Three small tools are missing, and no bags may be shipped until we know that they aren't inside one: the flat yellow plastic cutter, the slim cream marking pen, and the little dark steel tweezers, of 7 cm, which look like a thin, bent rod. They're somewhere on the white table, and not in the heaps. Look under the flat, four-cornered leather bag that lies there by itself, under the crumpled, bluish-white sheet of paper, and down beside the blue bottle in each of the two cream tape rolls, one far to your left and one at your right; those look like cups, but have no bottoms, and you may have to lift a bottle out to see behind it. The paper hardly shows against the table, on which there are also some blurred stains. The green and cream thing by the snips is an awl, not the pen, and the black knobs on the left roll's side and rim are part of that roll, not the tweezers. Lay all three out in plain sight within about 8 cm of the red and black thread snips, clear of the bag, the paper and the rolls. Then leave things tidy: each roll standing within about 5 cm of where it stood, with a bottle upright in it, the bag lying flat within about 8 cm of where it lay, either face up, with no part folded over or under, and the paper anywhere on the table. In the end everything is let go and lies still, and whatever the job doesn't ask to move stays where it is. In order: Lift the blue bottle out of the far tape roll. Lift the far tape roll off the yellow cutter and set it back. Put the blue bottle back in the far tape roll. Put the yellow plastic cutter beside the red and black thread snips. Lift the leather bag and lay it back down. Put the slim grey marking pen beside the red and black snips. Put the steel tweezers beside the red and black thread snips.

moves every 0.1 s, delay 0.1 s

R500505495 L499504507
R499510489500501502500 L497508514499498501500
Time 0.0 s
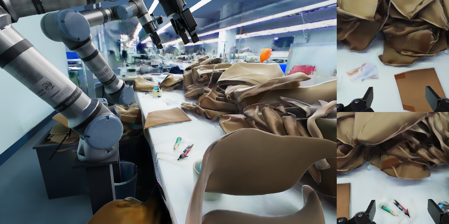C518 R518491421549586513524501403087 L484493561546588512522501403087

R499522477499501503500 L495515525499497502500
R498532467499502505500 L494520535499496503500
R497546452498503507500 L491530550498494504500
R496558440498503509500 L488537563498493505500
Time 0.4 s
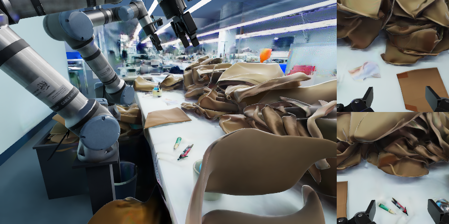C518 R518496417547587512523501403087 L483496566545589512524501403087

R496567431498504511500 L485544574497492506500
R495573425498504512500 L483549582497491507500
R494576421498505512500 L482551586496491507500
R494578420498505512500 L482553588496490507500
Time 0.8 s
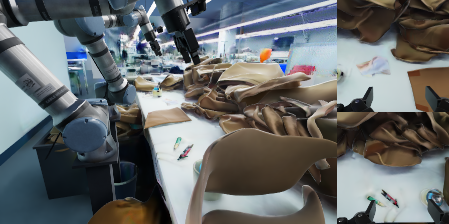C518 R517511401540591509520500402087 L480506582540591513530500405087

R493578419498505512500 L482554589496490507500
R493578418498505513500 L482554590496490507500
R493578419498505513500 L481554590496490507500
R493578419498504513500 L481554590496490507500
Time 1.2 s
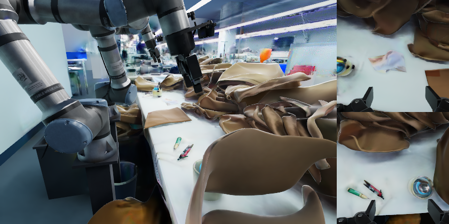C518 R516529382531595505516500401087 L476519604533593513538499408087

R493571426498504511500 L481553591497490507500
R494564434499503510500 L481553591497490507500
R495551447499503508500 L481554591497490507500
R496541458499502506500 L482554591497490507500
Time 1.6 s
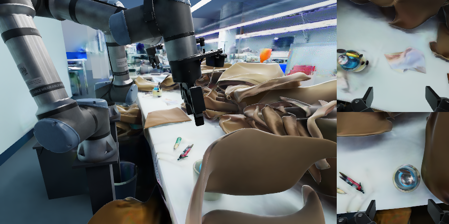C518 R515546364522598503512500401087 L471531625527596512546499411087

R497527472500502504500 L482553589497490507500
R498517483 L482552588497490507500
R498509491 L484546578497491506500
R499505495 L486541569497492506500
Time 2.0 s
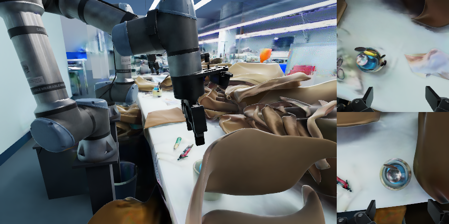C518 R514554356518598502511500401087 L467544647520597512553499415087

R500502498 L489533555498494505500
L491527545498495504500
L494518531499497502500
L496512520
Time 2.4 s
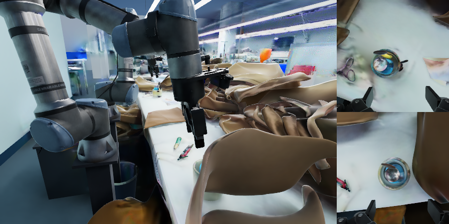C518 R514555355517598502510500401087 L464553661515598510558500418087

L497506511
L498503506
L499501504
L499501502
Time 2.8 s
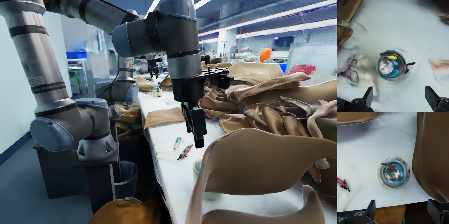C518 R514555355517599502510501401087 L464555664514598510558500419087

hold
hold
hold
hold
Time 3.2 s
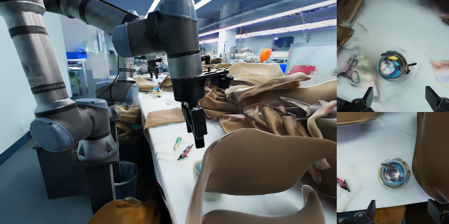C518 R514555355517598502510501401087 L463555665514598510559500419087

hold
L501503503500500500492
L501506507501500499492
L503515517503500496472
L504522526505500494472
L506531527505500494471
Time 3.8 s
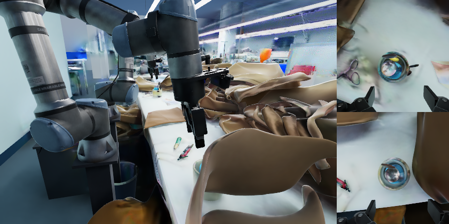C518 R514555355517598502510500401087 L464556667516598511559500419081

L507538525504500494474
L508541519502500496483
L509543514501500497495
L508538509
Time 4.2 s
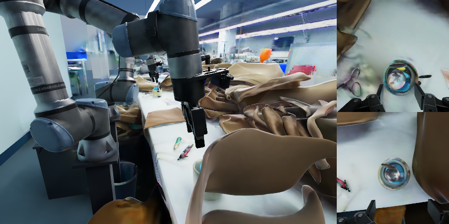C518 R514555355517598502510500401087 L465564673520597515559500419055

L507533506
L505523503500500500460
L504514502500500500460
L503508500500500500460
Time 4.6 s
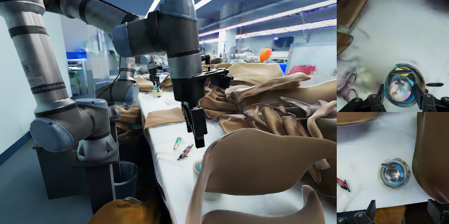C518 R514555355517598502510500401087 L467572675521597515559500419054

L502504500
L501502499500500500460
L501502499500500500463
L501502499500500500463
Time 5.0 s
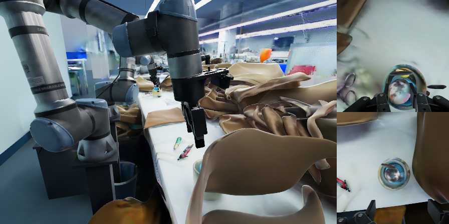C518 R514555355517598502510500401087 L467574675521597515559500419037

L501501499500500500463
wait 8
L499494500
L499488500
L499471500
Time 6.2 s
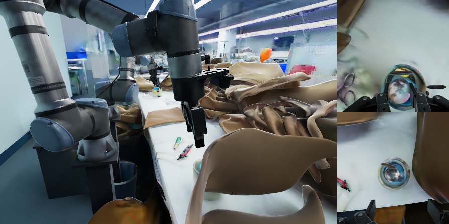C518 R514555355517598502510500401087 L467574675521597515559500419037

L500455501
L500438502
L500427502
L499425500
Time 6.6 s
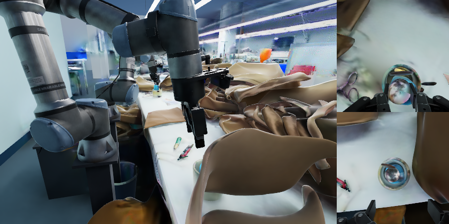C518 R514555355517598502510500401087 L467565674521597515559499419037

L498426497
L495439485
L492452473
L487468456
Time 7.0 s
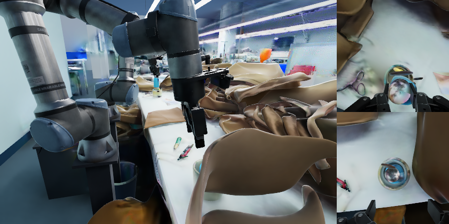C518 R514555355517598502510500401087 L467549673521597515559499419037

L483480442
L482495438
L482507439
L486526454
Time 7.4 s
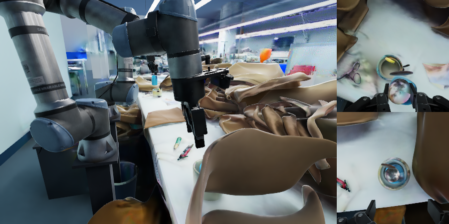C518 R514555355517598502510500401087 L464544660521597515559499419037

L490541468
L494559482
L497571491
L498570496
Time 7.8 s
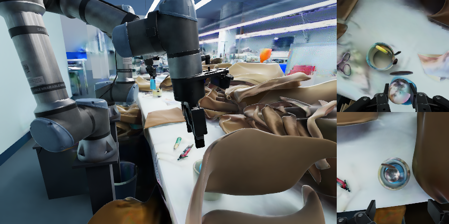C518 R514555355517598502510500401087 L461553651521597515559500419037

L499565499
L499550500
L499537500
L500523501500500500517
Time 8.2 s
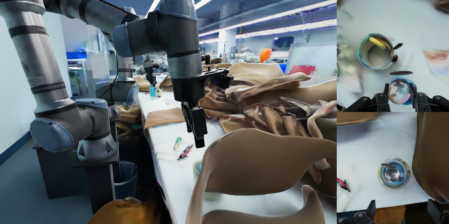C518 R514555355517598502510500401087 L461569650521597515559500419037

L500513501500500500517
L500507502500500500517
L500503502500500500517
L500501502501500500517
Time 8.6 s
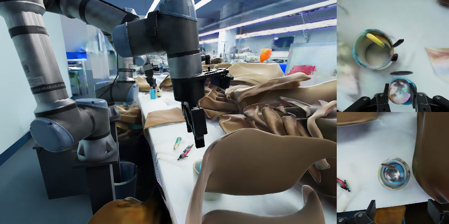C518 R514555355517598502510500401087 L461573650521597515559499419043

hold
hold
hold
hold
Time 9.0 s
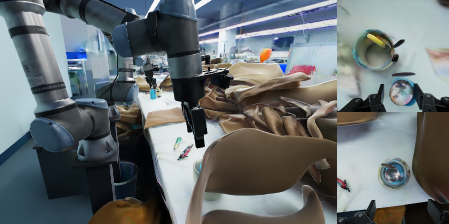C518 R514555355517598502510500401087 L461574651521597515559500419053

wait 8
L499494499
L498488498
L495473497
L493459496
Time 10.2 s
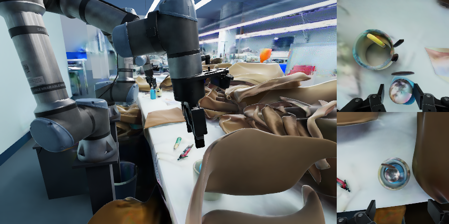C518 R514555355517598502510500401087 L461572650521597515559500419053

L493455502
L493455507499500501500
L497471522499500502493
L501486535498500502493
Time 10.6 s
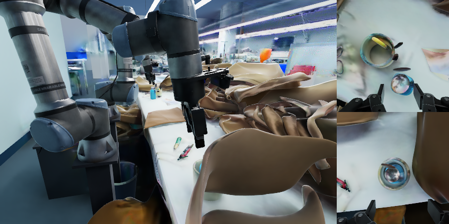C518 R514555355517598502510500401087 L459563650521597515558500419053

L505503555497500504484
L509517570497500504484
L510523575496500505482
L511526576496500505485
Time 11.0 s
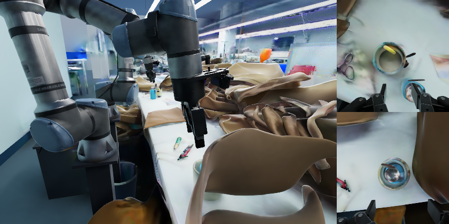C518 R514555355517598502510500401087 L460561662518597513558500419044

L509523562497500504488
L507519549498500503492
L505513532
L503508519
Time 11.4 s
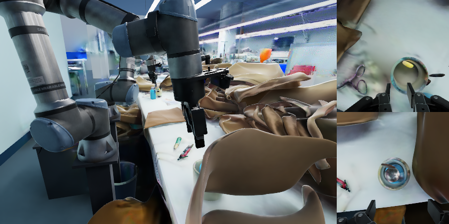C518 R514555355517598502510500401087 L462566677515598511558500419031

L502505511
L501503505
L501503503
L501502501
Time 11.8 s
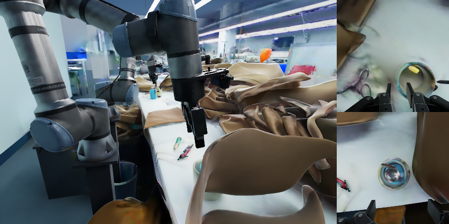C518 R514555355517598502510500401087 L462568681514598510558500419029

hold
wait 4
L500504500
L500509500
L500519500
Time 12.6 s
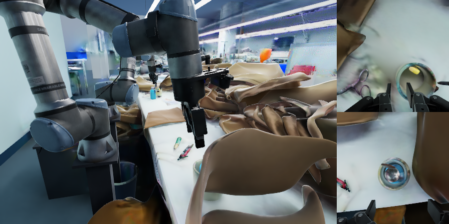C518 R514555355517598502510500401087 L463568681514598510558500419029

L500529499
L500537499
L500542499
L500538499
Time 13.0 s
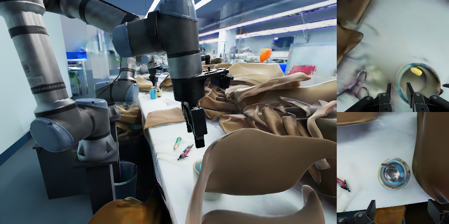C518 R514555355517598502510500401087 L463574681514598510558500419029

L499533499
L499523499500500500470
L499514499500500500470
L500508500500500500470
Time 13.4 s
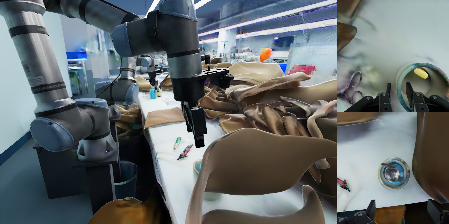C518 R514555355517598502510500401087 L463582681514598510558500419029

L500504500
L500502500499500500480
L500502500499500500491
L500502500499500500490
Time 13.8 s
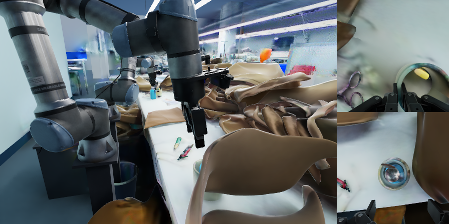C518 R514555355517598502510500401087 L463583681514598511558500419009

L500502500499500500490
L499501499
L499501499
hold
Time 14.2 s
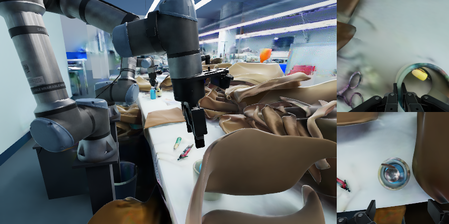C518 R514555355517598502510500401087 L463583681514598510558500419009

hold
hold
hold
hold
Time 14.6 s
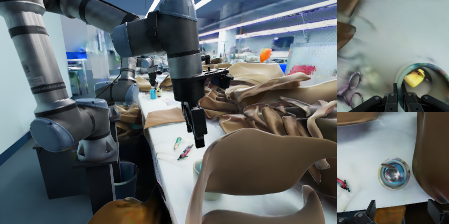C518 R514555355517598502510500401087 L463583681514598510558500419009

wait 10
L499499499502500499490
L499496500505500498490
L502494500506500498490
L505493501507500497490
L517493504505500498490
L528494506504500499490
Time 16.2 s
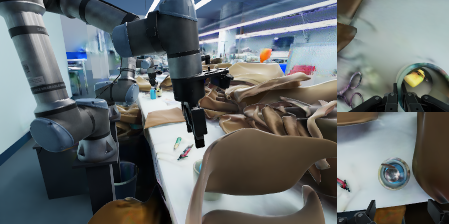C518 R514555355517598502510500401087 L463583681516598514558502419009

L541495508
L549496511
L554498512
L557498512
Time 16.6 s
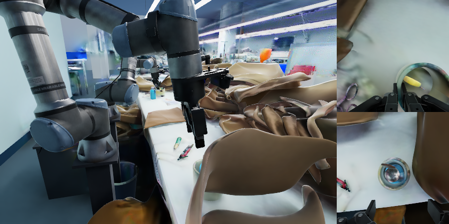C518 R514555355517598502510500401087 L471582683516597516558504419009

L559499512
L560499512
L556499511
L551499510
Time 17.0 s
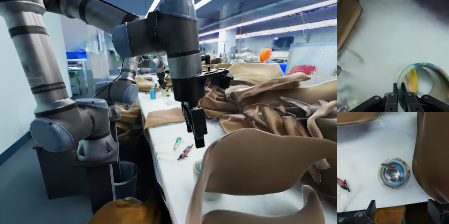C518 R514555355517598502510500401087 L485582686516597517558504419009

L539494507498500500490
L528489505495500501490
L521478504494500502490
L517468503493500502490
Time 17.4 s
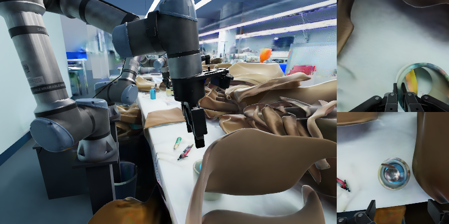C518 R514555355517598502510500401087 L495581688516598515558503419009

L515458503495500502490
L513450502497500502490
L509453501
L506458501
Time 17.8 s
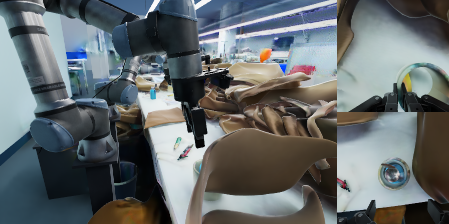C518 R514555355517598502510500401087 L499573688514598510558500419009

L503468501
L502478501
L501486500
L501491500
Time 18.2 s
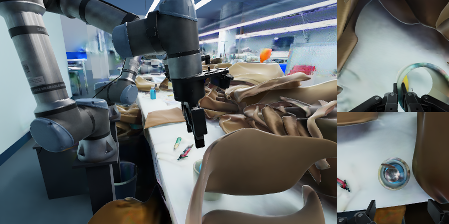C518 R514555355517598502510500401087 L500565688514599510558500419009

L500493500
L500495500
L500495500
L500497500
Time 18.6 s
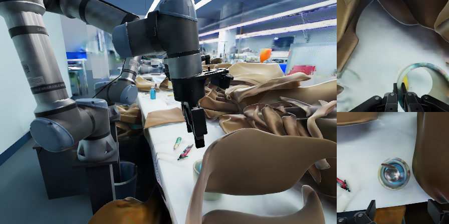C518 R514555355517598502510500401087 L500564688514599510558500419009

hold
hold
hold
hold
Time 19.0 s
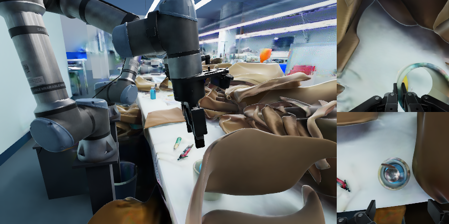C518 R514555355517598502510500401087 L500563688514599510558500419009

hold
L495502499
L489504498
L472507495
L457510492
L437514488
L421518485
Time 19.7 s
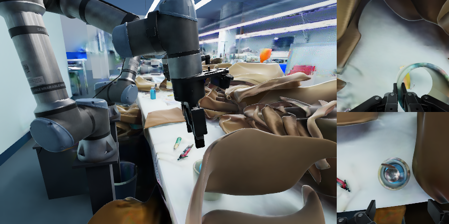C518 R514555355517598502510500401087 L495564687514599510558500419009

L415519483
L413520482
L426524484
L438528487
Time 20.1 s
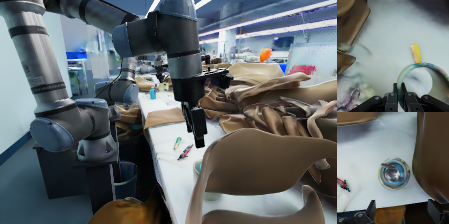C518 R514555355517598502510500401087 L475569684514599510558500419009

L458534491
L474540494
L486536497
L493532498
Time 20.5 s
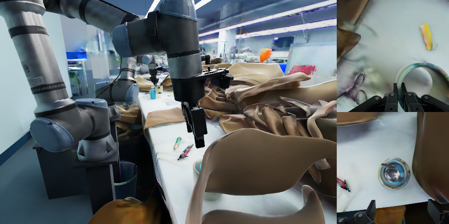C518 R514555355517598502510500401087 L464576681514598511558501419009

L496524499499500499520
L498516499499500499520
L498510500499500500520
L499506500499499500520
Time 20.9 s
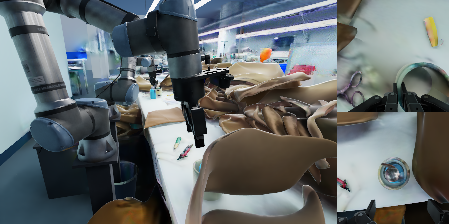C518 R514555355517598502510500401087 L463581681514598511558500419011

L499504500499499500516
L499503500
hold
hold
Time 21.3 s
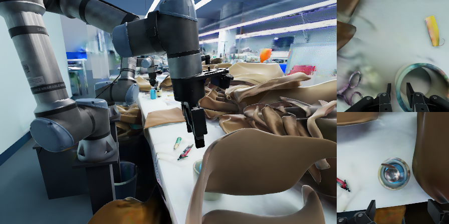C518 R514555355517598502510500401087 L463583681514599510559500419029

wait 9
L500493500
L500487500
L500470500
L500454500
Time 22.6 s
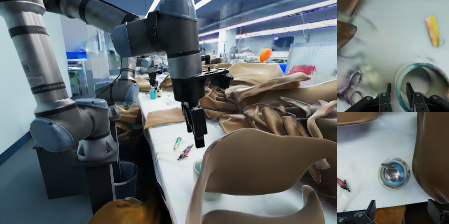C518 R514555355517598502510500401087 L462582681514599510559499419029

L500443497
L499436493
L497446479501501499507
L495458465502500498507
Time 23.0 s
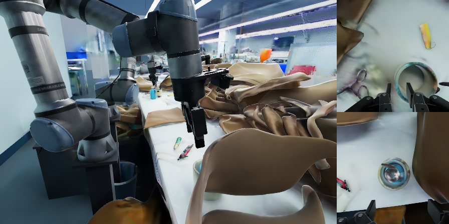C518 R514555355517598502510500401087 L462570680514599510559499419029

L493474445503500496515
L490488429504500495515
L489497423504500495518
L489502422504500495515
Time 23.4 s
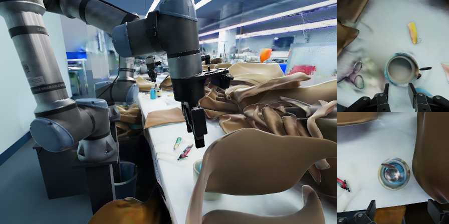C518 R514555355517598502510500401087 L461562669517598512559500419038

L491504434503500496513
L493504448502500497509
L495503466501500498505
L497502479
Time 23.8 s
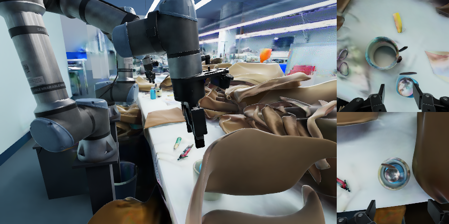C518 R514555355517598502510500401087 L459562653520597515559500419052

L498501489
L499501495
L499501498
hold
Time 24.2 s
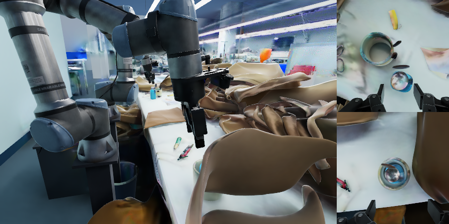C518 R514555355517598502510500401087 L458562649521597515559500419054

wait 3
L502505500
L503511501
L506523502
L509533503
L509535503
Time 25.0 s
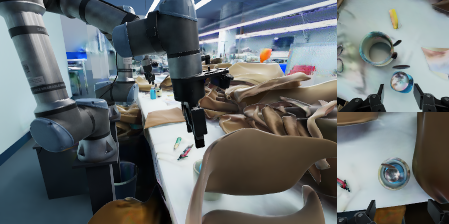C518 R514555355517598502510500401087 L459565649521597515559500419054

L509534502
L506525501500500500460
L504517500500500500460
L503510500500500500460
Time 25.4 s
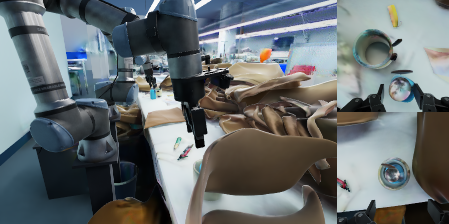C518 R514555355517598502510500401087 L461572650521597515559500419054

L502506500
L501503500500500500460
L501502500500500500463
L500501499500500500463
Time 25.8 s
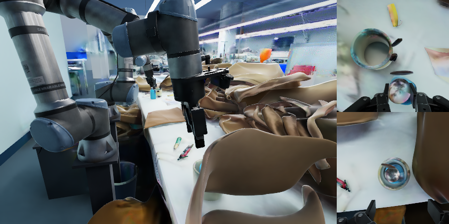C518 R514555355517598502510500401087 L461574650521597515559500419036

L500500499500500500463
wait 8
L500494500
L500489500
L500472500
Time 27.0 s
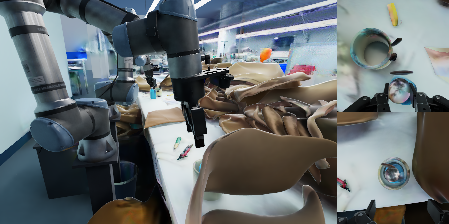C518 R514555355517598502510500401087 L461574650521597515559500419036

L500457501
L500437501
L500422501
L501420504
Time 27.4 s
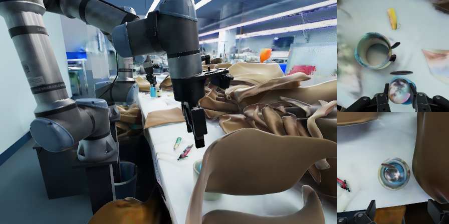C518 R514555355517598502510500401087 L461566649521597515559500419036

L502422507
L506438520
L510453533
L515469549
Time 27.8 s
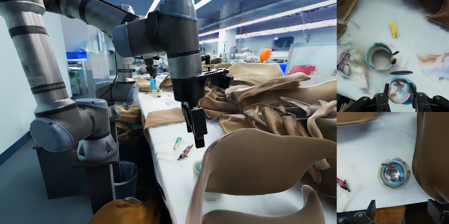C518 R514555355517598502510500401087 L462548652521597515559500419037

L519481562
L519490564
L519496563
L515508549
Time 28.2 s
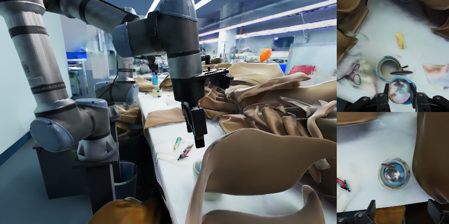C518 R514555355517598502510500401087 L466543664521597515559500419037

L511519536
L506529523
L503535514
L501539508
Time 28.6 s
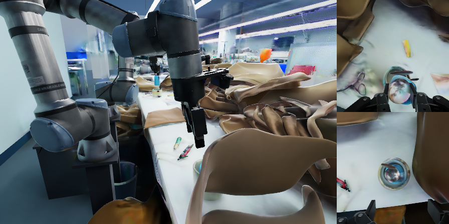C518 R514555355517598502510500401087 L469547674521597515559500419037

L500542503
L500547502
L500552501
L500552501
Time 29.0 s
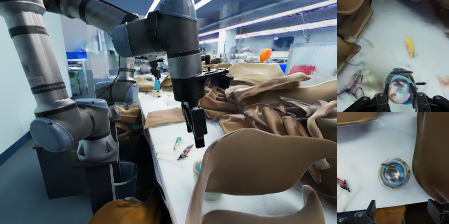C518 R514555355517598502510500401087 L469557675521597515559500419037

L500550501
L500540500
L499531500
L499520500500500500517
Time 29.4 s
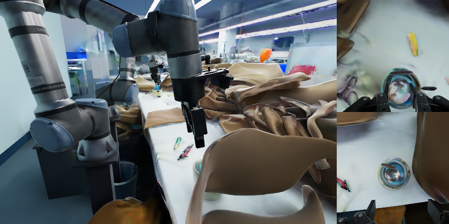C518 R514555355517598502510500401087 L469570675521597515559500419037

L499511501500500500517
L499505501500500500517
L499502501500500500517
L499500501500500500517
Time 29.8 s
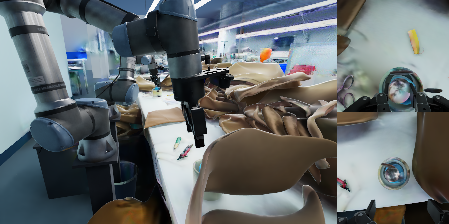C518 R514555355517598502510500401087 L469573675521597515559500419043

hold
hold
hold
hold
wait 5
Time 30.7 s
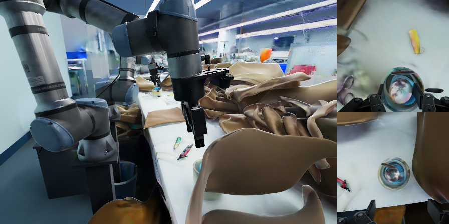C518 R514555355517598502510500401087 L469573675521597515559500419053

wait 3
L500494499
L499489499
L497472498
L496458497
L494443496
L492432494
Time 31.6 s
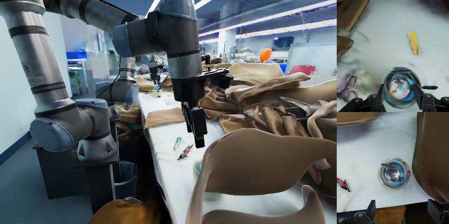C518 R514555355517598502510500401087 L468568675521597515559500419053

L498438496499499501500
L504447497499498502500
L517472502497497504500
L529494505496495506500
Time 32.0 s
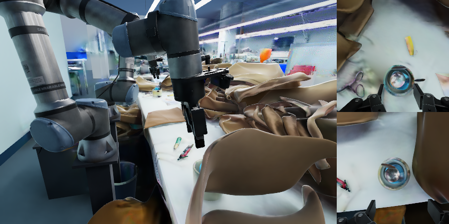C518 R514555355517598502510500401087 L468553674520597515559500420053

L546517510493493508500
L559536514491491510500
L570547516490489511500
L576553518489488512500
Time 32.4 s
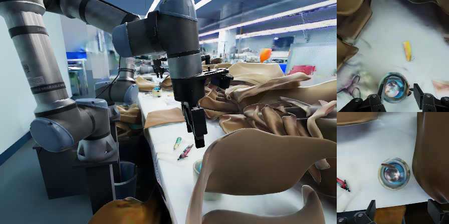C518 R514555355517598502510500401087 L477554676514598511564499423053

L572556516490488512500
L565557515491490511500
L548560510493492508500
L533562507495495506500
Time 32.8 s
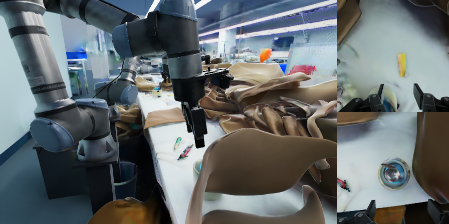C518 R514555355517598502510500401087 L494567681504600503571499429053

L519555503497497504500
L510546501498498502500
L505532501
L503521500
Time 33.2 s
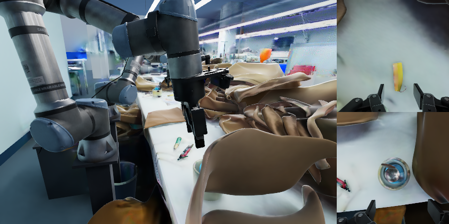C518 R514555355517598502510500401087 L500579682500600500573500432053

L501513499
L501508499
L501506499
L500504499
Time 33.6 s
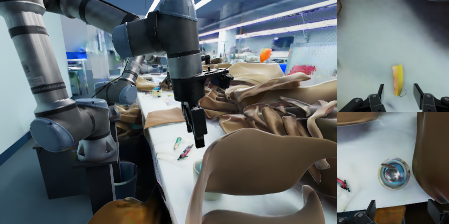C518 R514555355517598502510500401087 L501583682500600500574500432053

L500503499
hold
hold
hold
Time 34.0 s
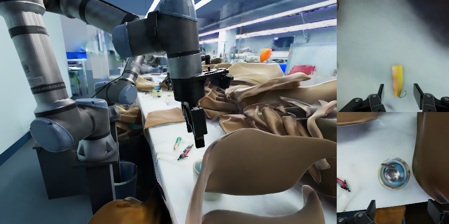C518 R514555355517598502510500401087 L501584682500600500574500432053

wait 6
L500503501
L500507501
L500517500500501500500
L500528500
L500532500
L500531500
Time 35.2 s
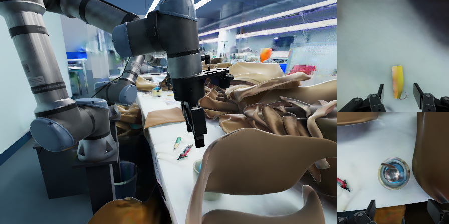C518 R514555355517598502510500401087 L501587682500600500573500432053

L500527500
L500523500
L500516499
L500511499
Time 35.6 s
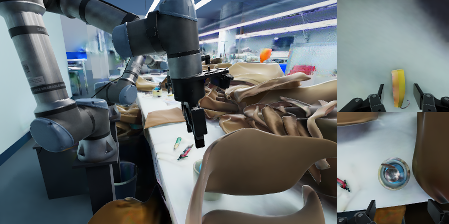C518 R514555355517598502510500401087 L501593682500600500573500432053

L500507499
L500505500
L500503500
L500503500
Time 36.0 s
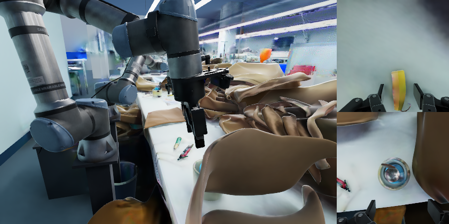C518 R514555355517598502510500401087 L501595682500600500573500432053

hold
hold
hold
hold
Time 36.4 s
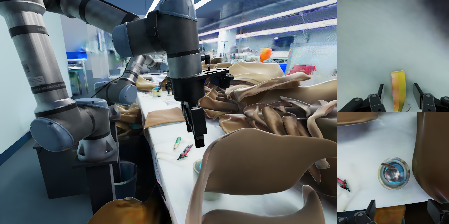C518 R514555355517598502510500401087 L501596682500600500573500432053

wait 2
L500499500500501500460
L500499500500501500460
L500499500500500500460
hold
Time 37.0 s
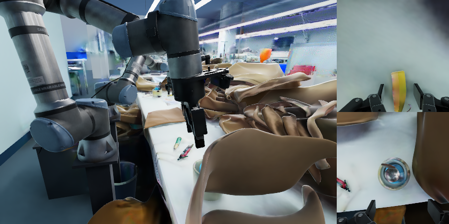C518 R514555355517598502510500401087 L501596682500600500573500431049

L500499500500500500460
L500499500500500500470
L500499500500500500476
L500499500500500500476
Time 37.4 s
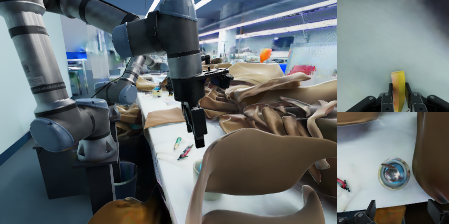C518 R514555355517598502510500401087 L501596682500600499573500431024

L500499500500500500476
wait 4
L500494501
L500489501
L500476500
L500465500
L500464500
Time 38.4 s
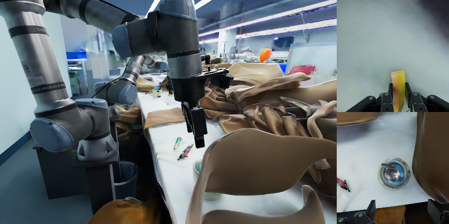C518 R514555355517598502510500401087 L501593682500600499573500431024

L500467500
L500477500
L500485500
L500492500
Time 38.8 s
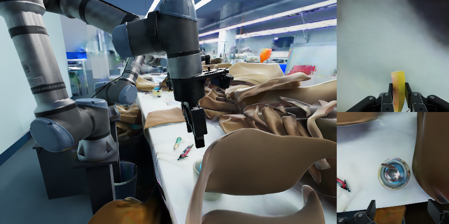C518 R514555355517598502510500401087 L501585682500600499573500431024

L500496500
hold
hold
hold
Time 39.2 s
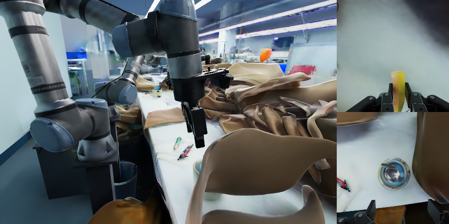C518 R514555355517598502510500401087 L501583682500600499573500431023

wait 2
R501494499 L500496497
R502487499500499500500 L500490494
R506469497500498500500 L501475486
R510451495499496500500 L501461478
R514429494499495500500 L502444465
R518413492500494500500 L502430455
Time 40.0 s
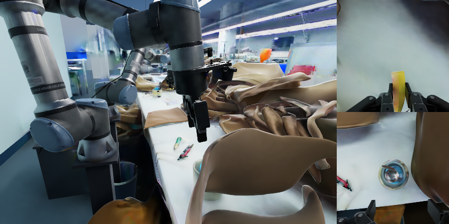C518 R515549355517599502512500401087 L501578679500600500573500431023

R518409492500494500500 L501430438500501500490
R518410492500494500500 L500434425500503500490
R514427494500495500500 L499450411500504500490
R511442495500496500500 L497466401500506500490
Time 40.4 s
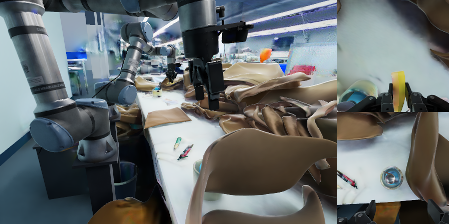C518 R520528353517599503517500401087 L502561666500600500572500431023

R507462497 L496479395500506500490
R504477498 L495488391500507500490
R502488499 L495493390500507500490
R501494499 L494496389500507500490
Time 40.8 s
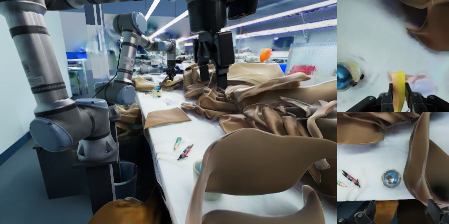C518 R522517352517599503519500402087 L501554642500600500568500427023

R501498499 L494497389500507500490
L494498389500507500490
L494498389500508500490
R500502500 L495498388500508500490
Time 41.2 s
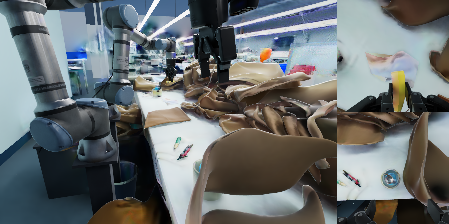C518 R522515352517599504520500402087 L500553615500600500564500423023

R499502500 L496499388500508500490
R499502500 L497500388500508500490
R499502500 L499502389500508500490
L500503389500508500490
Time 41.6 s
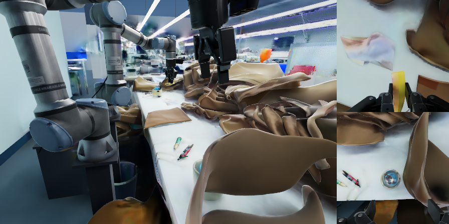C518 R522516352517599504520500402087 L500552588500600500558500419023

L502505389500508500490
L503506389500508500490
L506507389500508500490
L508508389500508500490
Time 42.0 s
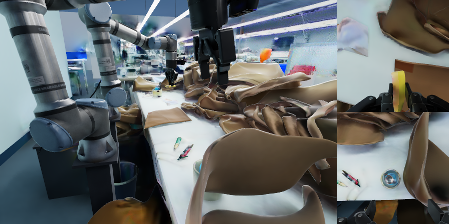C518 R522516352517599504520500402087 L501553561500600500553500415023

L510510390500508500490
L511511390500508500490
L513512390500508500490
L514513390500508500490
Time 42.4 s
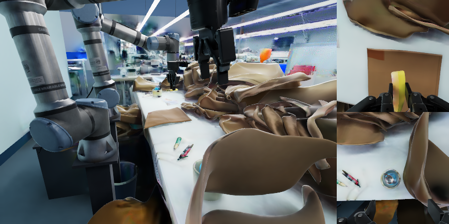C518 R522516352517599504520500402087 L503554534500600500547500412023

L515515390500508501490
L516514390500508501490
L516514390500508500490
L516514390500509500490
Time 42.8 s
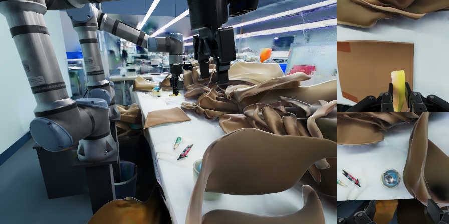C518 R522516352517599504520500402087 L507558508500600500541500409023

L516514390500509500490
L516515390500509500490
L516515390500508500490
L516515390500508500490
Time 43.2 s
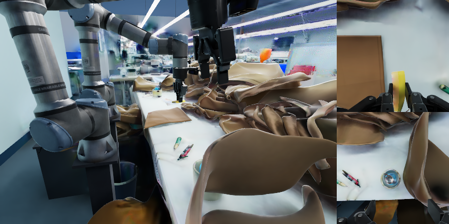C518 R522516352517599504520500402087 L511560482500600500534500406023

L516515390500508500490
L517515390500508500490
L516516390500508500490
L516518390500508501490
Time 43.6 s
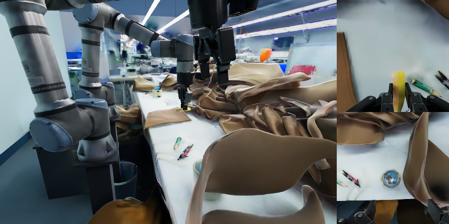C518 R522516352517599504520500402087 L516563456500600500527500404023

L515523391500507501490
L513529392500506501490
L511538395500505501490
L509545398500503500490
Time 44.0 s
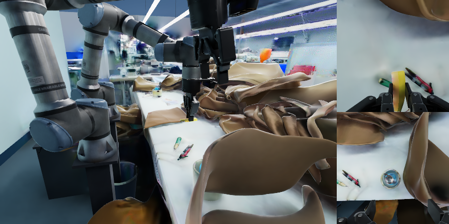C518 R522516352517599504520500402087 L520568430500600500521500402023

L507547408
L506547418
L503536441
L502525462
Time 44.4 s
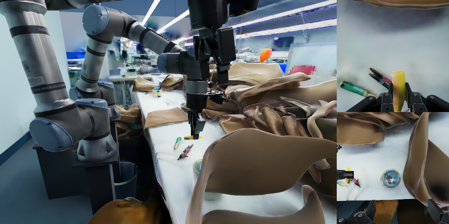C518 R522516352517599504520500402087 L522578407500600500519500402023

L501515479
L500509490
L500506496
L500504498
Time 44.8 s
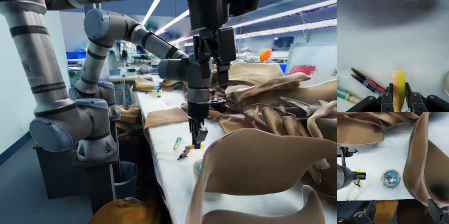C518 R522516352517599504520500402087 L522582400500600500519500402023

L500503499
L500502500
hold
hold
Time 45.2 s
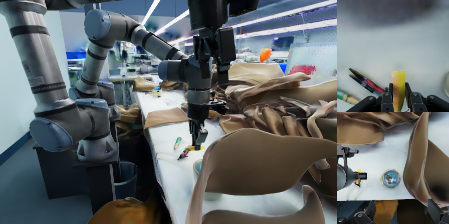C518 R522516352517599504520500402087 L522583399500600500519500402023

hold
L500503496
L501506491
L501506491
L501504492
L501502495
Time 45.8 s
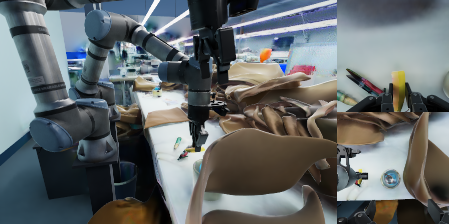C518 R522516352517599504520500402087 L522584398500600500519500402023

L500501497
hold
hold
hold
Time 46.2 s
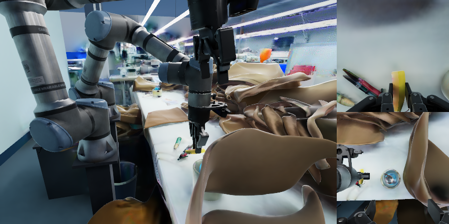C518 R522516352517599504520500402087 L522585397500600500519500402023

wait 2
L500505501
L499511501
L499521502
L498530502
L499530502
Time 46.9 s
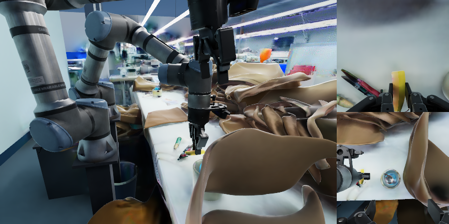C518 R522516352517599504520500402087 L522587397500600500519500402023

L499528502
L499520502500500500514
L500513501500500500513
L500507501500500500513
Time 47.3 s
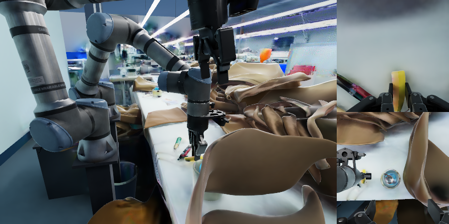C518 R522516352517599504520500402087 L522593397500600500519500402023

L500504501500500501513
L500503501500500501512
L500502501
hold
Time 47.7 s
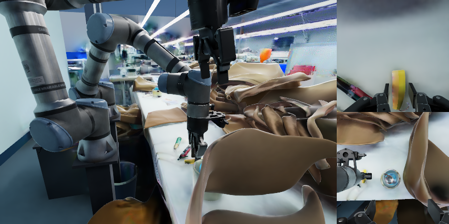C518 R522516352517599504520500402087 L522594397500600500519500402036

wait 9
L500494500
L500487500
L500471501
L500456502
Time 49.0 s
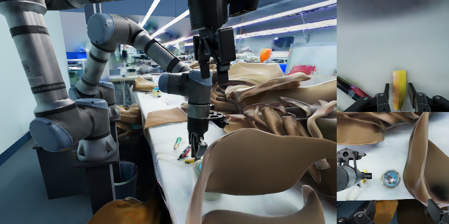C518 R522516352517599504520500402087 L522594398499600500519500402036

L496453515
L493455527500499499500
L488468547500497499500
L483480563500496500500
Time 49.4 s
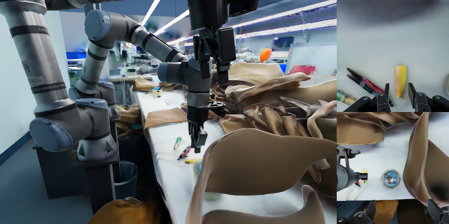C518 R522516352517599504520500402087 L521584400500600500520500402036

L478490580500495500500
L475496592500494500500
L472500600500494500500
L471502605500493500500
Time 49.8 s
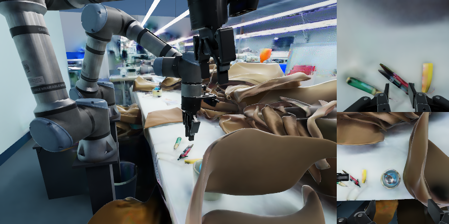C518 R522516352517599504520500402087 L517581418500600500523500403036

L470503608500493500500
L469503609500493500500
L469503609500493500500
L468503609500493499500
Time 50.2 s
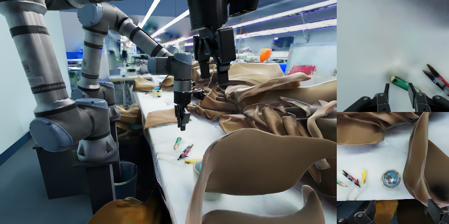C518 R522516352517599504520500402087 L510581444499600500529500404036

L469503609500493499500
L469503608500493499500
L471503598500494500500
L474503589500495500500
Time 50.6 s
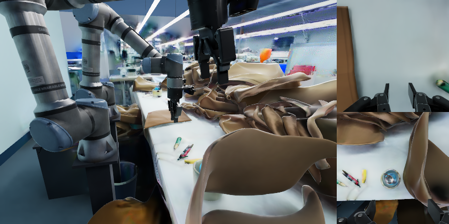C518 R522516352517599504520500402087 L503582470500600500535500406036

L479503571500496500500
L483502556500497500500
L489501537
L493500522
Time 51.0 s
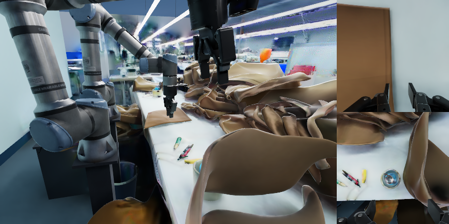C518 R522516352517599504520500402087 L497583489500600500538500407036

L496500512
L498500506
L499500503
hold
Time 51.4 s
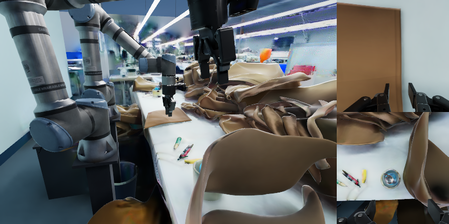C518 R522516352517599504520500402087 L496583493500600500539500408036

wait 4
L500506499
L500512499
L500524499
L500534499
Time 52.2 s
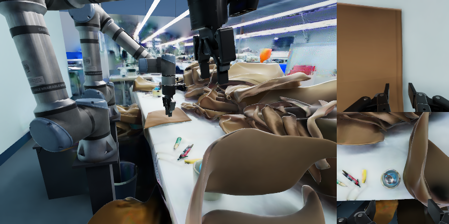C518 R522516352517599504520500402087 L496584493500600500539500408036

L500534499
L499532499
L499523499500500500464
L499515499500500500464
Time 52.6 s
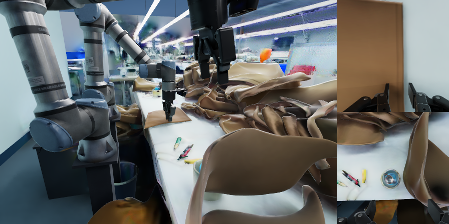C518 R522516352517599504520500402087 L496591493500600500539500408036

L499508499500500500464
L499505499
L498504499500500501472
L498503499500500501487
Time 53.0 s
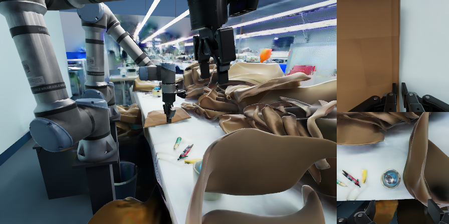C518 R522516352517599504520500402087 L496593493501600500539500408011

L499502499500500501491
L499502499500500501491
L499501499500500501491
hold
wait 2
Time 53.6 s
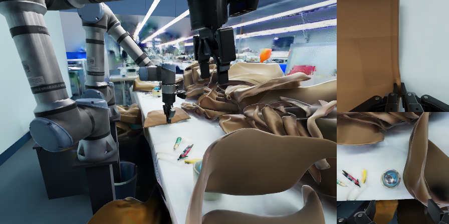C518 R522516352517599504520500402087 L496594493500600500539500408009

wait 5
R499503508500498499500 L499495501
R498506516501496499500 L499489503
R496511529502493498500 L497475507
R495515540503489497500 L496461511
R492522557504485496491 L493447520
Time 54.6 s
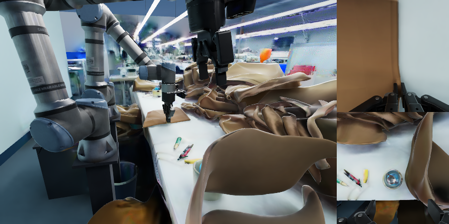C518 R522517355517598505522501403087 L495592493499600500539500408009

R490527571504480495491 L490437528
R488532584505477495486 L486431536
R486535592505475494486 L483427541
R485537597506473494487 L480430548
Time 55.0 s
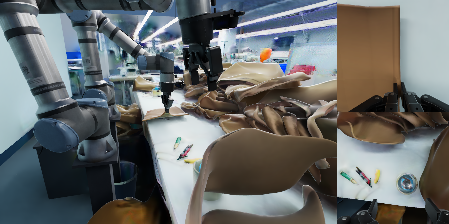C518 R520523371520597511537503407080 L493578499499600500539500408009

R485538599506473493490 L477433554
R484539600506472493488 L474441561
R484539601506472493490 L472448566
R484539601506472494488 L470456571
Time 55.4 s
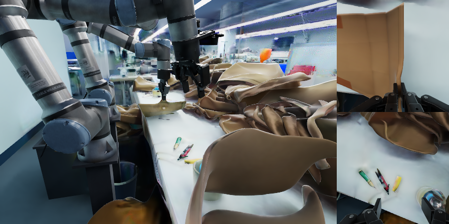C518 R516532394522596520556504418070 L488562512499600500539500408009

R483539601507472494490 L468462574501500500491
R483539601507472494488 L467470577503500501491
R483539601507472494490 L465478579505500501491
R483539601507472493489 L465485581507500502491
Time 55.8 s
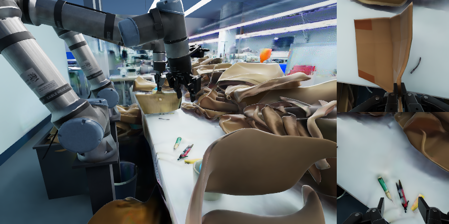C518 R513542419521593530574505433059 L481553529499600501539501408009

R482539600506472493490 L464491582508500503491
R482538599506473493489 L465495579509500503491
R482538598506473494491 L467497575509500504491
R484534587506476495490 L473498561507500503491
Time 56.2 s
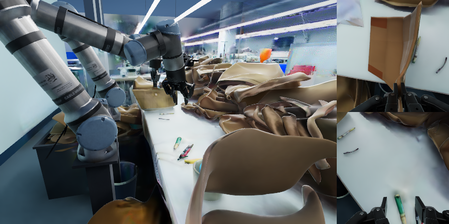C518 R509551443518590539588503452050 L472551549497600507539507408009

R485530577505479496493 L479499548506500502491
R488524562504483496494 L486499531504500501491
R490520550503486497495 L491499519
R493514534502490498500 L495499510
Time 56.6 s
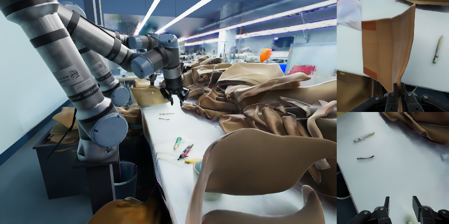C518 R506558462514588546595501469042 L467550561495599512538513409009

R495509522501494499500 L498499505
R497505512501496499500 L499499503
R498503506
R499502503
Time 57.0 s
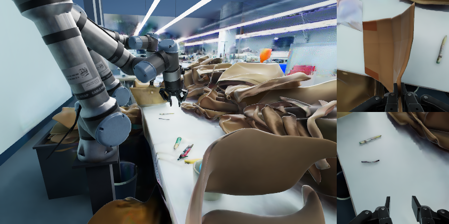C518 R505561468512587548597500475040 L466550563495599513538514409009

R499501502
hold
hold
hold
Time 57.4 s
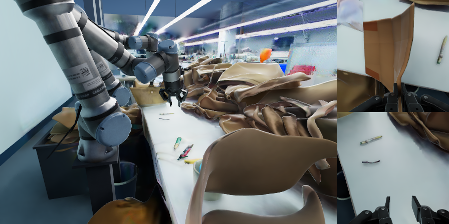C518 R505561469512587549597500476040 L466550563495599513538514409009

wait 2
R499502505498503502500
R498504511497506503500
R496508526494513507500
R495512539491519509500
R492518558487528514500
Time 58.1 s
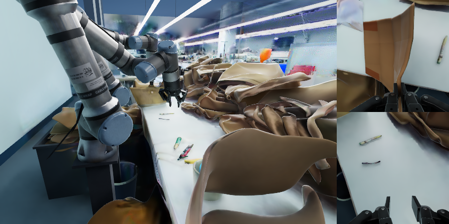C518 R504562471512588546596502472040 L466550563495599513538514409009

R489523573484535517500
R487526586481540520500
R485528594480543521500
R483530598479545522500
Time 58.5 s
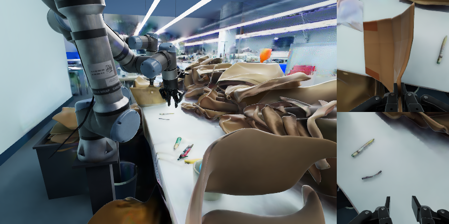C518 R502567487509594532584510447040 L466550563495599513538514409009

R483531600478546522500
R482531600478547523500
R482531600478547523500
R484529591480542521500
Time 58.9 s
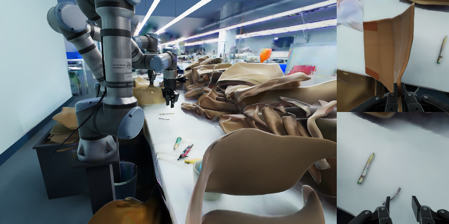C518 R498574511498599513556511418040 L466550563495599513538514409009

R485526581482538519500
R488521564485530515500
R491516550488523511500
R494511532492515507500
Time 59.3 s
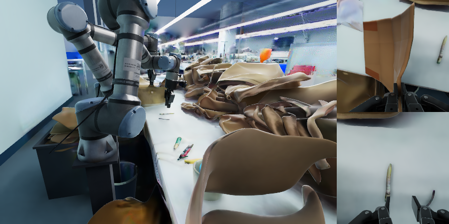C518 R494581531484599500526504403040 L466550563495599513538514409009

R497506520495509504500
R499503511498505502500
R500501505
R500501503
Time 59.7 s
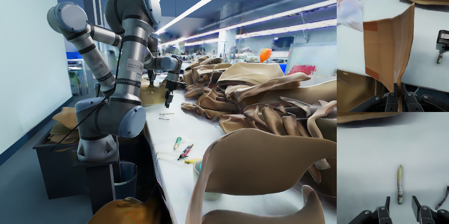C518 R493582537480598497516500401040 L466550563495599513538514409009

hold
hold
hold
hold
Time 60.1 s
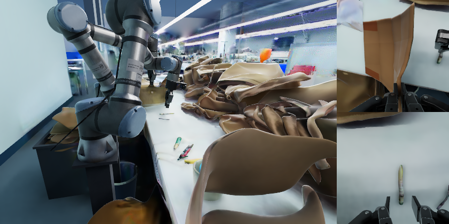C518 R493583538479598497515500401040 L466550563495599513538514409009

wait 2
R500504499500499500495
R500508498500499500495
R500518497500498500492
R500528496499498500492
R500531496499498500495
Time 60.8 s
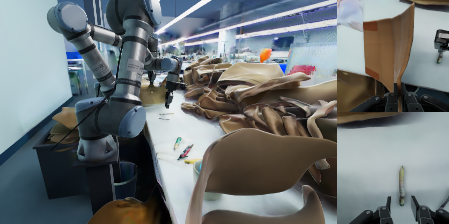C518 R493584538479598497516500401036 L466550563495599513538514409009

R501530497
R500526498
R500522498
R500515498
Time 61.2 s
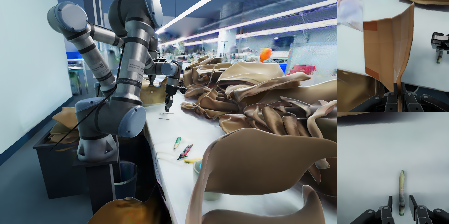C518 R493591537479598496517500401032 L466550563495599513538514409009

R500510498
R500506498
R500503498
R500502499
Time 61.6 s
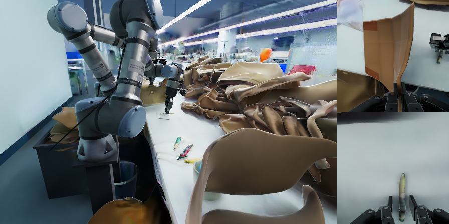C518 R493594537479598496517500401032 L466550563495599513538514409009

hold
hold
hold
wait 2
R500500500500500500468
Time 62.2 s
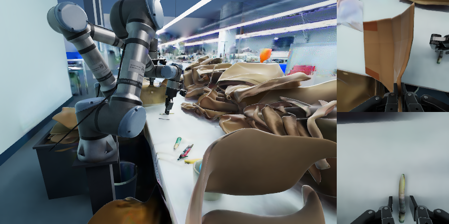C518 R493594537479598496517500402032 L466550563495599513538514409009

R500500500500500500468
R500500500500500500468
hold
R500500500500500500478
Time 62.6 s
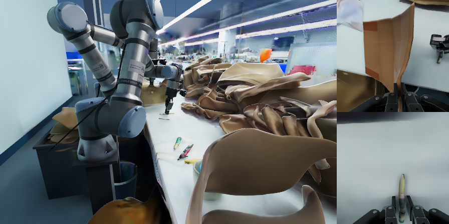C518 R493594537479598496517500402016 L466550563495599513538514409009

R500500500500500500490
R500500500500500500490
R500500500500500500490
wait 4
R500494500
R500489500
R500476500
R501463501
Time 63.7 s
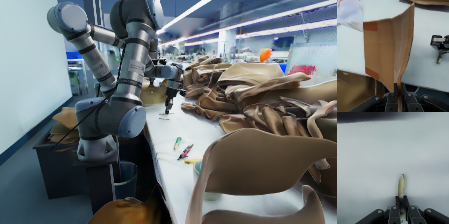C518 R493594537479598495517499402010 L466550563495599513538514409009

R501461501
R501463501
R501473501
R500482501
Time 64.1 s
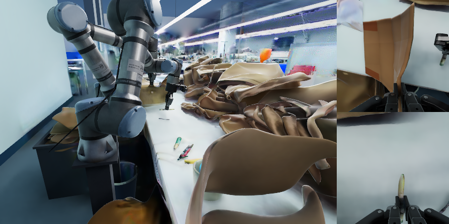C518 R493586537479598495517499402010 L466550563495599513538514409009

R500489501
R500493501
R500495501
R500496501
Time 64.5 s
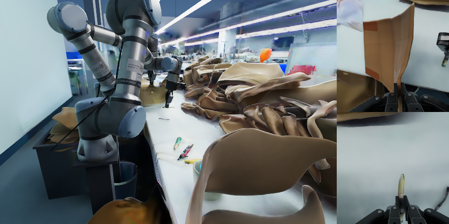C518 R493583537479598495517499402010 L466550563495599513538514409009

R500497501
R500498501
hold
hold
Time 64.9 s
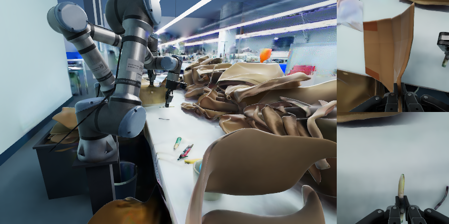C518 R493582537479598496517500402010 L466550563495599513538514409009

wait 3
R502501492500499500490
R504501484500497500490
R508501471500495500490
R512501459501492500490
R517500441501489500490
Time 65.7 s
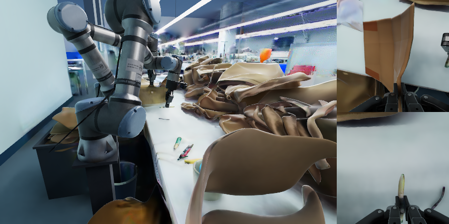C518 R494582534480598496519500402010 L466550563495599513538514409009

R521500426501486499490
R525500412501483499490
R527500404501482499490
R528500399500481499490
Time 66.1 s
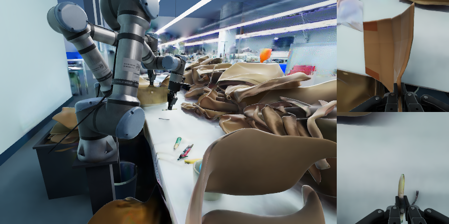C518 R498582518481598494530500405010 L466550563495599513538514409009

R528500396500480499490
R528501395500480499490
R528501394500480499490
R527501394501480499490
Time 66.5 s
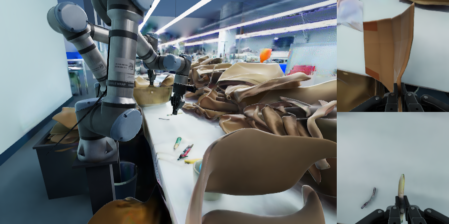C518 R506582494483598492545500411010 L466550563495599513538514409009

R527500394501480499490
R527500394501480499490
R528500394501480499490
R528500394500480499490
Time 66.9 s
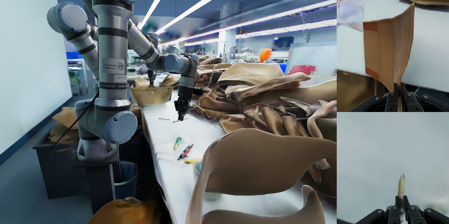C518 R513582468485598490559501420010 L466550563495599513538514409009

R527500394500480499490
R527500396500480499490
R526500397500481499490
R524501407500483499490
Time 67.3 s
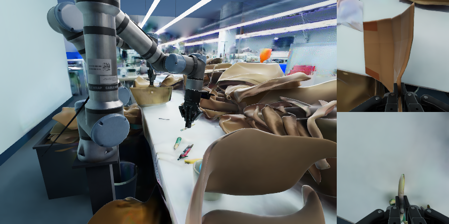C518 R520582443488599488572500431010 L466550563495599513538514409009

R521502416500484499490
R516512434500488500490
R512522450500491500490
R507531467500494500490
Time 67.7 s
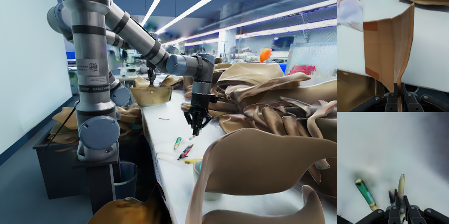C518 R525582423491599487581500441010 L466550563495599513538514409009

R503537480500496500490
R501534489
R500529494
R499520496500500501514
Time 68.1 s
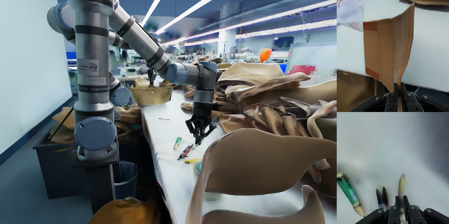C518 R527590418492599487583500444010 L466550563495599513538514409009

R499513498500500501509
R499508498500500501509
R499505499500500501509
R498503499500500500506
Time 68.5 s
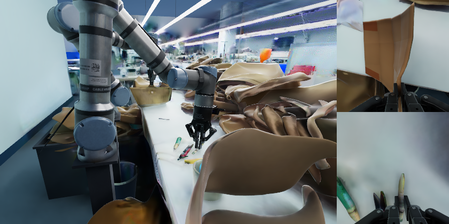C518 R527593417491599487583500444017 L466550563495599513538514409009

R498502499
R498502499
R499501499
hold
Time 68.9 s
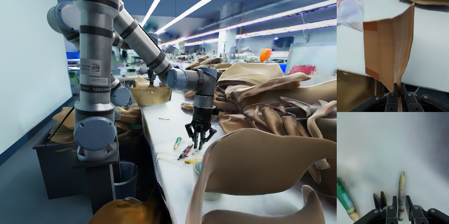C518 R527594417491599487583500444019 L466550563495599513538514409009

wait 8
R500494500
R500489500
R500475501
R500462501
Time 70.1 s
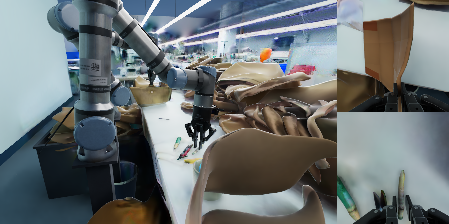C518 R527593417491599487583500444019 L466550563495599513538514409009

R496457511500504500500
R492456520501507499500
R485468536501512499500
R479479549501516498500
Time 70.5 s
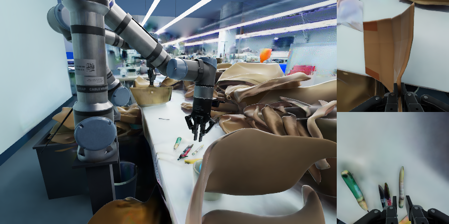C518 R526583419491599487582500442019 L466550563495599513538514409009

R473490565501522497500
R468497577502526497500
R463502586502529496506
R460504592502531496506
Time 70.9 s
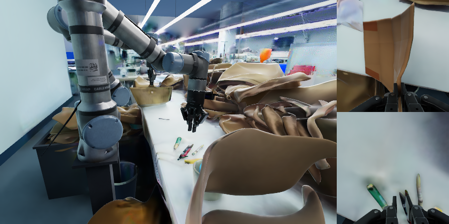C518 R520579433492599490571498429019 L466550563495599513538514409009

R459505595502532496508
R458505597502532496508
R457505597502533496506
R457505598502533496500
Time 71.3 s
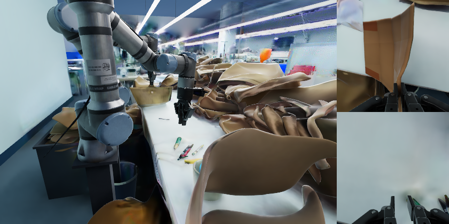C518 R511580456493600493550498413025 L466550563495599513538514409009

R457506597502533496500
R457506597502533496500
R458505597502532496500
R458505596502532496500
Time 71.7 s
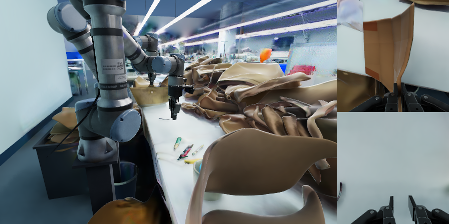C518 R501581479496600496524498403028 L466550563495599513538514409009

R462505587502529496505
R466505577502526497505
R473504561502520497505
R478503548501516498505
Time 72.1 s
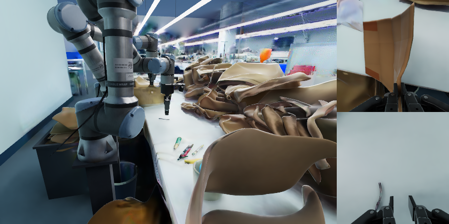C518 R492582500498600499499499400030 L466550563495599513538514409009

R485503532501510498500
R491502520500506499500
R495502511500503500500
R497501506
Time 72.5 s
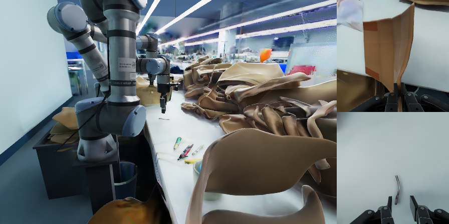C518 R488583509500600500489500401033 L466550563495599513538514409009

R498501503
R499501502
R499501501
hold
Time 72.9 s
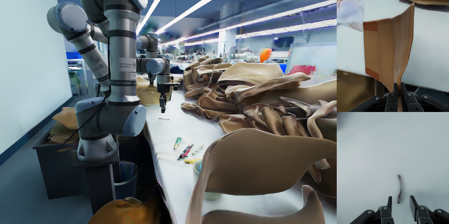C518 R488583510500600500488500401033 L466550563495599513538514409009

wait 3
R500504499
R500509499500501499500
R499519499
R498529498500502499500
R499531498
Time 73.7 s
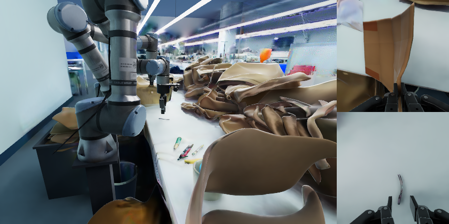C518 R488585510500600500488500401033 L466550563495599513538514409009

R499530498
R499526498
R500521499
R500515499
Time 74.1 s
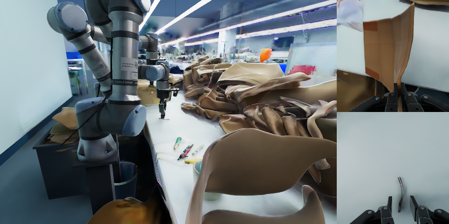C518 R487592510500600500486500401033 L466550563495599513538514409009

R500510499
R500505499
R500503499
hold
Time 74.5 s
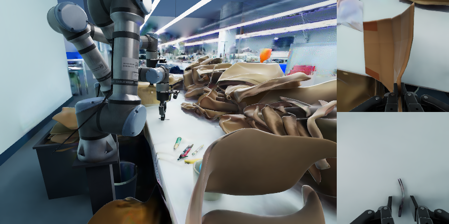C518 R487595510500600500486500401033 L466550563495599513538514409009

hold
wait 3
R500500500500501500466
R500500500500501500466
R500500500500500501466
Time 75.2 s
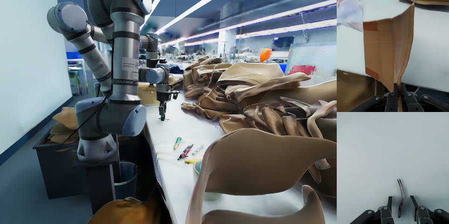C518 R487595510500600500486500401033 L466550563495599513538514409009

hold
R500500500500500501477
R500499500500500500492
R501499501500500500493
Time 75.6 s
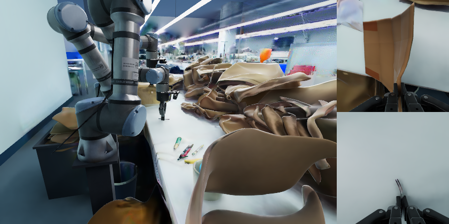C518 R487595509500600500486500401007 L466550563495599513538514409009

R501499501500500500493
hold
hold
hold
hold
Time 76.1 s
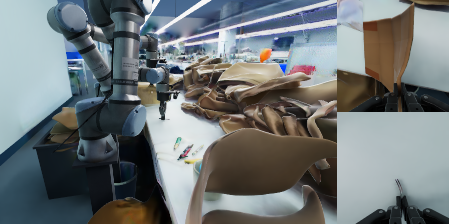C518 R487595510500600500486500401007 L466550563495599513538514409008

R499495499
R499490499
R499477500
R500464500
R500463501
R500465500
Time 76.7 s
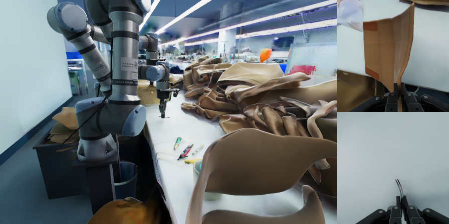C518 R487591510499600499486499401007 L466550563495599513538514409008

R500474500
R500483500
R500490500
R500495500
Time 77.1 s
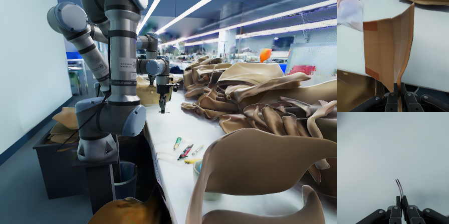C518 R487584510499600499486499401007 L466550563495599513538514409008

R500497500
hold
hold
hold
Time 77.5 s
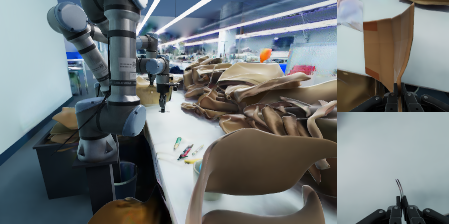C518 R487583509500600500486500401007 L466550563495599513538514409008

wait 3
R503501493500498500493 L502501494
R506501486500496500493 L504502489499500500491
R512501470500492500493 L510505475498500500491
R518500456500488500493 L516507462496500499491
R526500437500482500493 L522511447495500499491
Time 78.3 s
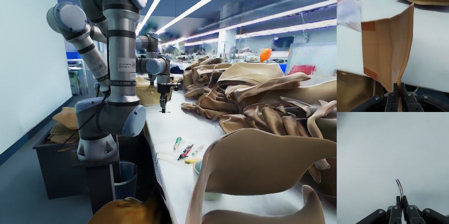C518 R489583506500600500489500401007 L467551561495599512538513409008

R533500421500478500493 L527513436494500498491
R538500409500474500493 L530514428494500498491
R540500401500472500493 L531515424494500498491
R542500397500471500493 L532516422494500497491
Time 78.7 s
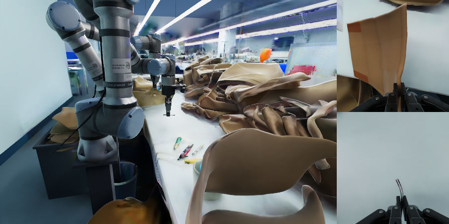C518 R497583489500600500506500400007 L473553547497600508539509408008

R542500395500471500493 L532516421494500497491
R542500394500471500493 L532520423494500497491
R542500393500471500493 L531524425495500498491
R542499393500470500493 L529532430496500498491
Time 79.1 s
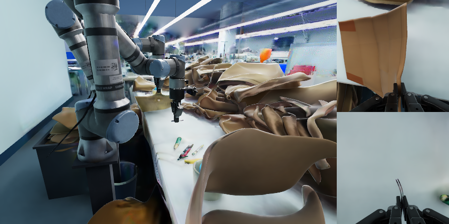C518 R507582465500600500530500405007 L481558528499600503539503408008

R542499393500470500493 L527539434497500499491
R542500394500470500493 L525546439
R542500394500470500493 L522551443
R539500402500473500493 L521554445
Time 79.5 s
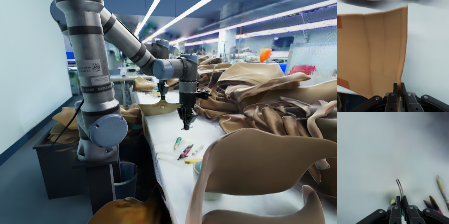C518 R518582439500600500553500415007 L488566512500600500539500408008

R536500409500475500493 L521556447
R529509427500480500493 L519554451
R523518443500484500493 L517552454
R515528462500489500493 L514545463
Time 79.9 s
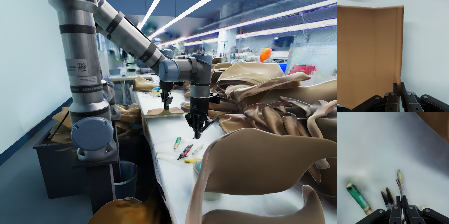C518 R527583417500600500569500428007 L493579500500600500539500408008

R509536477499494500493 L511539470
R505534488499497500493 L508532478
R501531494 L506527483
R500522497500499500514 L503519489500500500537
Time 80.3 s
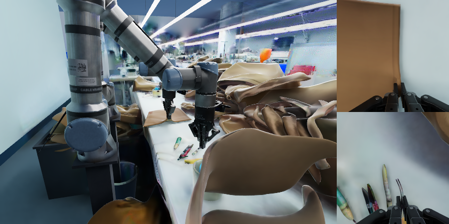C518 R530590410500600500574500433007 L497589492500600500539500408008

R499514498500499501510 L502512493500500500537
R499508499500500501510 L501507496500500500537
R499504499500500501510 L500504498500500500537
R499503500500500500505 L500502499500500500530
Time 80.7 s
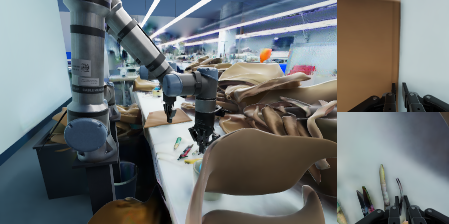C518 R530594410500600500574500433015 L497592490500600500539500408022

L499501499500500500515
hold
hold
hold
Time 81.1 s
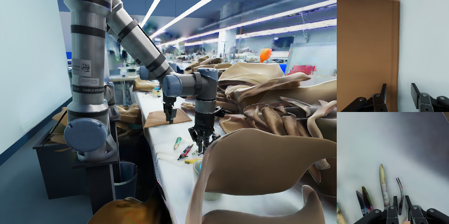C518 R530594410500600500574500433016 L497592490500600500539500408045

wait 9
R500494500 L501494500
R500489500 L501488500
R500475500 L501471501
R501462500 L501455501
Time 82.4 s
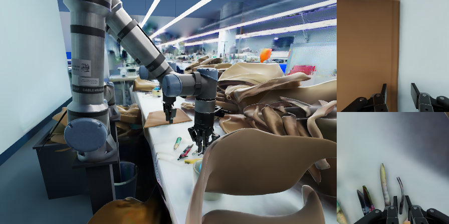C518 R530593410500600500574500433016 L497591490500600500539500408044

R501443495500500500511 L497443509501498499500
R501428491500500500511 L494435517501497499500
R500417483500500500533 L488434533502493497508
R499410476500500500533 L483436548503491496508
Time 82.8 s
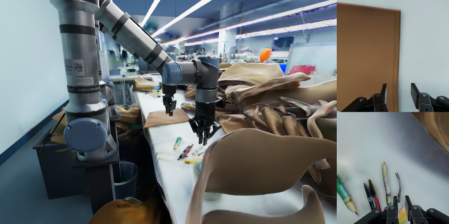C518 R530582409500600500574500433020 L497579491500600500540500408044

R499408471500500500540 L477436562504488495514
R499407469500500500540 L473437572505486494514
R499416470500500500540 L470437578505485494516
R498424473500500500533 L468436582505484493512
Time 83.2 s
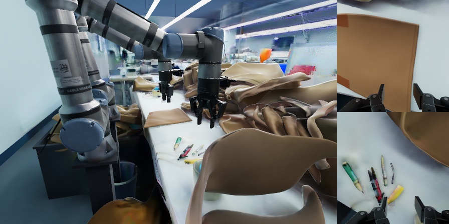C518 R530560403500600500574500433054 L492563505504600503548501412054

R498441478500500500530 L467436583505484493514
R499455484500500500522 L467436584505484493512
R499471489500500500514 L467435585506484493514
R500482493500500500507 L467435585506484493511
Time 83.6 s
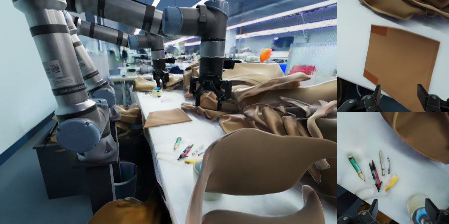C518 R530545398499600500574500433083 L485548525509599508559501420066

R500490496 L467435584506484493515
R500495498 L467435583505484493512
R500497499 L470441575505485494512
L473446568504487495510
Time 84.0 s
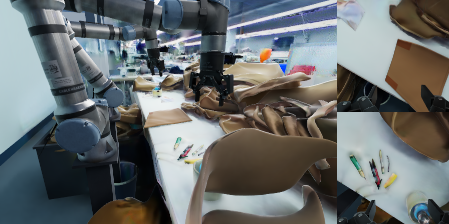C518 R530542397499600500574500433087 L477532545514598515570501428077

L479457554504489496508
L483466543503492497505
L489478528502495498500
L493486517501497498500
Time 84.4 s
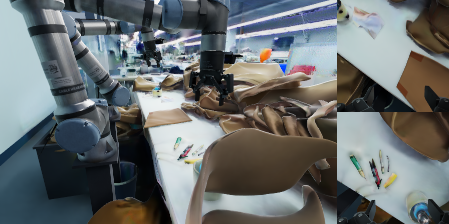C518 R530541396499600500574500433087 L471521559516597519576500435086

L497493509
L499496505
L500498503
hold
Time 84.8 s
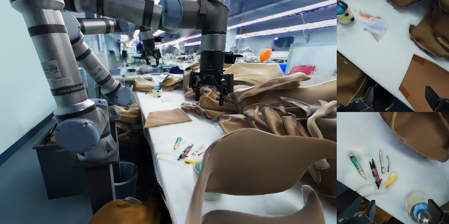C518 R530541396499600500574500433087 L470519562516597520578500437087

hold
hold
hold
hold
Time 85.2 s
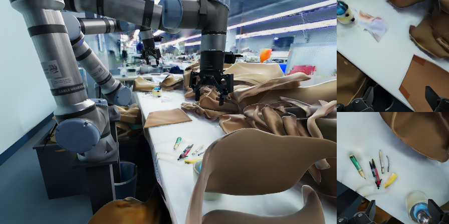C518 R530541396499600500574500433087 L470518563517597520578500437087

hold
hold
hold
hold
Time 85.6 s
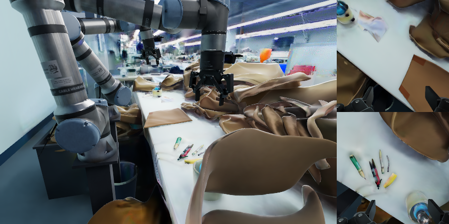C518 R530541396500600500574500433087 L470518563517597520578500437087

hold
hold
hold
hold
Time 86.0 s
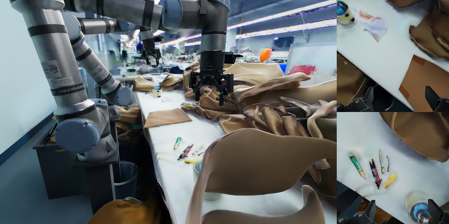C518 R530541396499600500574500433087 L470519563517597520578500437087

hold
hold
hold
hold
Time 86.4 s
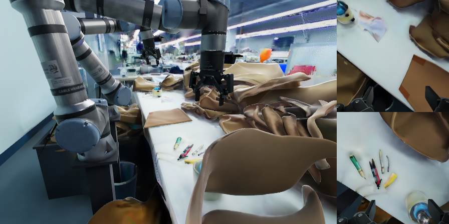C518 R530541396499600500574500433087 L470519563517597520578500437087

done
